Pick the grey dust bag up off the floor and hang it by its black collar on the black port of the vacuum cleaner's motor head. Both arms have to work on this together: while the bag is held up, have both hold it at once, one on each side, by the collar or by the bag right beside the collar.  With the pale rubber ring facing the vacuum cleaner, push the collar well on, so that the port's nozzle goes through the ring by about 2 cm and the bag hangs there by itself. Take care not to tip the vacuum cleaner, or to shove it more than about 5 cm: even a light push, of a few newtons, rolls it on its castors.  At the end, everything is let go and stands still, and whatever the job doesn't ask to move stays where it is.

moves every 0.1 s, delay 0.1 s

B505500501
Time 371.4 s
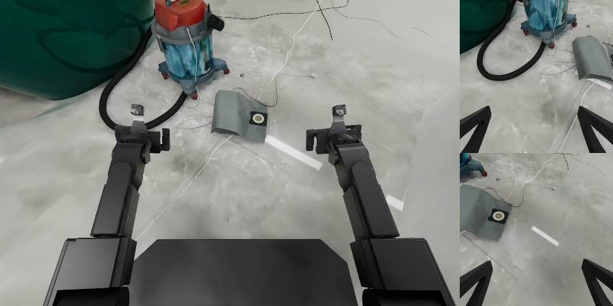C561 R576637344510554584598482500099e582611227 L436637344489555583599514503099e433611227

R501498500 L503497502 B510500500
R501498500 L503497502 B515500500
R501498500 L503497502 B519500500
R501499500 L503497502 B521500500
R501498500 L503497502 B521500500
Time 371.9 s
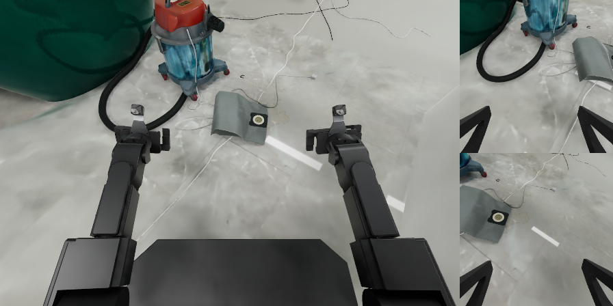C561 R576637344510554584598482500099e582611227 L436637344489555583599514503100e433611227

L502498501 B521500501
L501499501 B521500500
B521500500
B521500500
B521500500
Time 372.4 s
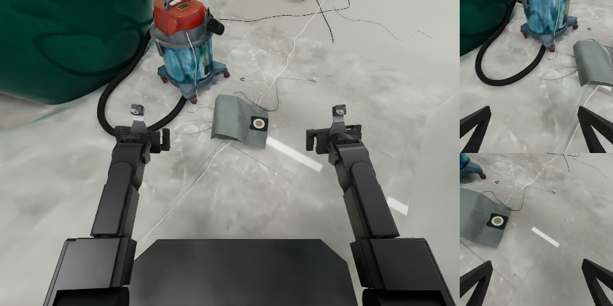C561 R576637344510554584598482500099e582611227 L436637344489555583599514503100e433611227

B521500500
B521500500
B521500500
B521500500
B521500500
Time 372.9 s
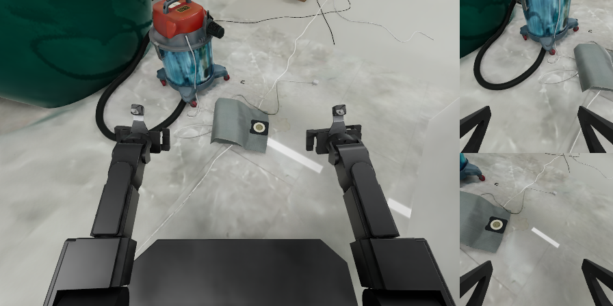C561 R576637344510554584598482500099e582611227 L436637344489555583599514503100e433611227

B521500500
B521500500
B521500500
B521500500
B521500500
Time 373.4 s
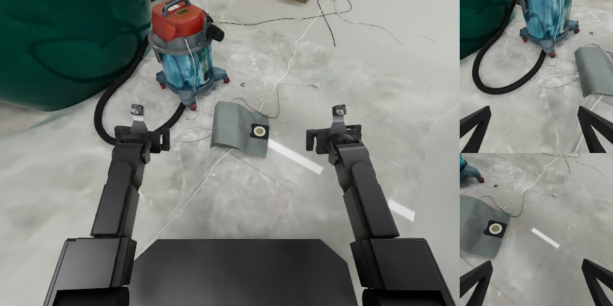C561 R576637344510554584598482500099e582611227 L436637344489555583599514503100e433611227

B521500500
B521500500
B521500500
B521500500
B521500500
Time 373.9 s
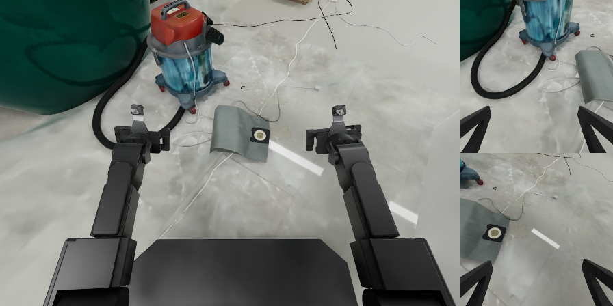C561 R576637344510554584598482500099e582611227 L436637344489555583599514503100e433611227

B521500500
B521500500
B521500500
B521500500
B521500500
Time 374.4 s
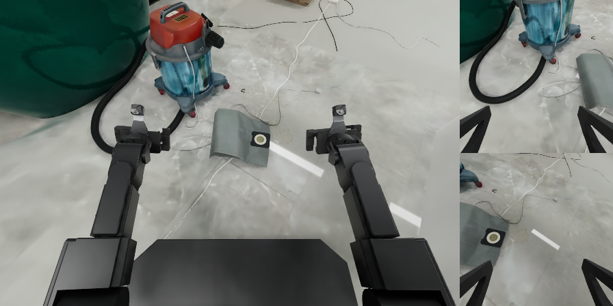C561 R576637344510554584598482500099e582611227 L436637344489555583599514503100e433611227

B521500500
B521500500
B521500500
B521500500
B520500500
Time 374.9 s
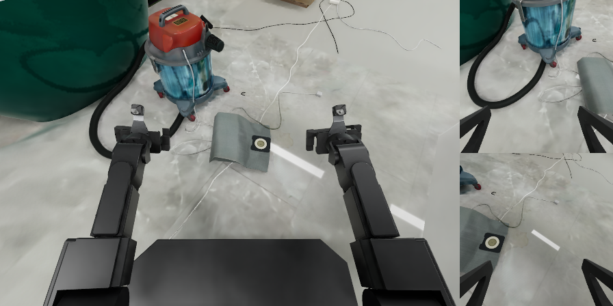C561 R576637344510554584598482500099e582611227 L436637344489555583599514503100e433611227

B520500500
B520500500
B521500500
B521500500
B521500500
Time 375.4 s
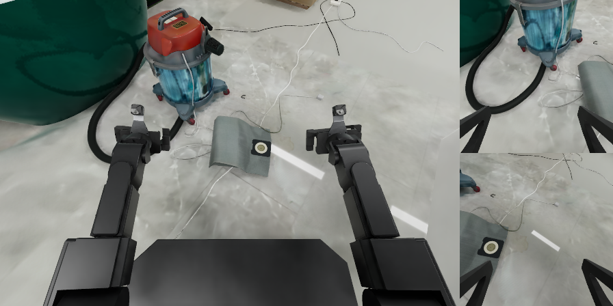C561 R576637344510554584598482500099e582611227 L436637344489555583599514503100e433611227

B521500500
B521500500
B521500500
B521500500
B521500500
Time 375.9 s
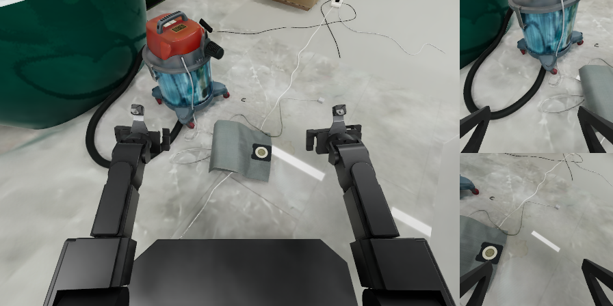C561 R576637344510554584598482500099e583611227 L436637344489555583599514503100e433611227

B518495505
B516491510
B513487514
B512484517
B511482518
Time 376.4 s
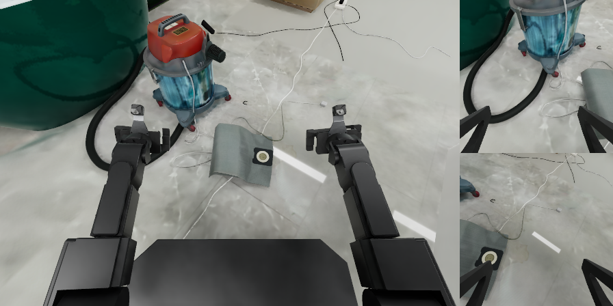C561 R576637344510554584598482500099e582611227 L436637344489555583599514503100e433611227

B511482518
B511482518
B511482517
B511482517
B511481517
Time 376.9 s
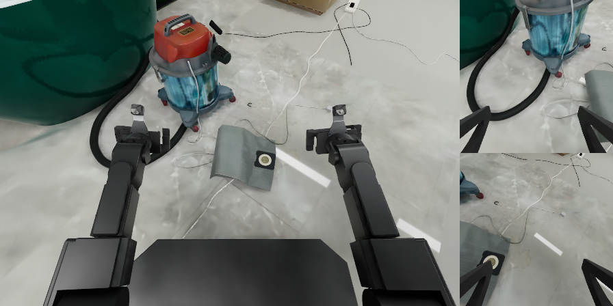C561 R576637344510554584598482500099e582611227 L436637344489555583599514503100e433611227

B511481518
B511481518
B511482518
B511482518
B510482517
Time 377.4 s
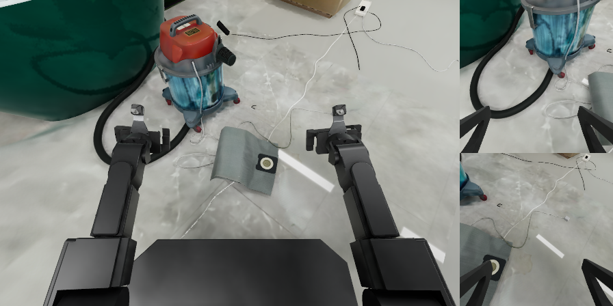C561 R576637344510554584598482500099e582611227 L436637344489555583599514503100e433611227

B510482517
B510482517
B511481517
B511481518
B511481518
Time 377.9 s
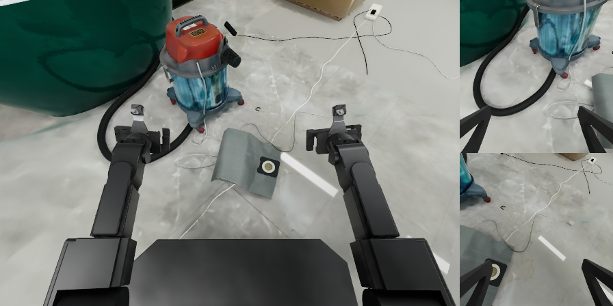C561 R576637344510554584598482500099e582611227 L436637344489555583599514503100e433611227

B511481518
B511482518
B511482517
B511482517
B510482517
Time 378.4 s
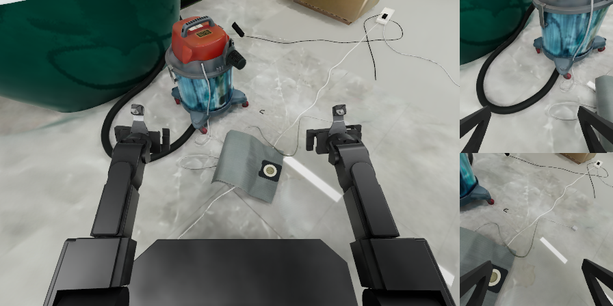C561 R576637344510554584598482500099e582611227 L436637344489555583599514503100e433611227

B510482518
B510481518
B510481518
B511481518
B511481517
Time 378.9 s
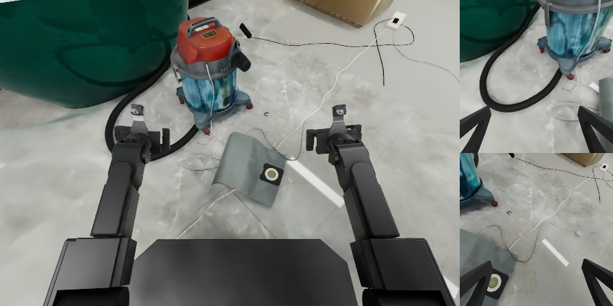C561 R576637344510554584598482500099e582611227 L436637344489555583599514503100e433611227

B511482517
B511482517
B511482517
B510482518
B510481518
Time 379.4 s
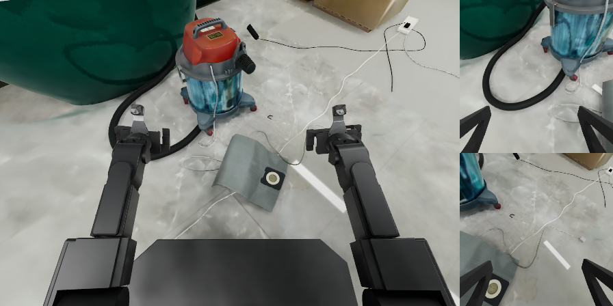C561 R576637344510554584598482500099e582611227 L436637344489555583599514503100e433611227

B510481518
B510481517
B511481517
B511481517
B511481518
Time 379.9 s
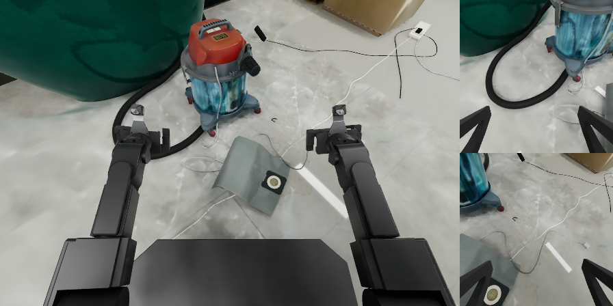C561 R576637344510554584598482500099e582611227 L436637344489555583599514503100e433611227

B511482518
B510482518
B510482518
B510482518
B510481517
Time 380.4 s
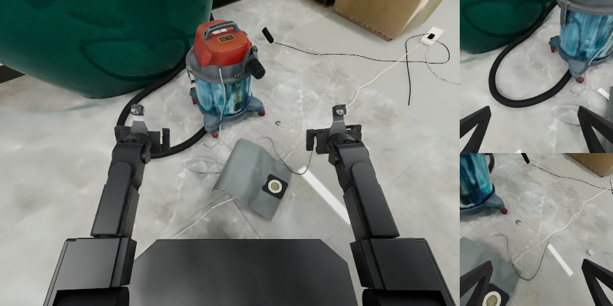C561 R576637344510554584598482500099e583611227 L436637344489555583599514503100e433611227

B510481517
B510481517
B510481517
B511481518
B511481518
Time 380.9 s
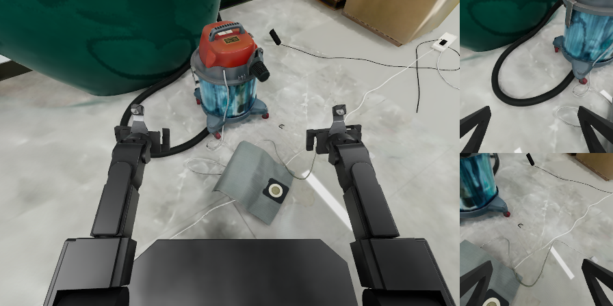C561 R576637344510554584598482500099e582611227 L436637344489555583599514503100e433611227

B511481518
B510481518
B510481517
B510482517
B510482517
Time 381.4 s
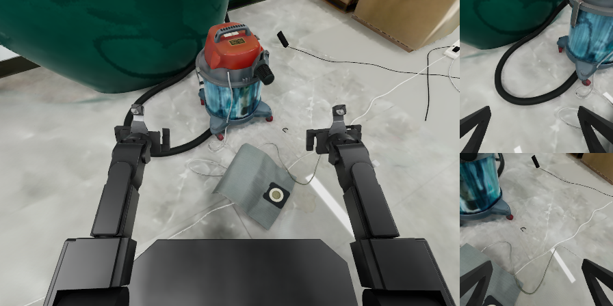C561 R576637344510554584598482500099e582611227 L436637344489555583599514503100e433611227

B510482517
B510481518
B510481518
B510481518
B510481518
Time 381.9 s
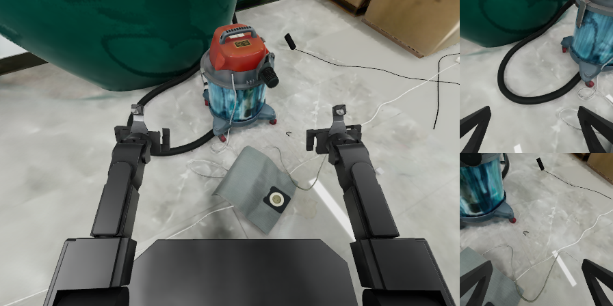C561 R576637344510554584598482500099e582611227 L436637344489555583599514503100e433611227

B510481517
B510481517
B510481517
B510481518
B508486513
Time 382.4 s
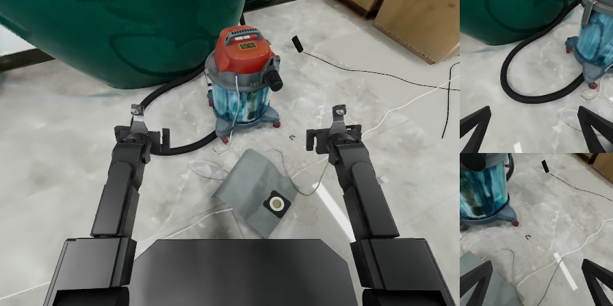C561 R576637344510554584598482500099e582611227 L436637344489555583599514503100e433611227

B505490508
B503494504
hold
hold
hold
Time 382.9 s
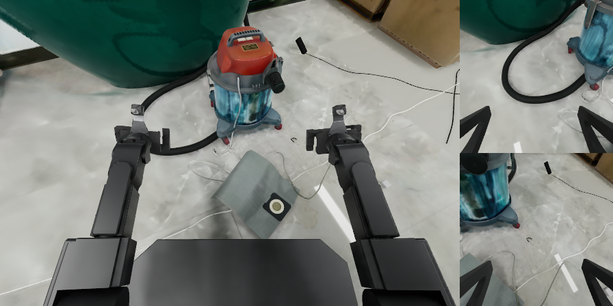C561 R576637344510554584598482500099e583611226 L436637344489555583599514503100e433611227

hold
R500507495501496499500
R499513490502492497500
R503526480501488495489
R504534475501485493489
R506532480498490494495
R505533479498490494494
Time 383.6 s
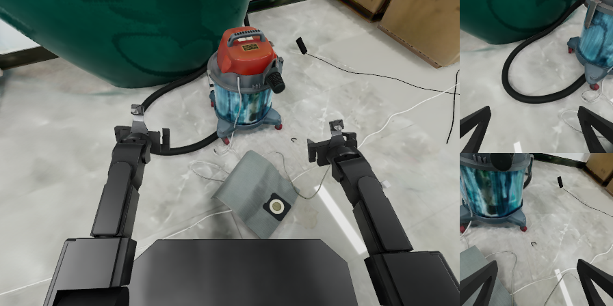C561 R575642339497547588596476516088e589609221 L436637344489555583599514503100e433611227

R500531480502485494494
R505528483499490494500
R509535478497490493494
R501533479501484493494
R505540474500483492490
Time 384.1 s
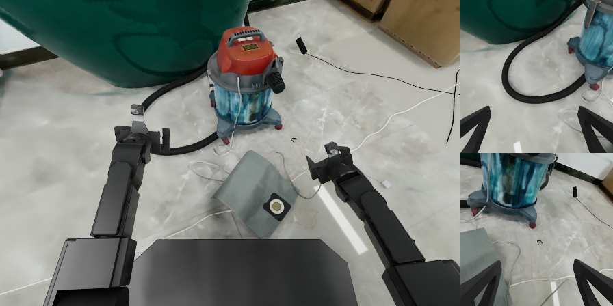C561 R572652332480542589588467535078e597605218 L436637344489555583599514503100e433611227

R509544472499484491494
R507543473500483491491
R505541475500483492494
R508540478500484491492
R508534484502483491495
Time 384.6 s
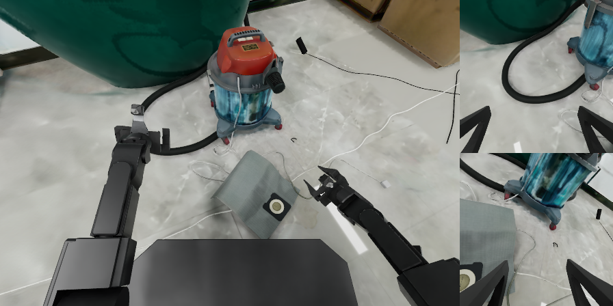C561 R570668319457540581567454559063e604601221 L436637344489555583599514503100e433611227

R508533485502483491493
R510535484501484491495
R510535483500484491493
R510535484501484491500
R506533486502484491494
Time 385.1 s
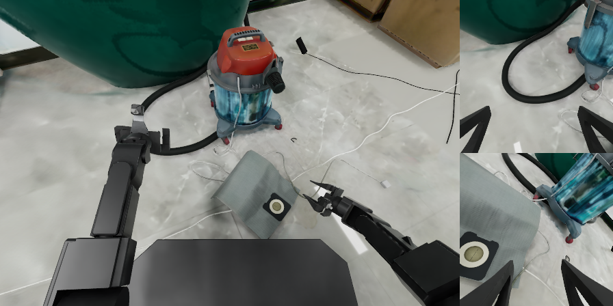C561 R570681311437540566538441571051e604600232 L436637344489555583599514503100e433611227

R504534486500485491500
R497533486500484493495
R499524487501484492500
R504519491498492494500
R509517493496499497500e487504518
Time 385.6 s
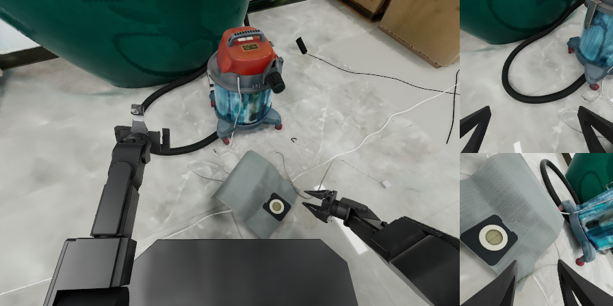C561 R569691306424543549508432573044e595601250 L436637345489555583599514503100e433611227

R507517491497495494500e500507505 Le499508500
R501511493502493497500
R504513496501497498500
R506512499
R503510495501492497500
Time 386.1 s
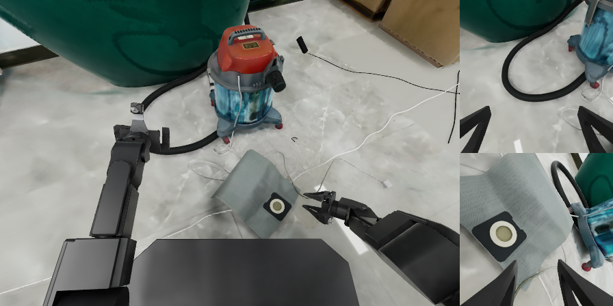C561 R569693305423547544501432574044e592600255 L436636344489556582599514503100e433611227

R503510495501492497500e497508509 L500498501
R506510500501497498500e497508508 L500496502
R508512501 L500496502
R501509498502493497494 L499496502
R499509498501493497494 L499496502
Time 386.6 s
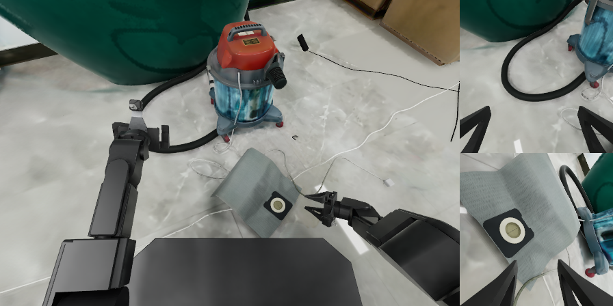C561 R570693302421548537492431572043e592599256 L437633344489556582599514503099e433611227

R502511501500498498500 L498496502
R500507502502492496500 L498497502
R501508501502492497500 L499497502
R502507504501497499500 L499499501
R504507505
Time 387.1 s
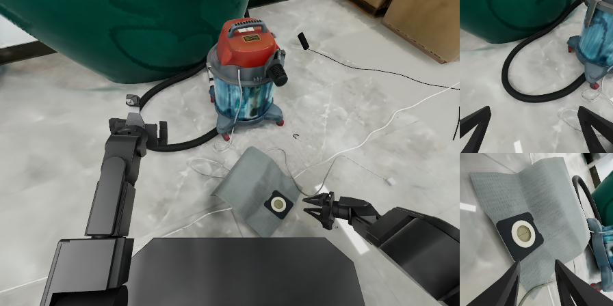C561 R568694300419551529481431570038e592599257 L437628344489555583599514503099e432611228

R503506503503492497500
R503506503503492497500e498505510
R505507506502497498500e499506508
R505508504502494496500
R504510498501494496500
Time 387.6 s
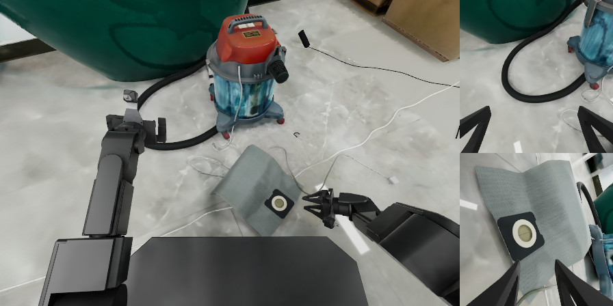C561 R568692301418552524474428565038e592598259 L437625344489555583599514503099e432611228

R504511500500497498500
R504507503
R504506503502494496500
R504506503502494496500e498504509
R505506505
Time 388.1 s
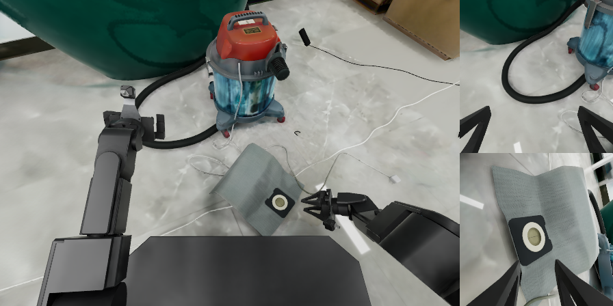C561 R567692300418554518466428561038e591598260 L437622345489555583599514503099e432611229

R505508501501496497500
R505510498500495497500
R504510500500494497500
R503508503501495498500
R502508504502494497500
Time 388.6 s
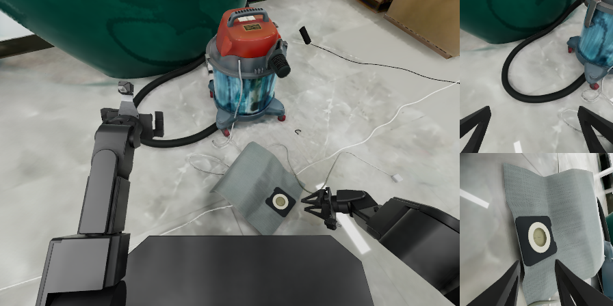C561 R567692299418556512459428557038e591597262 L437619345489555583599514503099e431610229

R503509502502492496500
R503507503502492496500
R504506505502496497500
R504506506502495498500
R503506504502494498500
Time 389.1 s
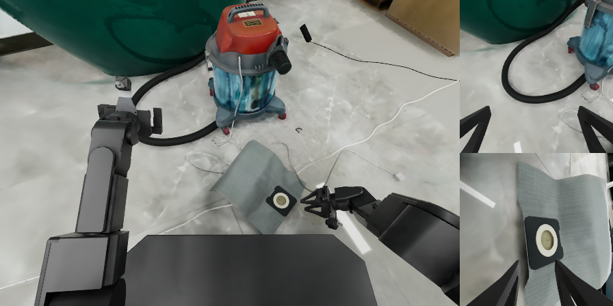C561 R567692299420560505451429551038e591596264 L437616345489555583599514503099e431610230

R504504506502496498500
R505502505 L500503500
R505501504 L500502499
R505501502
R506501502
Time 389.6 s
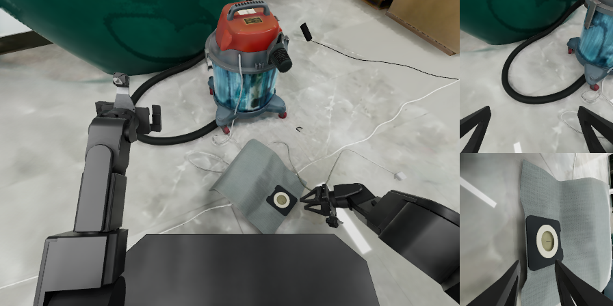C561 R566691300420560503448428546038e591595265 L436614345489555583599514503099e431610231

R506501502
R503501502
R502502500e504501498
R500502499e504502497
R499500503
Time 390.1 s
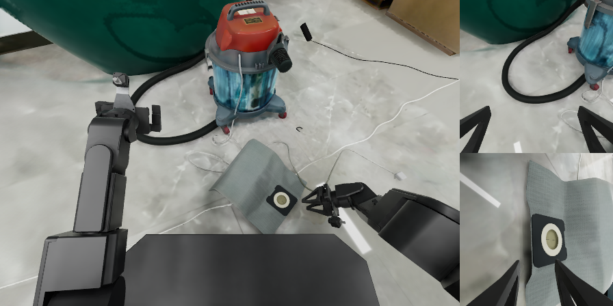C561 R568691300422562501445430546038e591595265 L436613345489555583599514503099e431610231

R499500502
R500502498
R500502498
R500502499
hold
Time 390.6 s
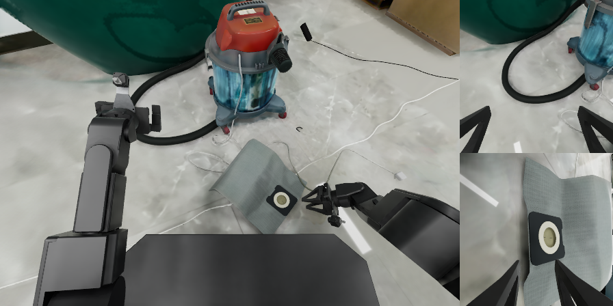C561 R568691300421561503447429547038e591595265 L436613345489555583599514503099e431610231

hold
hold
hold
R496505498
R496508499
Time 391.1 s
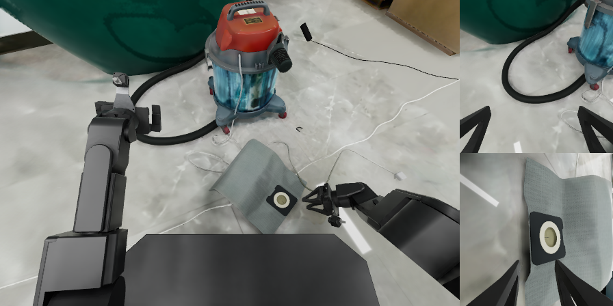C561 R569691300421561503447430547038e591595265 L436613345489555583599514503099e431610231

R496510499
R497510500 L501502501
R494511498499498500500 L501502501
R494511498
R495512499
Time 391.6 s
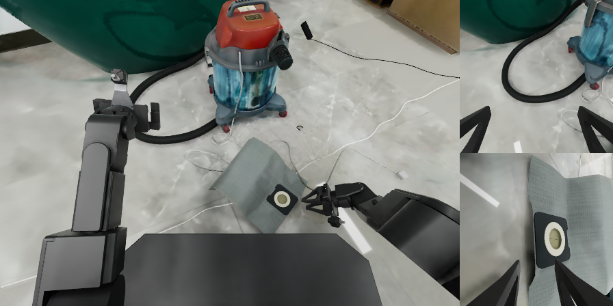C561 R568691300421561502446430546038e591595265 L436611345489555583599514503099e431610231

R495511502
R496511502
R493510505 L499502500
R495509505
R493506508
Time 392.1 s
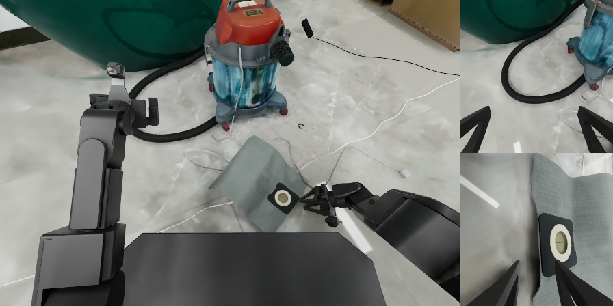C561 R566691300421561501446430547038e590595265 L437607345489555583599514503099e430610233

R492505509
R489503510
R489502511
R490501510
R492501510
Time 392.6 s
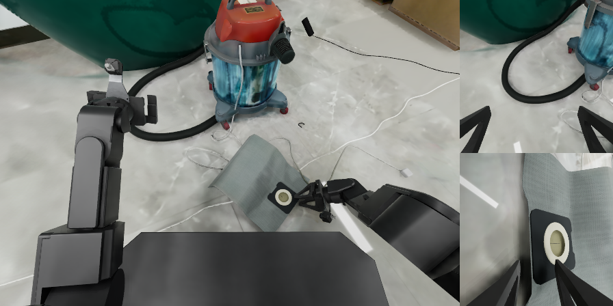C561 R562691304421561501447429546038e588595267 L436605345489555583599514503099e430609233

R494494508502500502500
R495487506504500505500
R496482506506500507500
R498478506507500507500e537502469 L500502499
R498478505507500507500e537502469 L500503499
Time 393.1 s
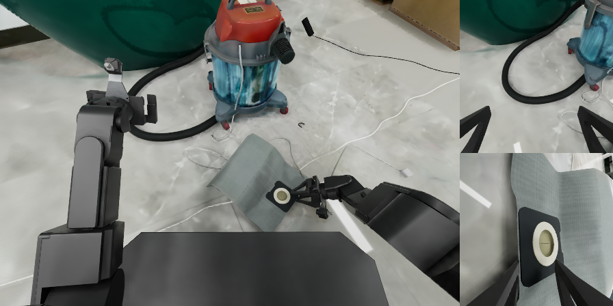C561 R558688306417556502450425543038e588595267 L436605345489555583599514503099e430610234

R501476509509502508500e528500480 L500503499
R497486507506499505500e509498499 L500503499
R494490509506498505500e497499508 L501502499
R498496508503501502500e498499508
R495495514500509504500e503498505
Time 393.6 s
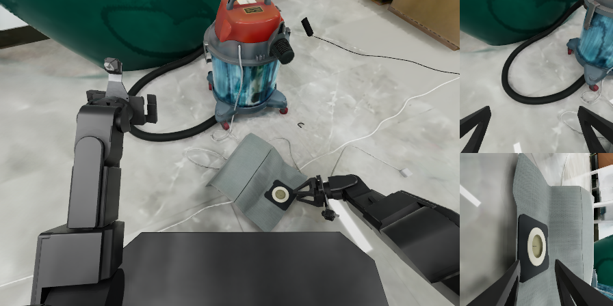C561 R558682308412547507458416535038e593596260 L436605345489555583599514503099e430610234

R499502494499495498500e510497501
R502497500e510498499
R501495509501506502500e511497500
R498498501e511496501
R500498497501496499500e511497499
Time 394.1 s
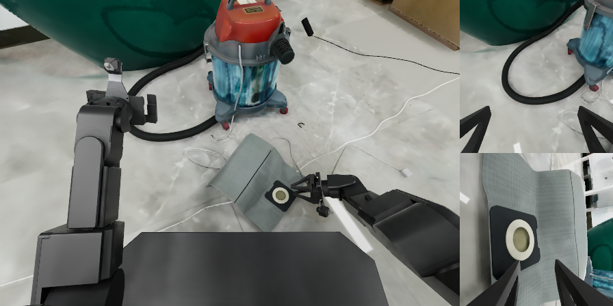C561 R555682310412546509460416536038e591597262 L436605345489554583599514503099e430610234

R508499499e512498498
R507498505499506501500e511497499
Re510497500
R499500496500496499500e510497500
R500498500e510498499
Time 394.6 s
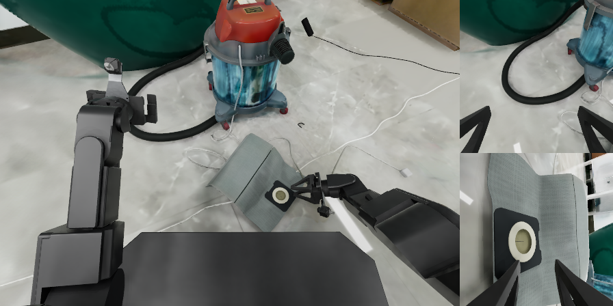C561 R557682308412548506457417535038e591596262 L436605345489554583599514503099e430610234

R499496507500506503500e509497500
R493498503e508497502
R493499496500495499500e509497501
R495493511501507504500e510497501
R497502489501491496500e511496501
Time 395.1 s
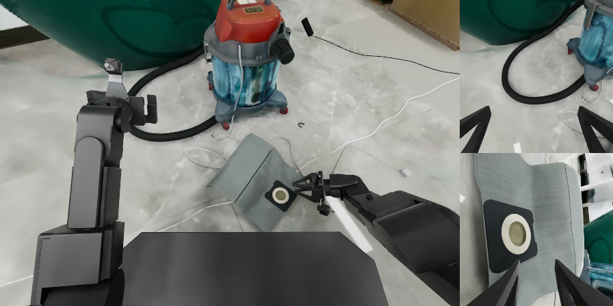C561 R556681311411544513463415537038e591597261 L436605345489555583599514503099e430610233

R506503492499498498500e512497498
R508502495e512498497
R504499503499503500500e511498499
R502501498e510497500
R501500498e510497500
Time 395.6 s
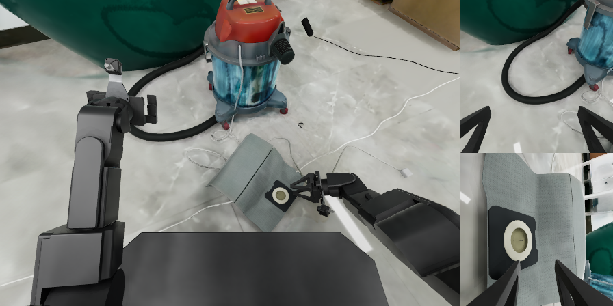C561 R556681310412546509460416535038e591597262 L436605345489555583599514503099e430610233

R502501496e510498499
Re509498499
R497496505501503502500e508498501
R497499500e508498501
R498501495499496499500e508498500
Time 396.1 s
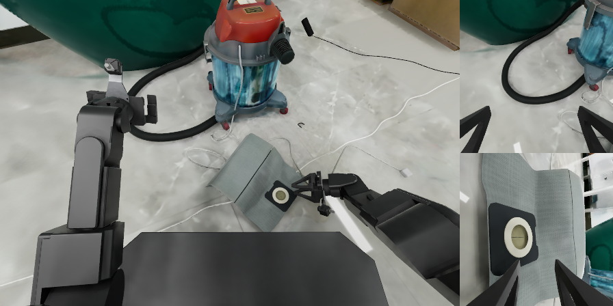C561 R557681310412546510460416536038e592596262 L436605345489555583599514503099e430610233

R500498500e508498500
R499495509501507503500e508497501
R494499501e508497502
R495500493500493498500e508498500
R501496505501503502500e509498499
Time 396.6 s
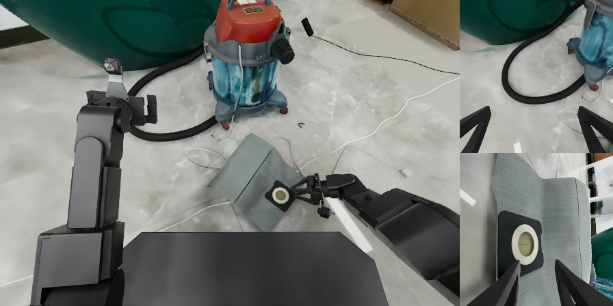C561 R556682309412547507458417535038e592596262 L436605345489555583599514503099e430610233

R502499500e509498500
R501499503499504501500e509498500
R498501496499497499500e509497501
R499497502e510497500
R498496506501503502500e509498500
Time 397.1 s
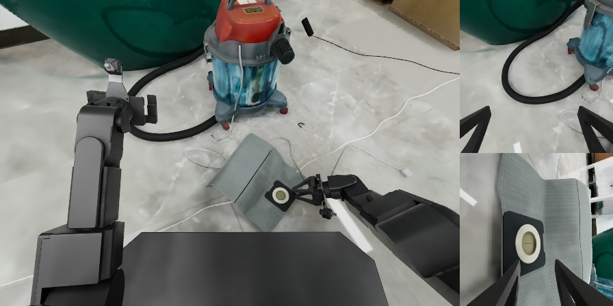C561 R558682308412548507457417535038e592597261 L436605345489555583599514503099e430610233

R497498502e510497501
R498499498e511497501
R498498500e511497500
R499500497e511497500
R501498500e512497499
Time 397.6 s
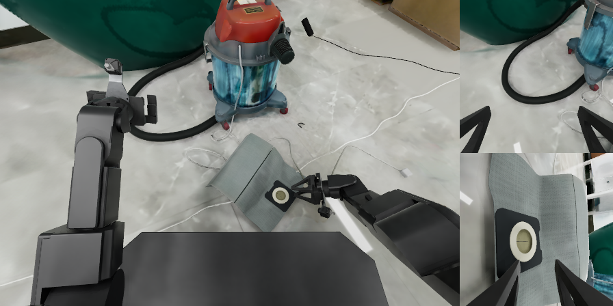C561 R557682308412547507458417536038e591597262 L436605345489555583599514503099e430610233

R502497502e512497499
Re511497500
R501501497e511497499
R502499500e511497499
R502496507500507503500e511497500
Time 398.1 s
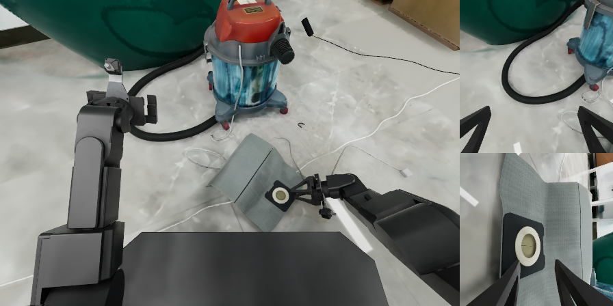C561 R557682308412547507458416535038e591597261 L436605345489555583599514503099e430610233

R499502494499497498500e511496501
R499497501e511497500
R501498498e511498499
R505500498e511498498
R504499501500504501500e510498499
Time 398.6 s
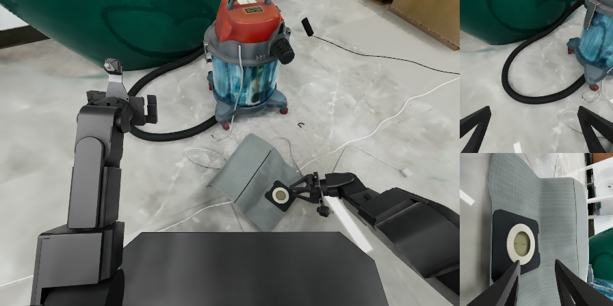C561 R555681309412547507458416534038e591596262 L436605345489555583599514503099e430610233

R503501498e509498500
R503503494498498498500e510498499
Re508498499
R498496505e508498501
R497498501e507498501
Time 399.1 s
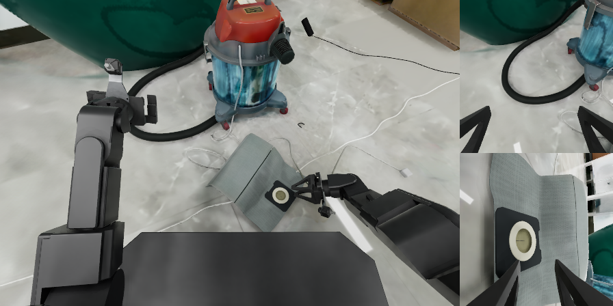C561 R557681310412547509459416536038e592596261 L436605345489555583599514503099e430610233

R499500496500497499500e508498500
R500497501e508498500
R500497504e508498500
R499498502e507498501
Re507498501
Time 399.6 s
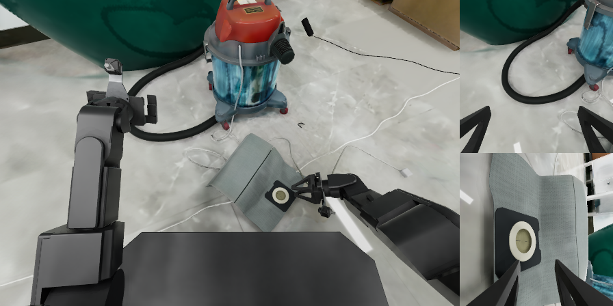C561 R557681309412547509459416535038e592596261 L436605345489555583599514503099e430610233

R499500498e508498501
R498500499e507498501
Re508498500
R499498501e508498500
R496498502e508498501
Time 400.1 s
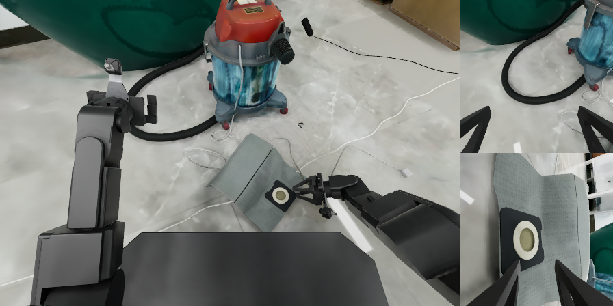C561 R558682309412547509459416537038e592596261 L436605345489555583599514503099e430610233

R497500498e508498500
R497494509501504503500e508498501
R498499500e510497502
R499498502e510497500
Re511497500
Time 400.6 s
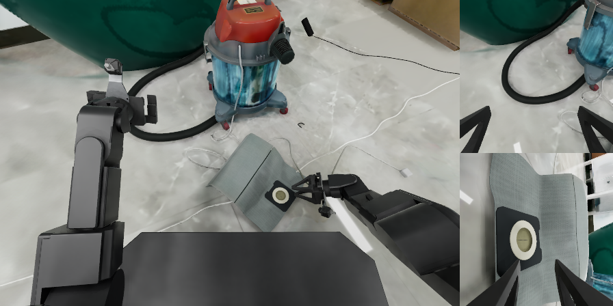C561 R557682309412547508459416536038e592597262 L436605345489555583599514503099e430610233

R500499498e511497499
Re512497500
R501501494500496498500e512497499
R503499498e512498498
R503499500e512497498
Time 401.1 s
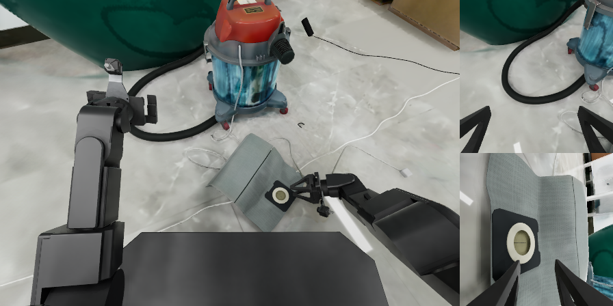C561 R556681310412546508459416536038e591597262 L436605345489555583599514503099e430610233

R503501496e512497499
R503499500e512497499
R502499499e511497499
R502501497e511497499
R501500498e511497499
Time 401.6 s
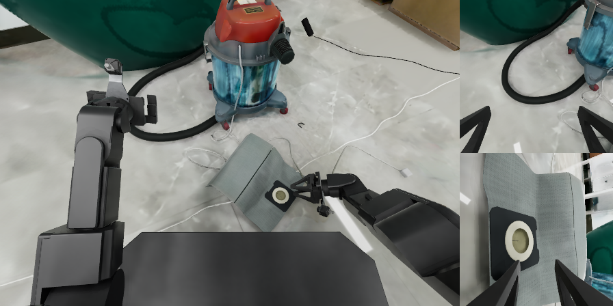C561 R556682309412547508459416536038e591596262 L436605345489555583599514503099e430610233

R498496505501503502500e509497500
R498500498
hold
hold
hold
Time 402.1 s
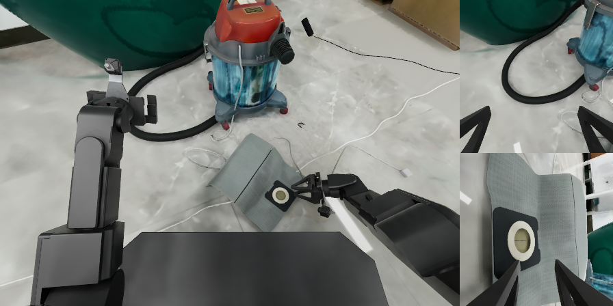C561 R557681309412546509459416536038e592597261 L436605345489555583599514503099e430610233

R502499497499499498500
R506498493498499497500
R513497487498498495500
R518499485496498492500
R514503489496497492500
R507507493497497493500
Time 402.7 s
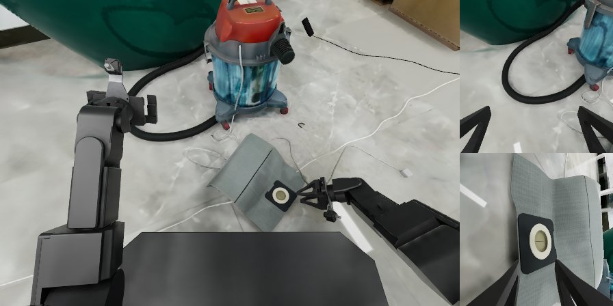C561 R563684303417555505452424543038e599597253 L436605345489555583599514503099e430610233

R502507497497499496500
R498507502498499498500
R496510505
R492511505498501499500
R493511501497501498500
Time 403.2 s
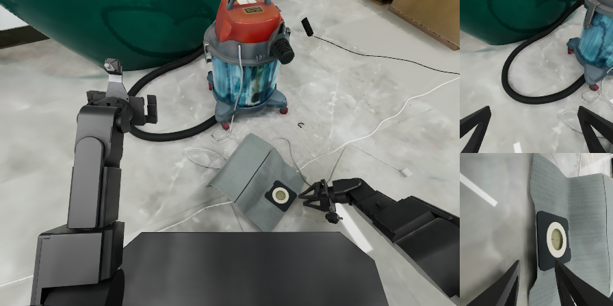C561 R564688303420560501446428544038e598596256 L436605345489555583599514503099e430610233

R498507498
R499504501
R495502505e486497518
R490502507e483496520
R489502506
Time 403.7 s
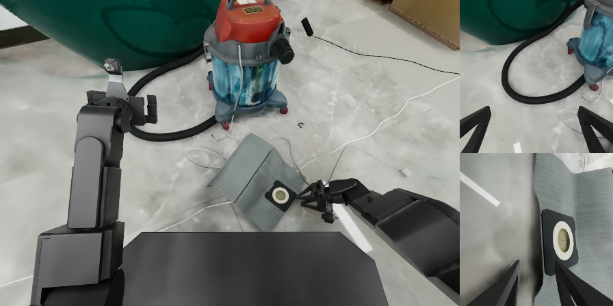C561 R563691303421562501445430545038e591596264 L436605345489555583599514503099e430610233

R495503502 L500498501
R498502500 L500498501
R498502501 L500497501
R498501502 L500498501
R498500502
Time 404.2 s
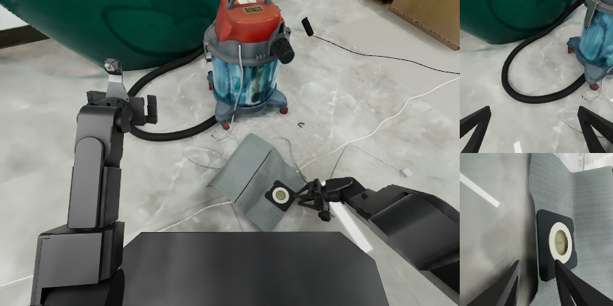C561 R561691304421562500445430546038e589595266 L436605345489555583599514503099e430610233

R498500502
R498500502
R498500502
R499500502
R498500502
R498500501
hold
Re497500503
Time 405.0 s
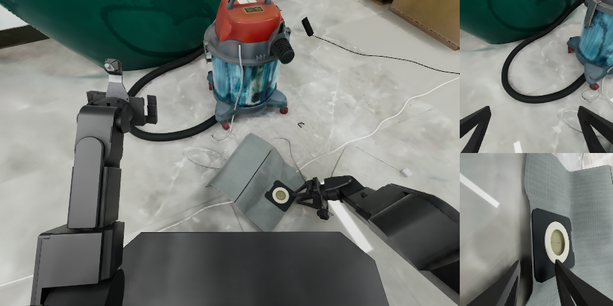C561 R560690305421561500445429545038e589595266 L436605345489555583599514503099e430610233

R505503496e497500504
R510509485497492494500
R504502500
hold
R500502500
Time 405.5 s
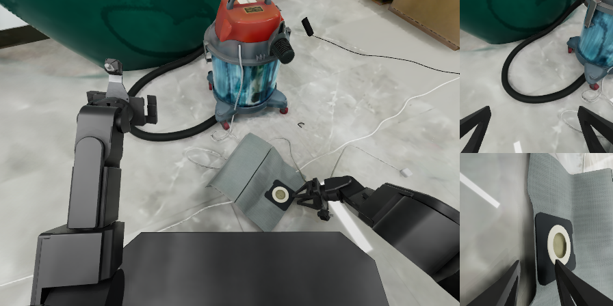C561 R561691304421562500445430545038e589595267 L436605345489555583599514503099e430610233

R500502499e499502499
R497501501
R497500502
hold
hold
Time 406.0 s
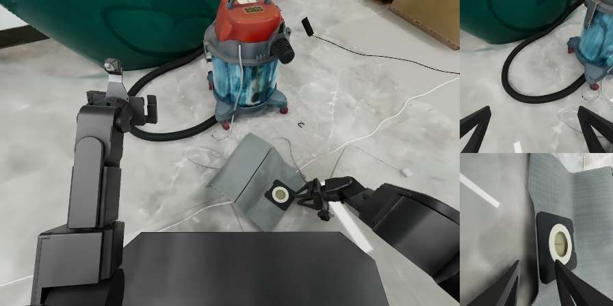C561 R561691304421562500445430546038e589595267 L436605345489555583599514503099e430610233

hold
hold
hold
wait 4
R497501503
R495501506
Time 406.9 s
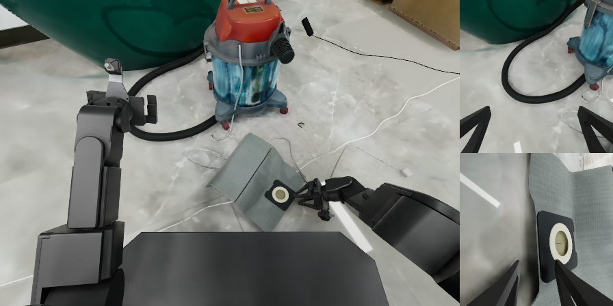C561 R561691304422562500445430546038e588595267 L436605345489555583599514503099e430610234

R494501508
R494502507
R497503503
R497503502
R496503503
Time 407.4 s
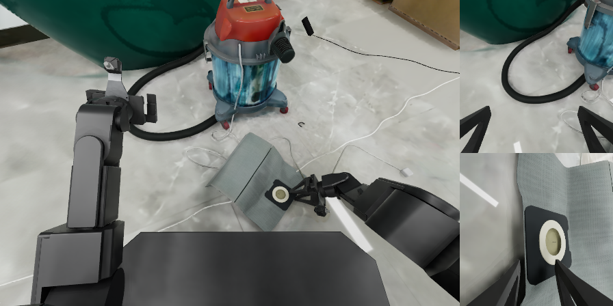C561 R558690308421562501445430545038e585594270 L436604345489555583599514503099e430609234

R495502505
R496502504
R499502501
R501503498
R501502498
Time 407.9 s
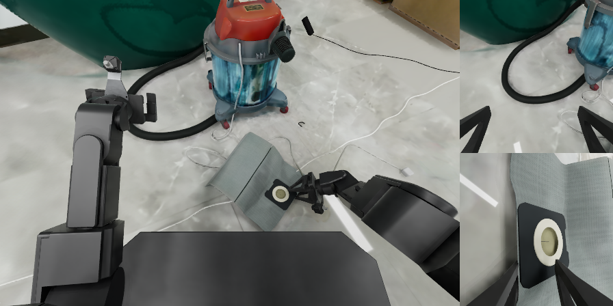C561 R556689309421561501445429545038e584593271 L437604345489555583599514503099e430609234

R501502498
R501502498
R501502499
R501502499
R502502499
R502502499
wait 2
R500497500501499502500
R499493501502498504500
R499489503504499505500
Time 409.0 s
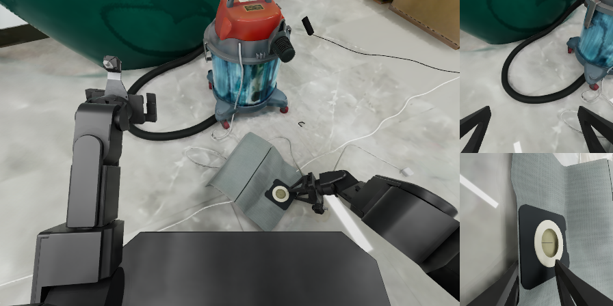C561 R556689309421561499445429545038e585593271 L437604345489555583599514503099e430609234

R500486505506500506500
R501483502507500507500
R497484505505501507500
R493482506506500508500
R494485507506500507500
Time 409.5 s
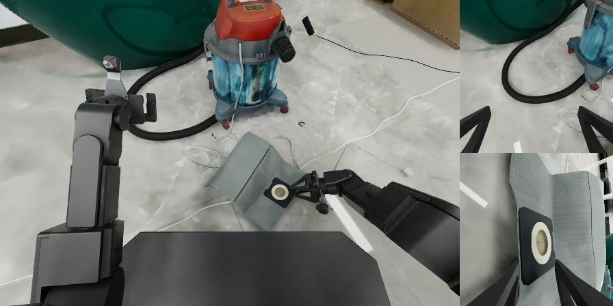C561 R556683310416554503451422539038e594594264 L437604345489555583599514503099e430609234

R496490505505500506500
R499497504503501504500
R500501504501502502500
R500503503499503501500
R497499506
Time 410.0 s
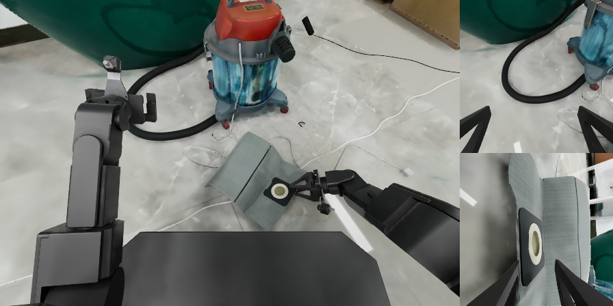C561 R555680310413548504456417534038e594594264 L437604345489555583599514503099e430609234

R497498506
R497499505
R497498505
R498500504
R497500503
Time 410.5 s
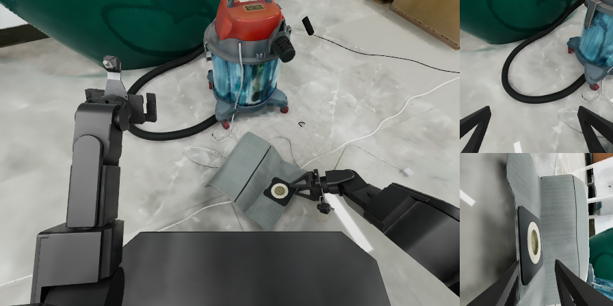C561 R555680311412548505457417535038e593594264 L436604345489555583599514503099e430609234

R498501501
hold
R502501499
hold
R502500498
R502499496
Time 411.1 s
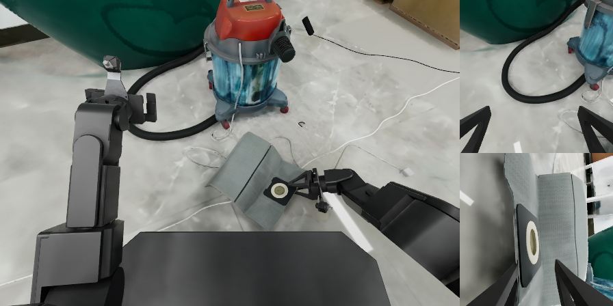C561 R554679312412547506458416535038e593594264 L436604345489555583599514503099e430609234

R504500496501500500462
R507502495500500499462
R506503497499500499477
R504502497
R506503497
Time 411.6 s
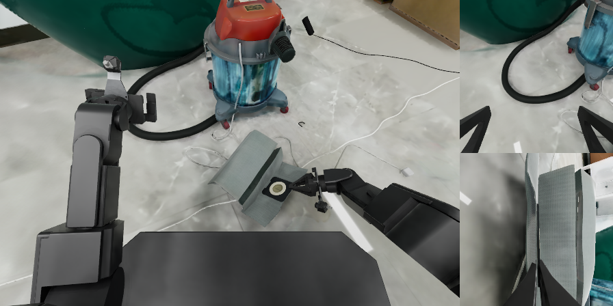C561 R553678312411546506458415533003e594594263 L436604345489555583599514503099e430609234

R505503497
R506503497
R503496499498500497497
R501489501497500495497
R497476503497499493497
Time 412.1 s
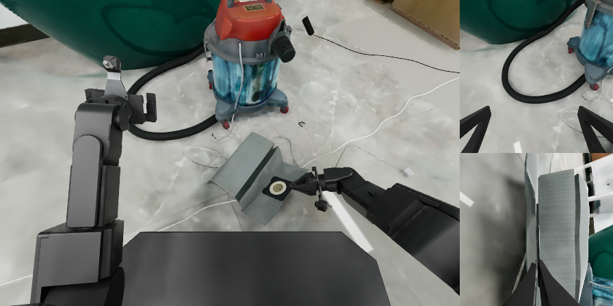C561 R554677312413548506457418537003e597593261 L436604345489555583599514503099e430609234

R489465505495497492497
R482468504499495497497
R475465506500494497497 L502490499500504500500
R478465507495497493497 L504479498499508500500
R477451510496495493497 L509462496500513501500
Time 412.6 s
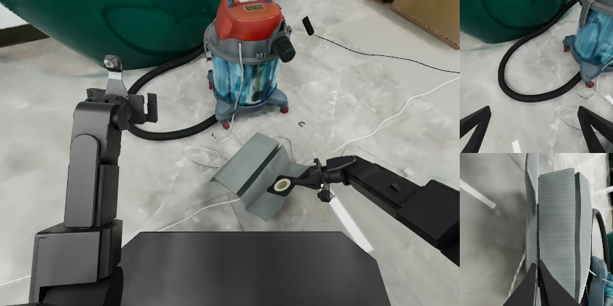C561 R553668312422562499446432549003e611587257 L438602344494557582599513498099e429609235

R482446517497496492497 L517455492501517501500
R481447514497496492497 L527459488501518501493
R479450509496496492497 L535467484500519501493
R482457507496497493497 L538478485500517501490
R484462508497498495497 L536485486501514501494
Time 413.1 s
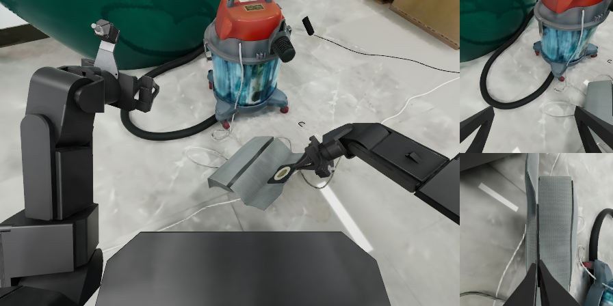C561 R549646316434574488434450557003e616577263 L451584339520559578594511468091e420604241

R488467506497500494497 L536491486499514500500e489493509
R490479504499499497497 L523495491499508500500e486492507
R487477504500499498497 L520497492500508502494
R490475502496503495497 L529498488499511501494
R486465506497503495497 L539497486499513501500
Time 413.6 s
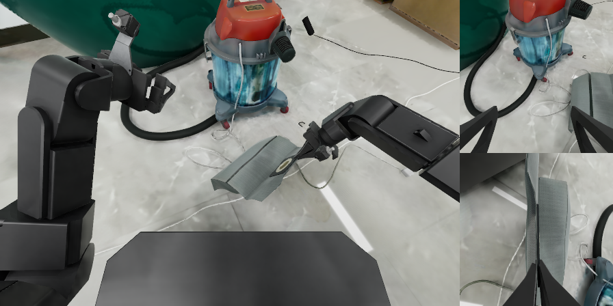C561 R548635317442580484432464563003e616572269 L464580333534560573587510451081e417601245

R486472508 L526497491500508500500e490492510
R482474508500501500497 L529499491499509499495e489491511
R484474503496504497497e491494515 L531503487498512502495
R482468506497504497497e490493517 L537501487499512500500
R486473510 L527501491500508499500e497495511
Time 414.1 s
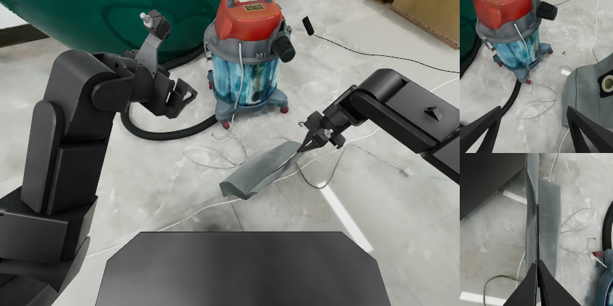C561 R547623317449584481435478573003e615568274 L478578328546561565577510437074e414598251

R485476507500502501497 L529503491499509499494e495492513
R488476501496505498497 L531506489499511502494
R484470504497506499497 L538506488498512500500
R500479514501504496497 L528506492498508499500e502495513
R510486514498508495497 L527508495498508500496e500493515
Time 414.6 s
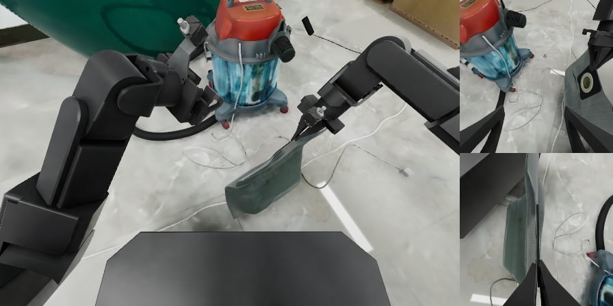C561 R540609318449584480439481577003e614561280 L493577323557560556565508425068e416596257

R505488502494510495497e507475507 L529513494498510502500
R506486507496509494497 L533515495497510501500
R509487510498507495497 L527514496496508500500e506497513
R508492507500506495497 L522513500497507500500e502493514
R502493502498506498497e504470505 L516516503498506502500
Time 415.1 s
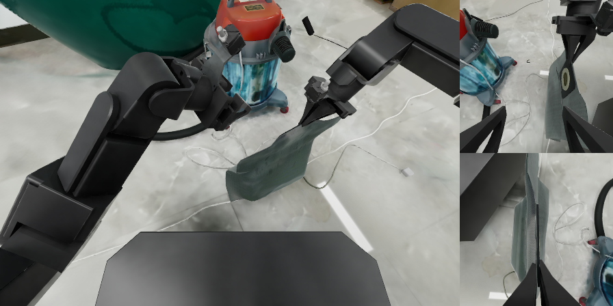C561 R541601320451585481449489585003e617547284 L507579320566560546552507415064e418594263

R503494500499504497497e504471505 L513519504497504502500
R504489502501502497497 L513517503496504501500
R499492499500501499497 L513514502497504500500
R497495497 L512511503498503500500e502496509
R499495499500501499497 L510512502498502501500e501496508
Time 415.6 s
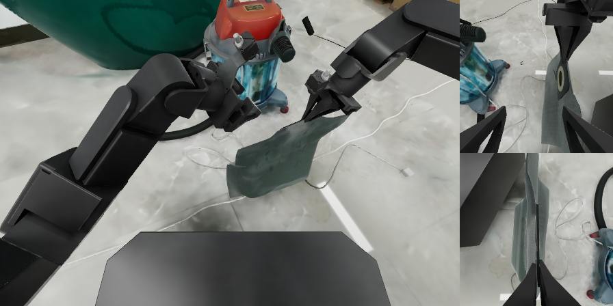C561 R542598320451586482456493590003e619537285 L512582321569560540545507411064e419592267

R499493500e500485502 L508512502498502502500
R500494500501501498497e500484503 L506513503497502502500
R500494500501501498497 L508513503498502501500
R498497498 L506510503
R499500498 L504509501
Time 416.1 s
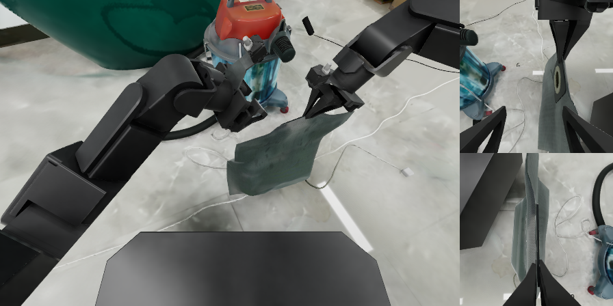C561 R542595320451586484460494591003e619533286 L515584321570561536542506409064e420590269

L504508500
L503508500
L503507500
L501505501
L501504500
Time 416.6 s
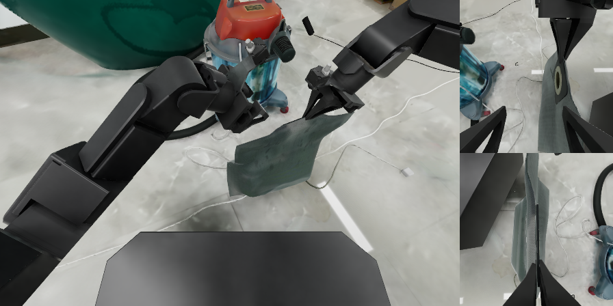C561 R542595320452586484459494591003e619533286 L516585321570562535541505409064e420590269

L500502500
L500502499
L500502499
hold
L505501491500500500490
L510501482500500500490
L517503475499502499487
L520504471500503499493
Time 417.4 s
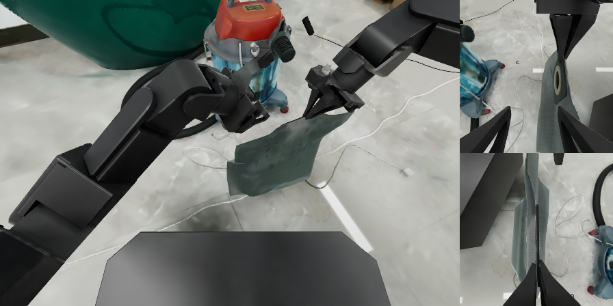C561 R542595320452586484459494591003e619532286 L518586319569563536542505410051e422592269

L519506481500501499488
L518507488500502499492
L514508493e508504501
L507507496
L504508500499499500494
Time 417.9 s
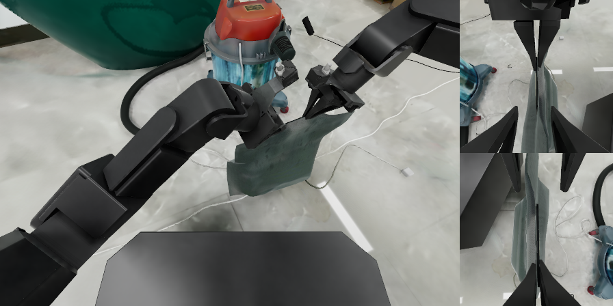C561 R542595320452586484459494591003e619532286 L526589313570562535540506409037e428595268

L505507503499499500494
L506509501
L506509502
L504508503
L505508502
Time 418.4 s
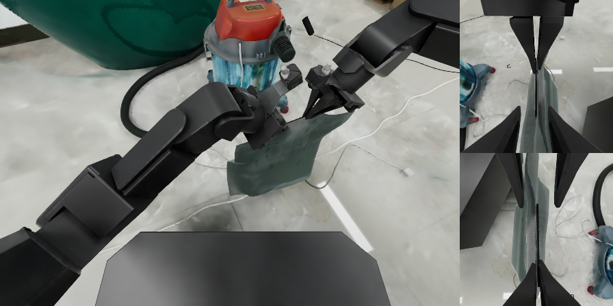C561 R542595320452586484459494591003e619532286 L529591314570562535541506409031e430595268

L504507502
L502505500499500500470
L500503500500500500470
L500502500500500500485
L499502500500500500495
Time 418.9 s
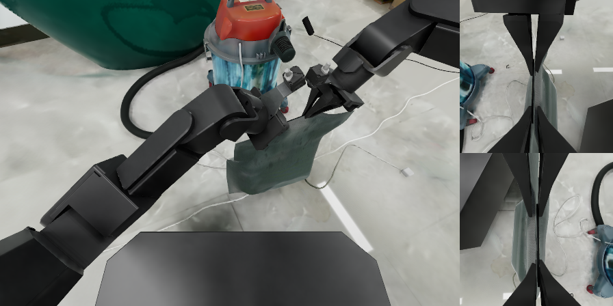C561 R542595320452586485460494591003e619532286 L530592315570562535541505409005e431596269

L499502500
L499502500
L499503500
L499502500
L499503500
L499502500
L499502500
L499502500
L500502500
L500502499
L500502500
L500502500
L500502500
L500502500
L500502499
L500502500
B505499498
B510499497
B515500496
B519500495
B521501495
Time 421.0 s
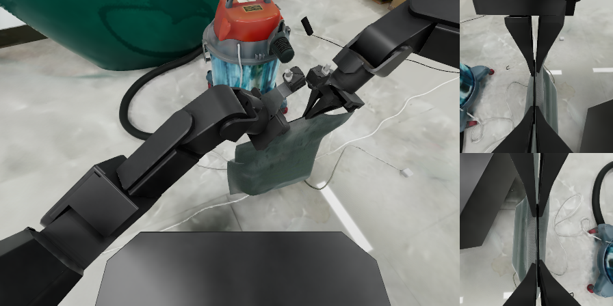C561 R542595320452586484459494591003e619532286 L530592315571562535541505409003e431596269

B521501495
B521502495
B521502495
B521502495
B522502495
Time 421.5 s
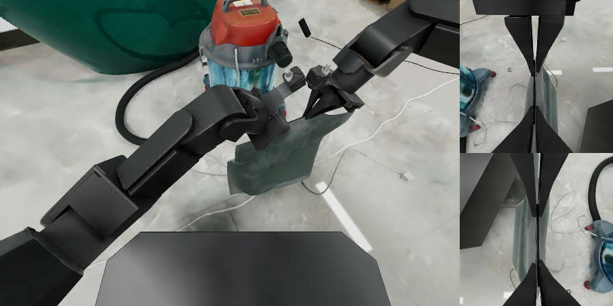C561 R542595320452586484459494591003e619532286 L530592315571562535541505409003e431596269

B522502495
B522501495
B521501495
B521501495
B521502495
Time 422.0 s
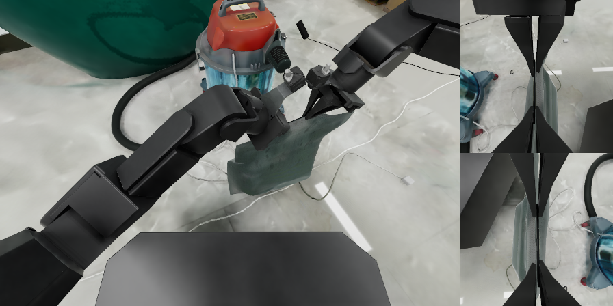C561 R542595320452586484459494591003e619532286 L530592315571562535540505409003e431596269

B521502495
B521502495
B521502495
B521502495
B521502495
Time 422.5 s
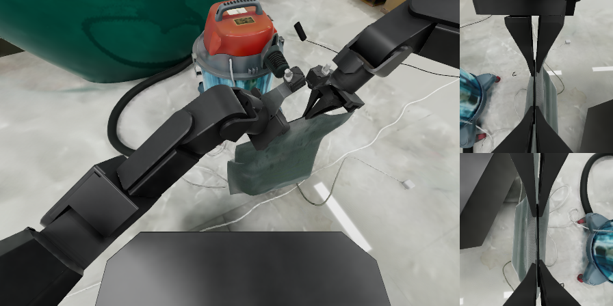C561 R542595320452586484459494591003e619532286 L530592315571562535540505409003e431596269

B521501495
B521501495
B522501495
B522502495
B522502495
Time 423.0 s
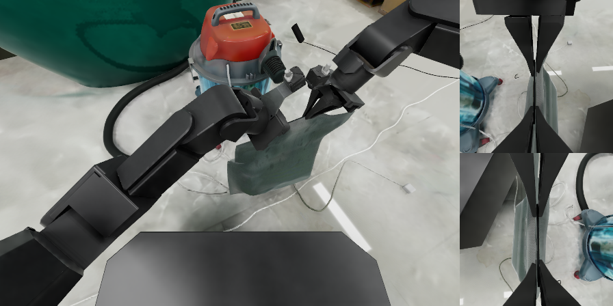C561 R542595320452586484459494591003e619532286 L530592315571562535541505409003e431596269

B521502494
B521502494
B521502495
B521502495
B521501495
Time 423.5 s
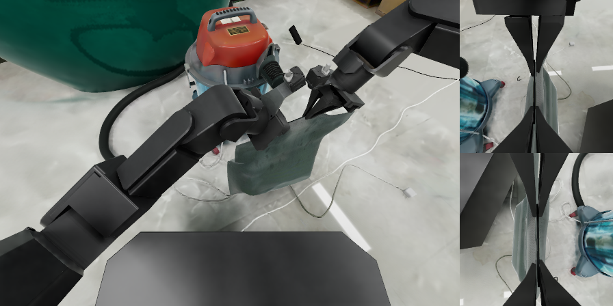C561 R542595320452586484459494591003e619532286 L530592315571562535541505409003e431596269

B521501495
B521501495
B521502495
B521502495
B521502495
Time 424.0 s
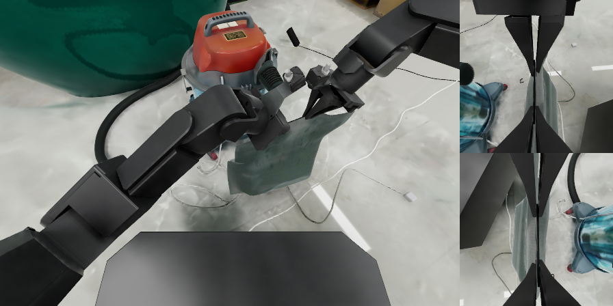C561 R542595320452586484459494591003e619532286 L530592315571562535541505409003e431596269

B521502495
B521502495
B521502495
B522502495
B522502495
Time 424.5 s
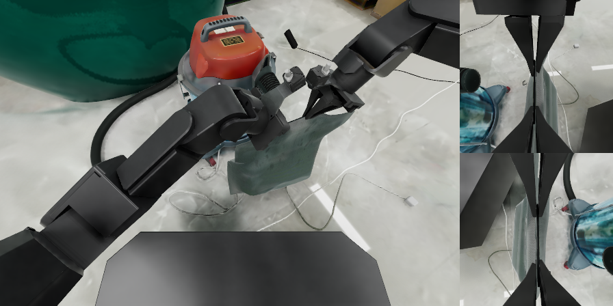C561 R542595320452586484459494591003e619532286 L530592315571562535541505409003e431596269

B522501495
B521501495
B521501495
B521502495
B521502495
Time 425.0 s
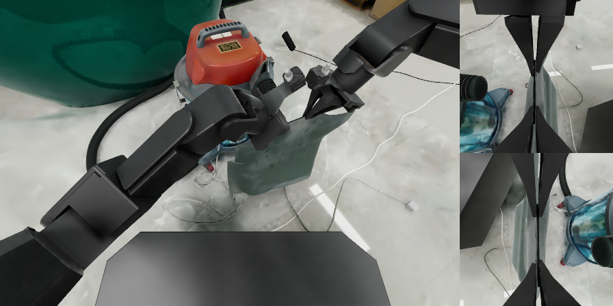C561 R542595320452586484459494591003e619532286 L530592315571562535541505409003e431596269

B521502495
B521502495
B521502495
B521502495
B516501496
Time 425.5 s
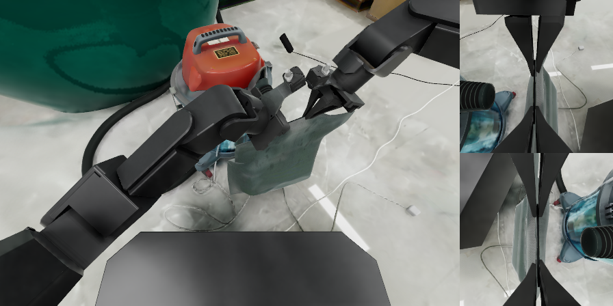C561 R542595320452586484459494591003e619532285 L530592315571562535541505409003e431596268

B511501497
B507501499
hold
hold
hold
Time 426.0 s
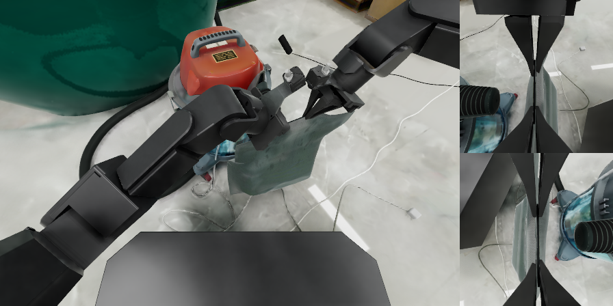C561 R542595320452586484459494591003e619532286 L530592315571562535541505409003e431596269

hold
R497501505 L497501504
R494502509 L494502509
R491503516 L489504516
R486502520 L485504520
R486501519 L485502519
R492499514 L490500513
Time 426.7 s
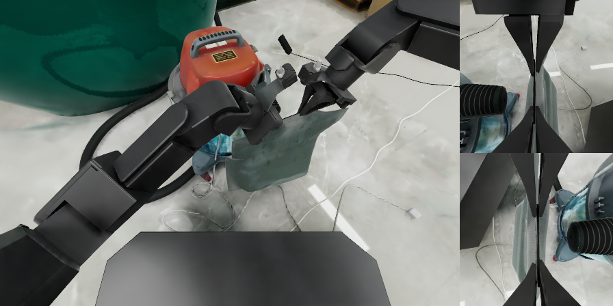C561 R540597324452586483460495591003e615533289 L528594319571562534540505408003e429594270

R494498512e489493510 L492499511500499500499
R494498512500500500497e489491510 L492499511
R493498513 L491500512
R492500511 L491501511
R493501510 L492502509
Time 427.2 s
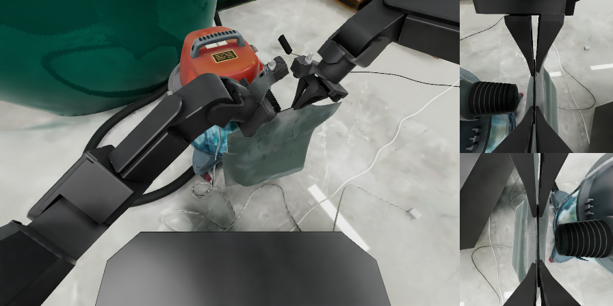C561 R537597328452586483460496591003e611531292 L525594323571561534540504408003e427592271

R493500510 L492501509
R493499509 L492500509
R495498507e492494506 L494499507
R496498505e495493504 L495499505
R498497505 L496499503
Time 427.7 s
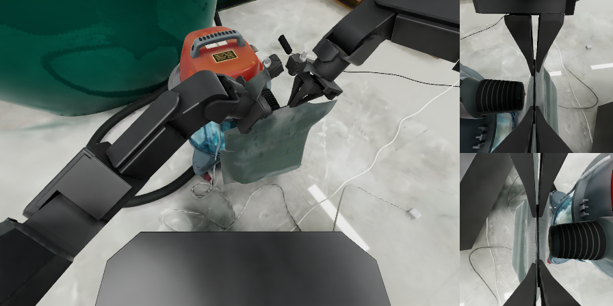C561 R536597331452586483460496592003e609531294 L524595325571562534540504409003e426591272

R498499504 L496499503
R498499504 L496499503
R498499504 L496499503
R497499503 L497500502
R498499502 L498501501
hold
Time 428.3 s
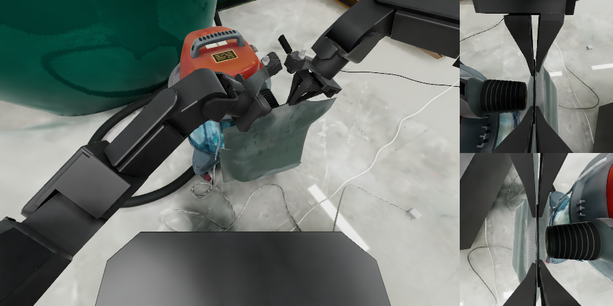C561 R535597332452586483460495591003e608530295 L523594326571561535540505409003e425591272

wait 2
R498500504 L497500504
R496499508500500499497 L495499508499500500499
R495499511 L494499511
R496500511 L495500511
R497501510 L496502510
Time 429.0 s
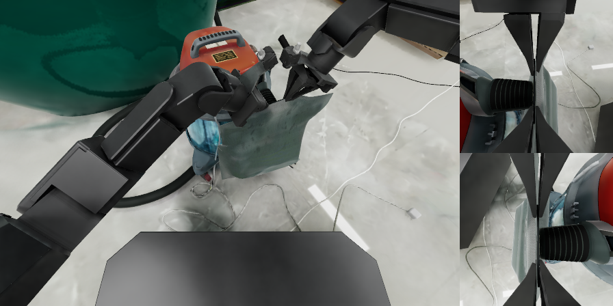C561 R533596334453586483459495591003e605529297 L521593329571562534540504409003e424589273

R498502509e490493506 L497502510
R498501507e492491505 L498501508
R499500507502500500497 L498501506502500500499
R498502507503500502498 L497501507503500502499
R498501506502501502497 L498500506503499501499
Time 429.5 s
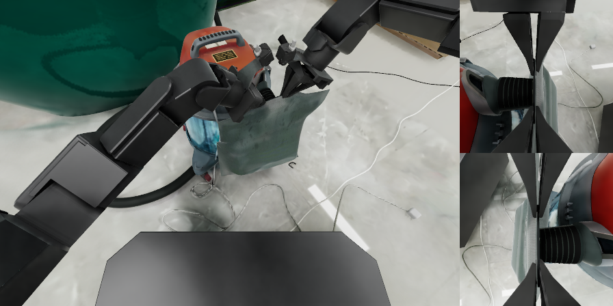C561 R532596338453587484458494591003e601527299 L520594332571562534540505409003e424588274

R498502505503502503497 L498501506505499502499
R498504506505502503497 L498503505506500503499
R500504503504501502497e505502497 L499503502503501502499
R502503499e503499498 L501502499
R503502497 L504500498
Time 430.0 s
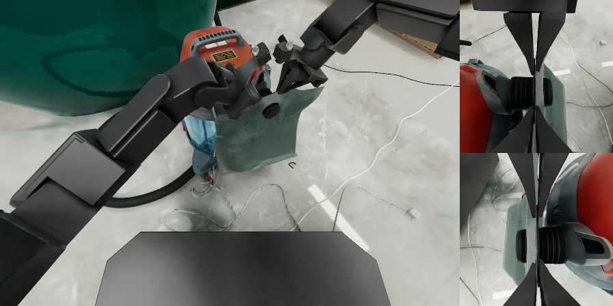C561 R530596341450586489459487590003e601528299 L518594335568562539541512410003e423587275

R504501497 L504500498
R504501498 L504500498
R504501498 L504500498
R503501499 L503500499
R502501499 L503500499
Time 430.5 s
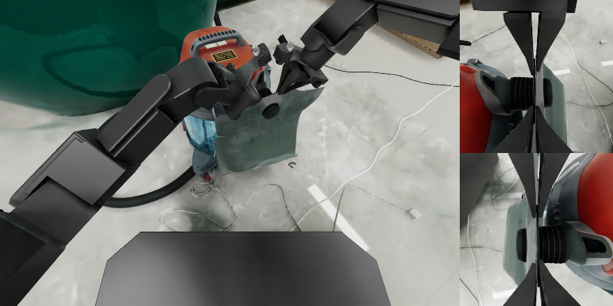C561 R530596340450586490459487590003e602528299 L518594335568562539540512409003e423587275

R502501499
R502501500
hold
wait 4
R501501500499500500526 L500500500500500500527
R501501500499500500526 L500500500500500500527
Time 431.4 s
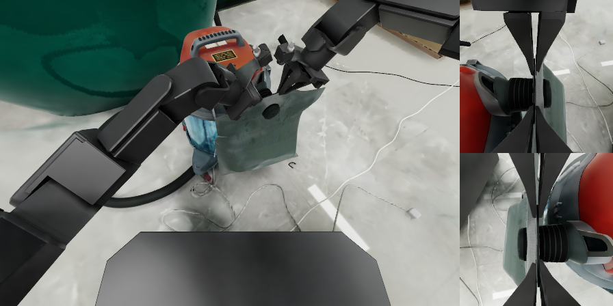C561 R530596340450586489459487590006e602528299 L518594335568562539540512409006e423587275

R500502503501501500518 L500500501501500500519
R500504502
R501505500
R501504500
R501502500
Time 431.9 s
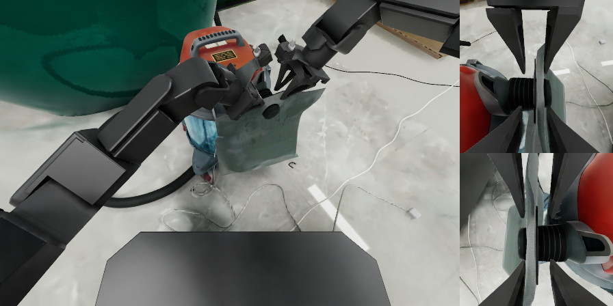C561 R530596340450586490459487590027e602527299 L518594335568562539540512409028e423587275

R502495501 L498494499
R505488502 L495487498
R509477501 L493474493
R513467503 L492463488
R517472495 L496467481503500498500
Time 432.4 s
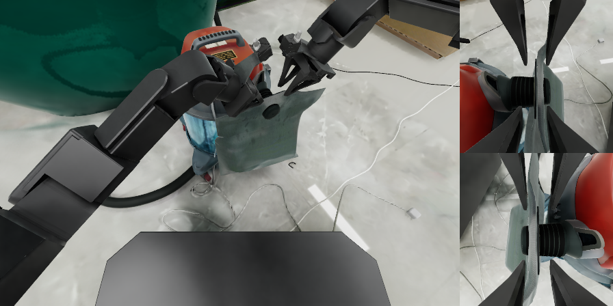C561 R533590340449585489460488591027e604525297 L517590334567564538540511409028e422586276

R515483485 L500478477503501498500
R513494479 L503487474502502498500
R505499486e507490494 L501495482
R501500488e504491496 L503501482
R502499488 L503503483
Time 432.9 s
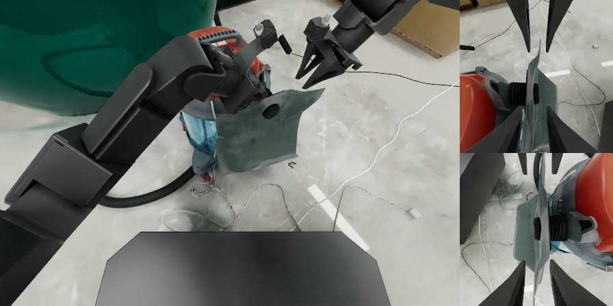C561 R540583336449585490461487591027e611518292 L517581327568562540541513410028e421586276

R504500486 L504502481
R505502488 L504502483
R503501489 L505502484
R501501489 L506503484
R501501489 L507503483e500503498
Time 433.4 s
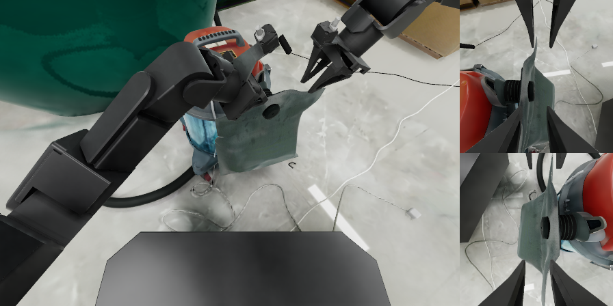C561 R542583332449586491460486591027e614517290 L517580323567562540542513410028e422587274

R502501490 L507503483e499502499
R501501492 L504503486
R499500495 L501501492
R498500497e498496501 L500501494
R498500497 L500502494
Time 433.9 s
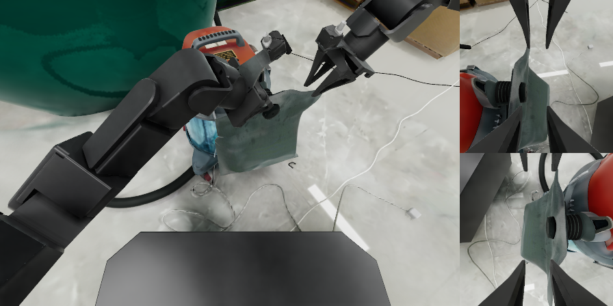C561 R543583330449586490460487591027e616517288 L519581320568562539541512410028e422588274

R498500498 L500502494
R497501497 L500502494
R498501498 L499503495
R499501498 L499504496
L499504498
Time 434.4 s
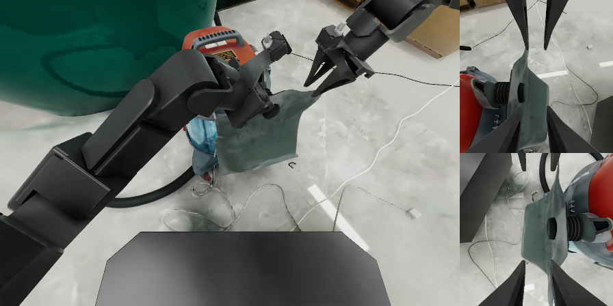C561 R543583329449586490459487590027e616516288 L519580319568561539540513409028e422588274

L500502499
hold
hold
hold
hold
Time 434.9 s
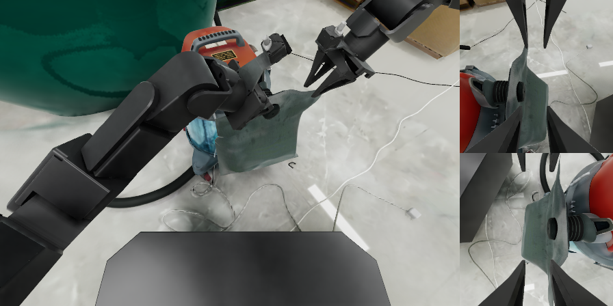C561 R543583329450586490459487590027e616516288 L519581319568562539540513409028e422588274

hold
hold
hold
hold
hold
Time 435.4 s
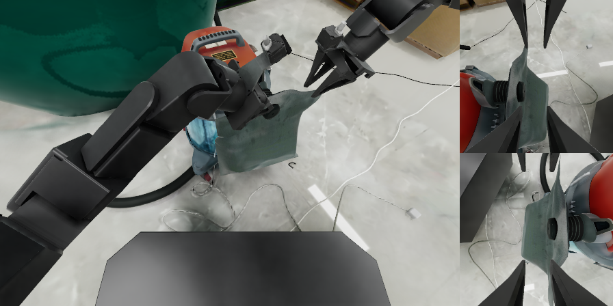C561 R543583329450586490459487590027e616516288 L519581319568562539540513409028e422588273

hold
hold
hold
hold
hold
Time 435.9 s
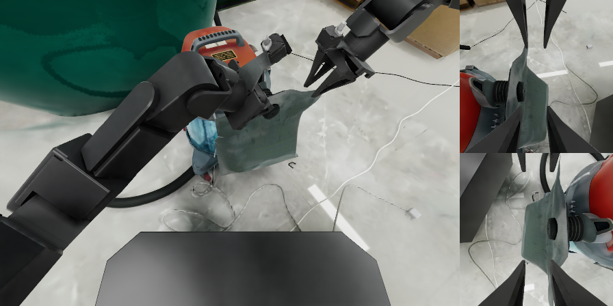C561 R543583329450586490459487590027e616516288 L519581319568562539540513409028e422588273

done
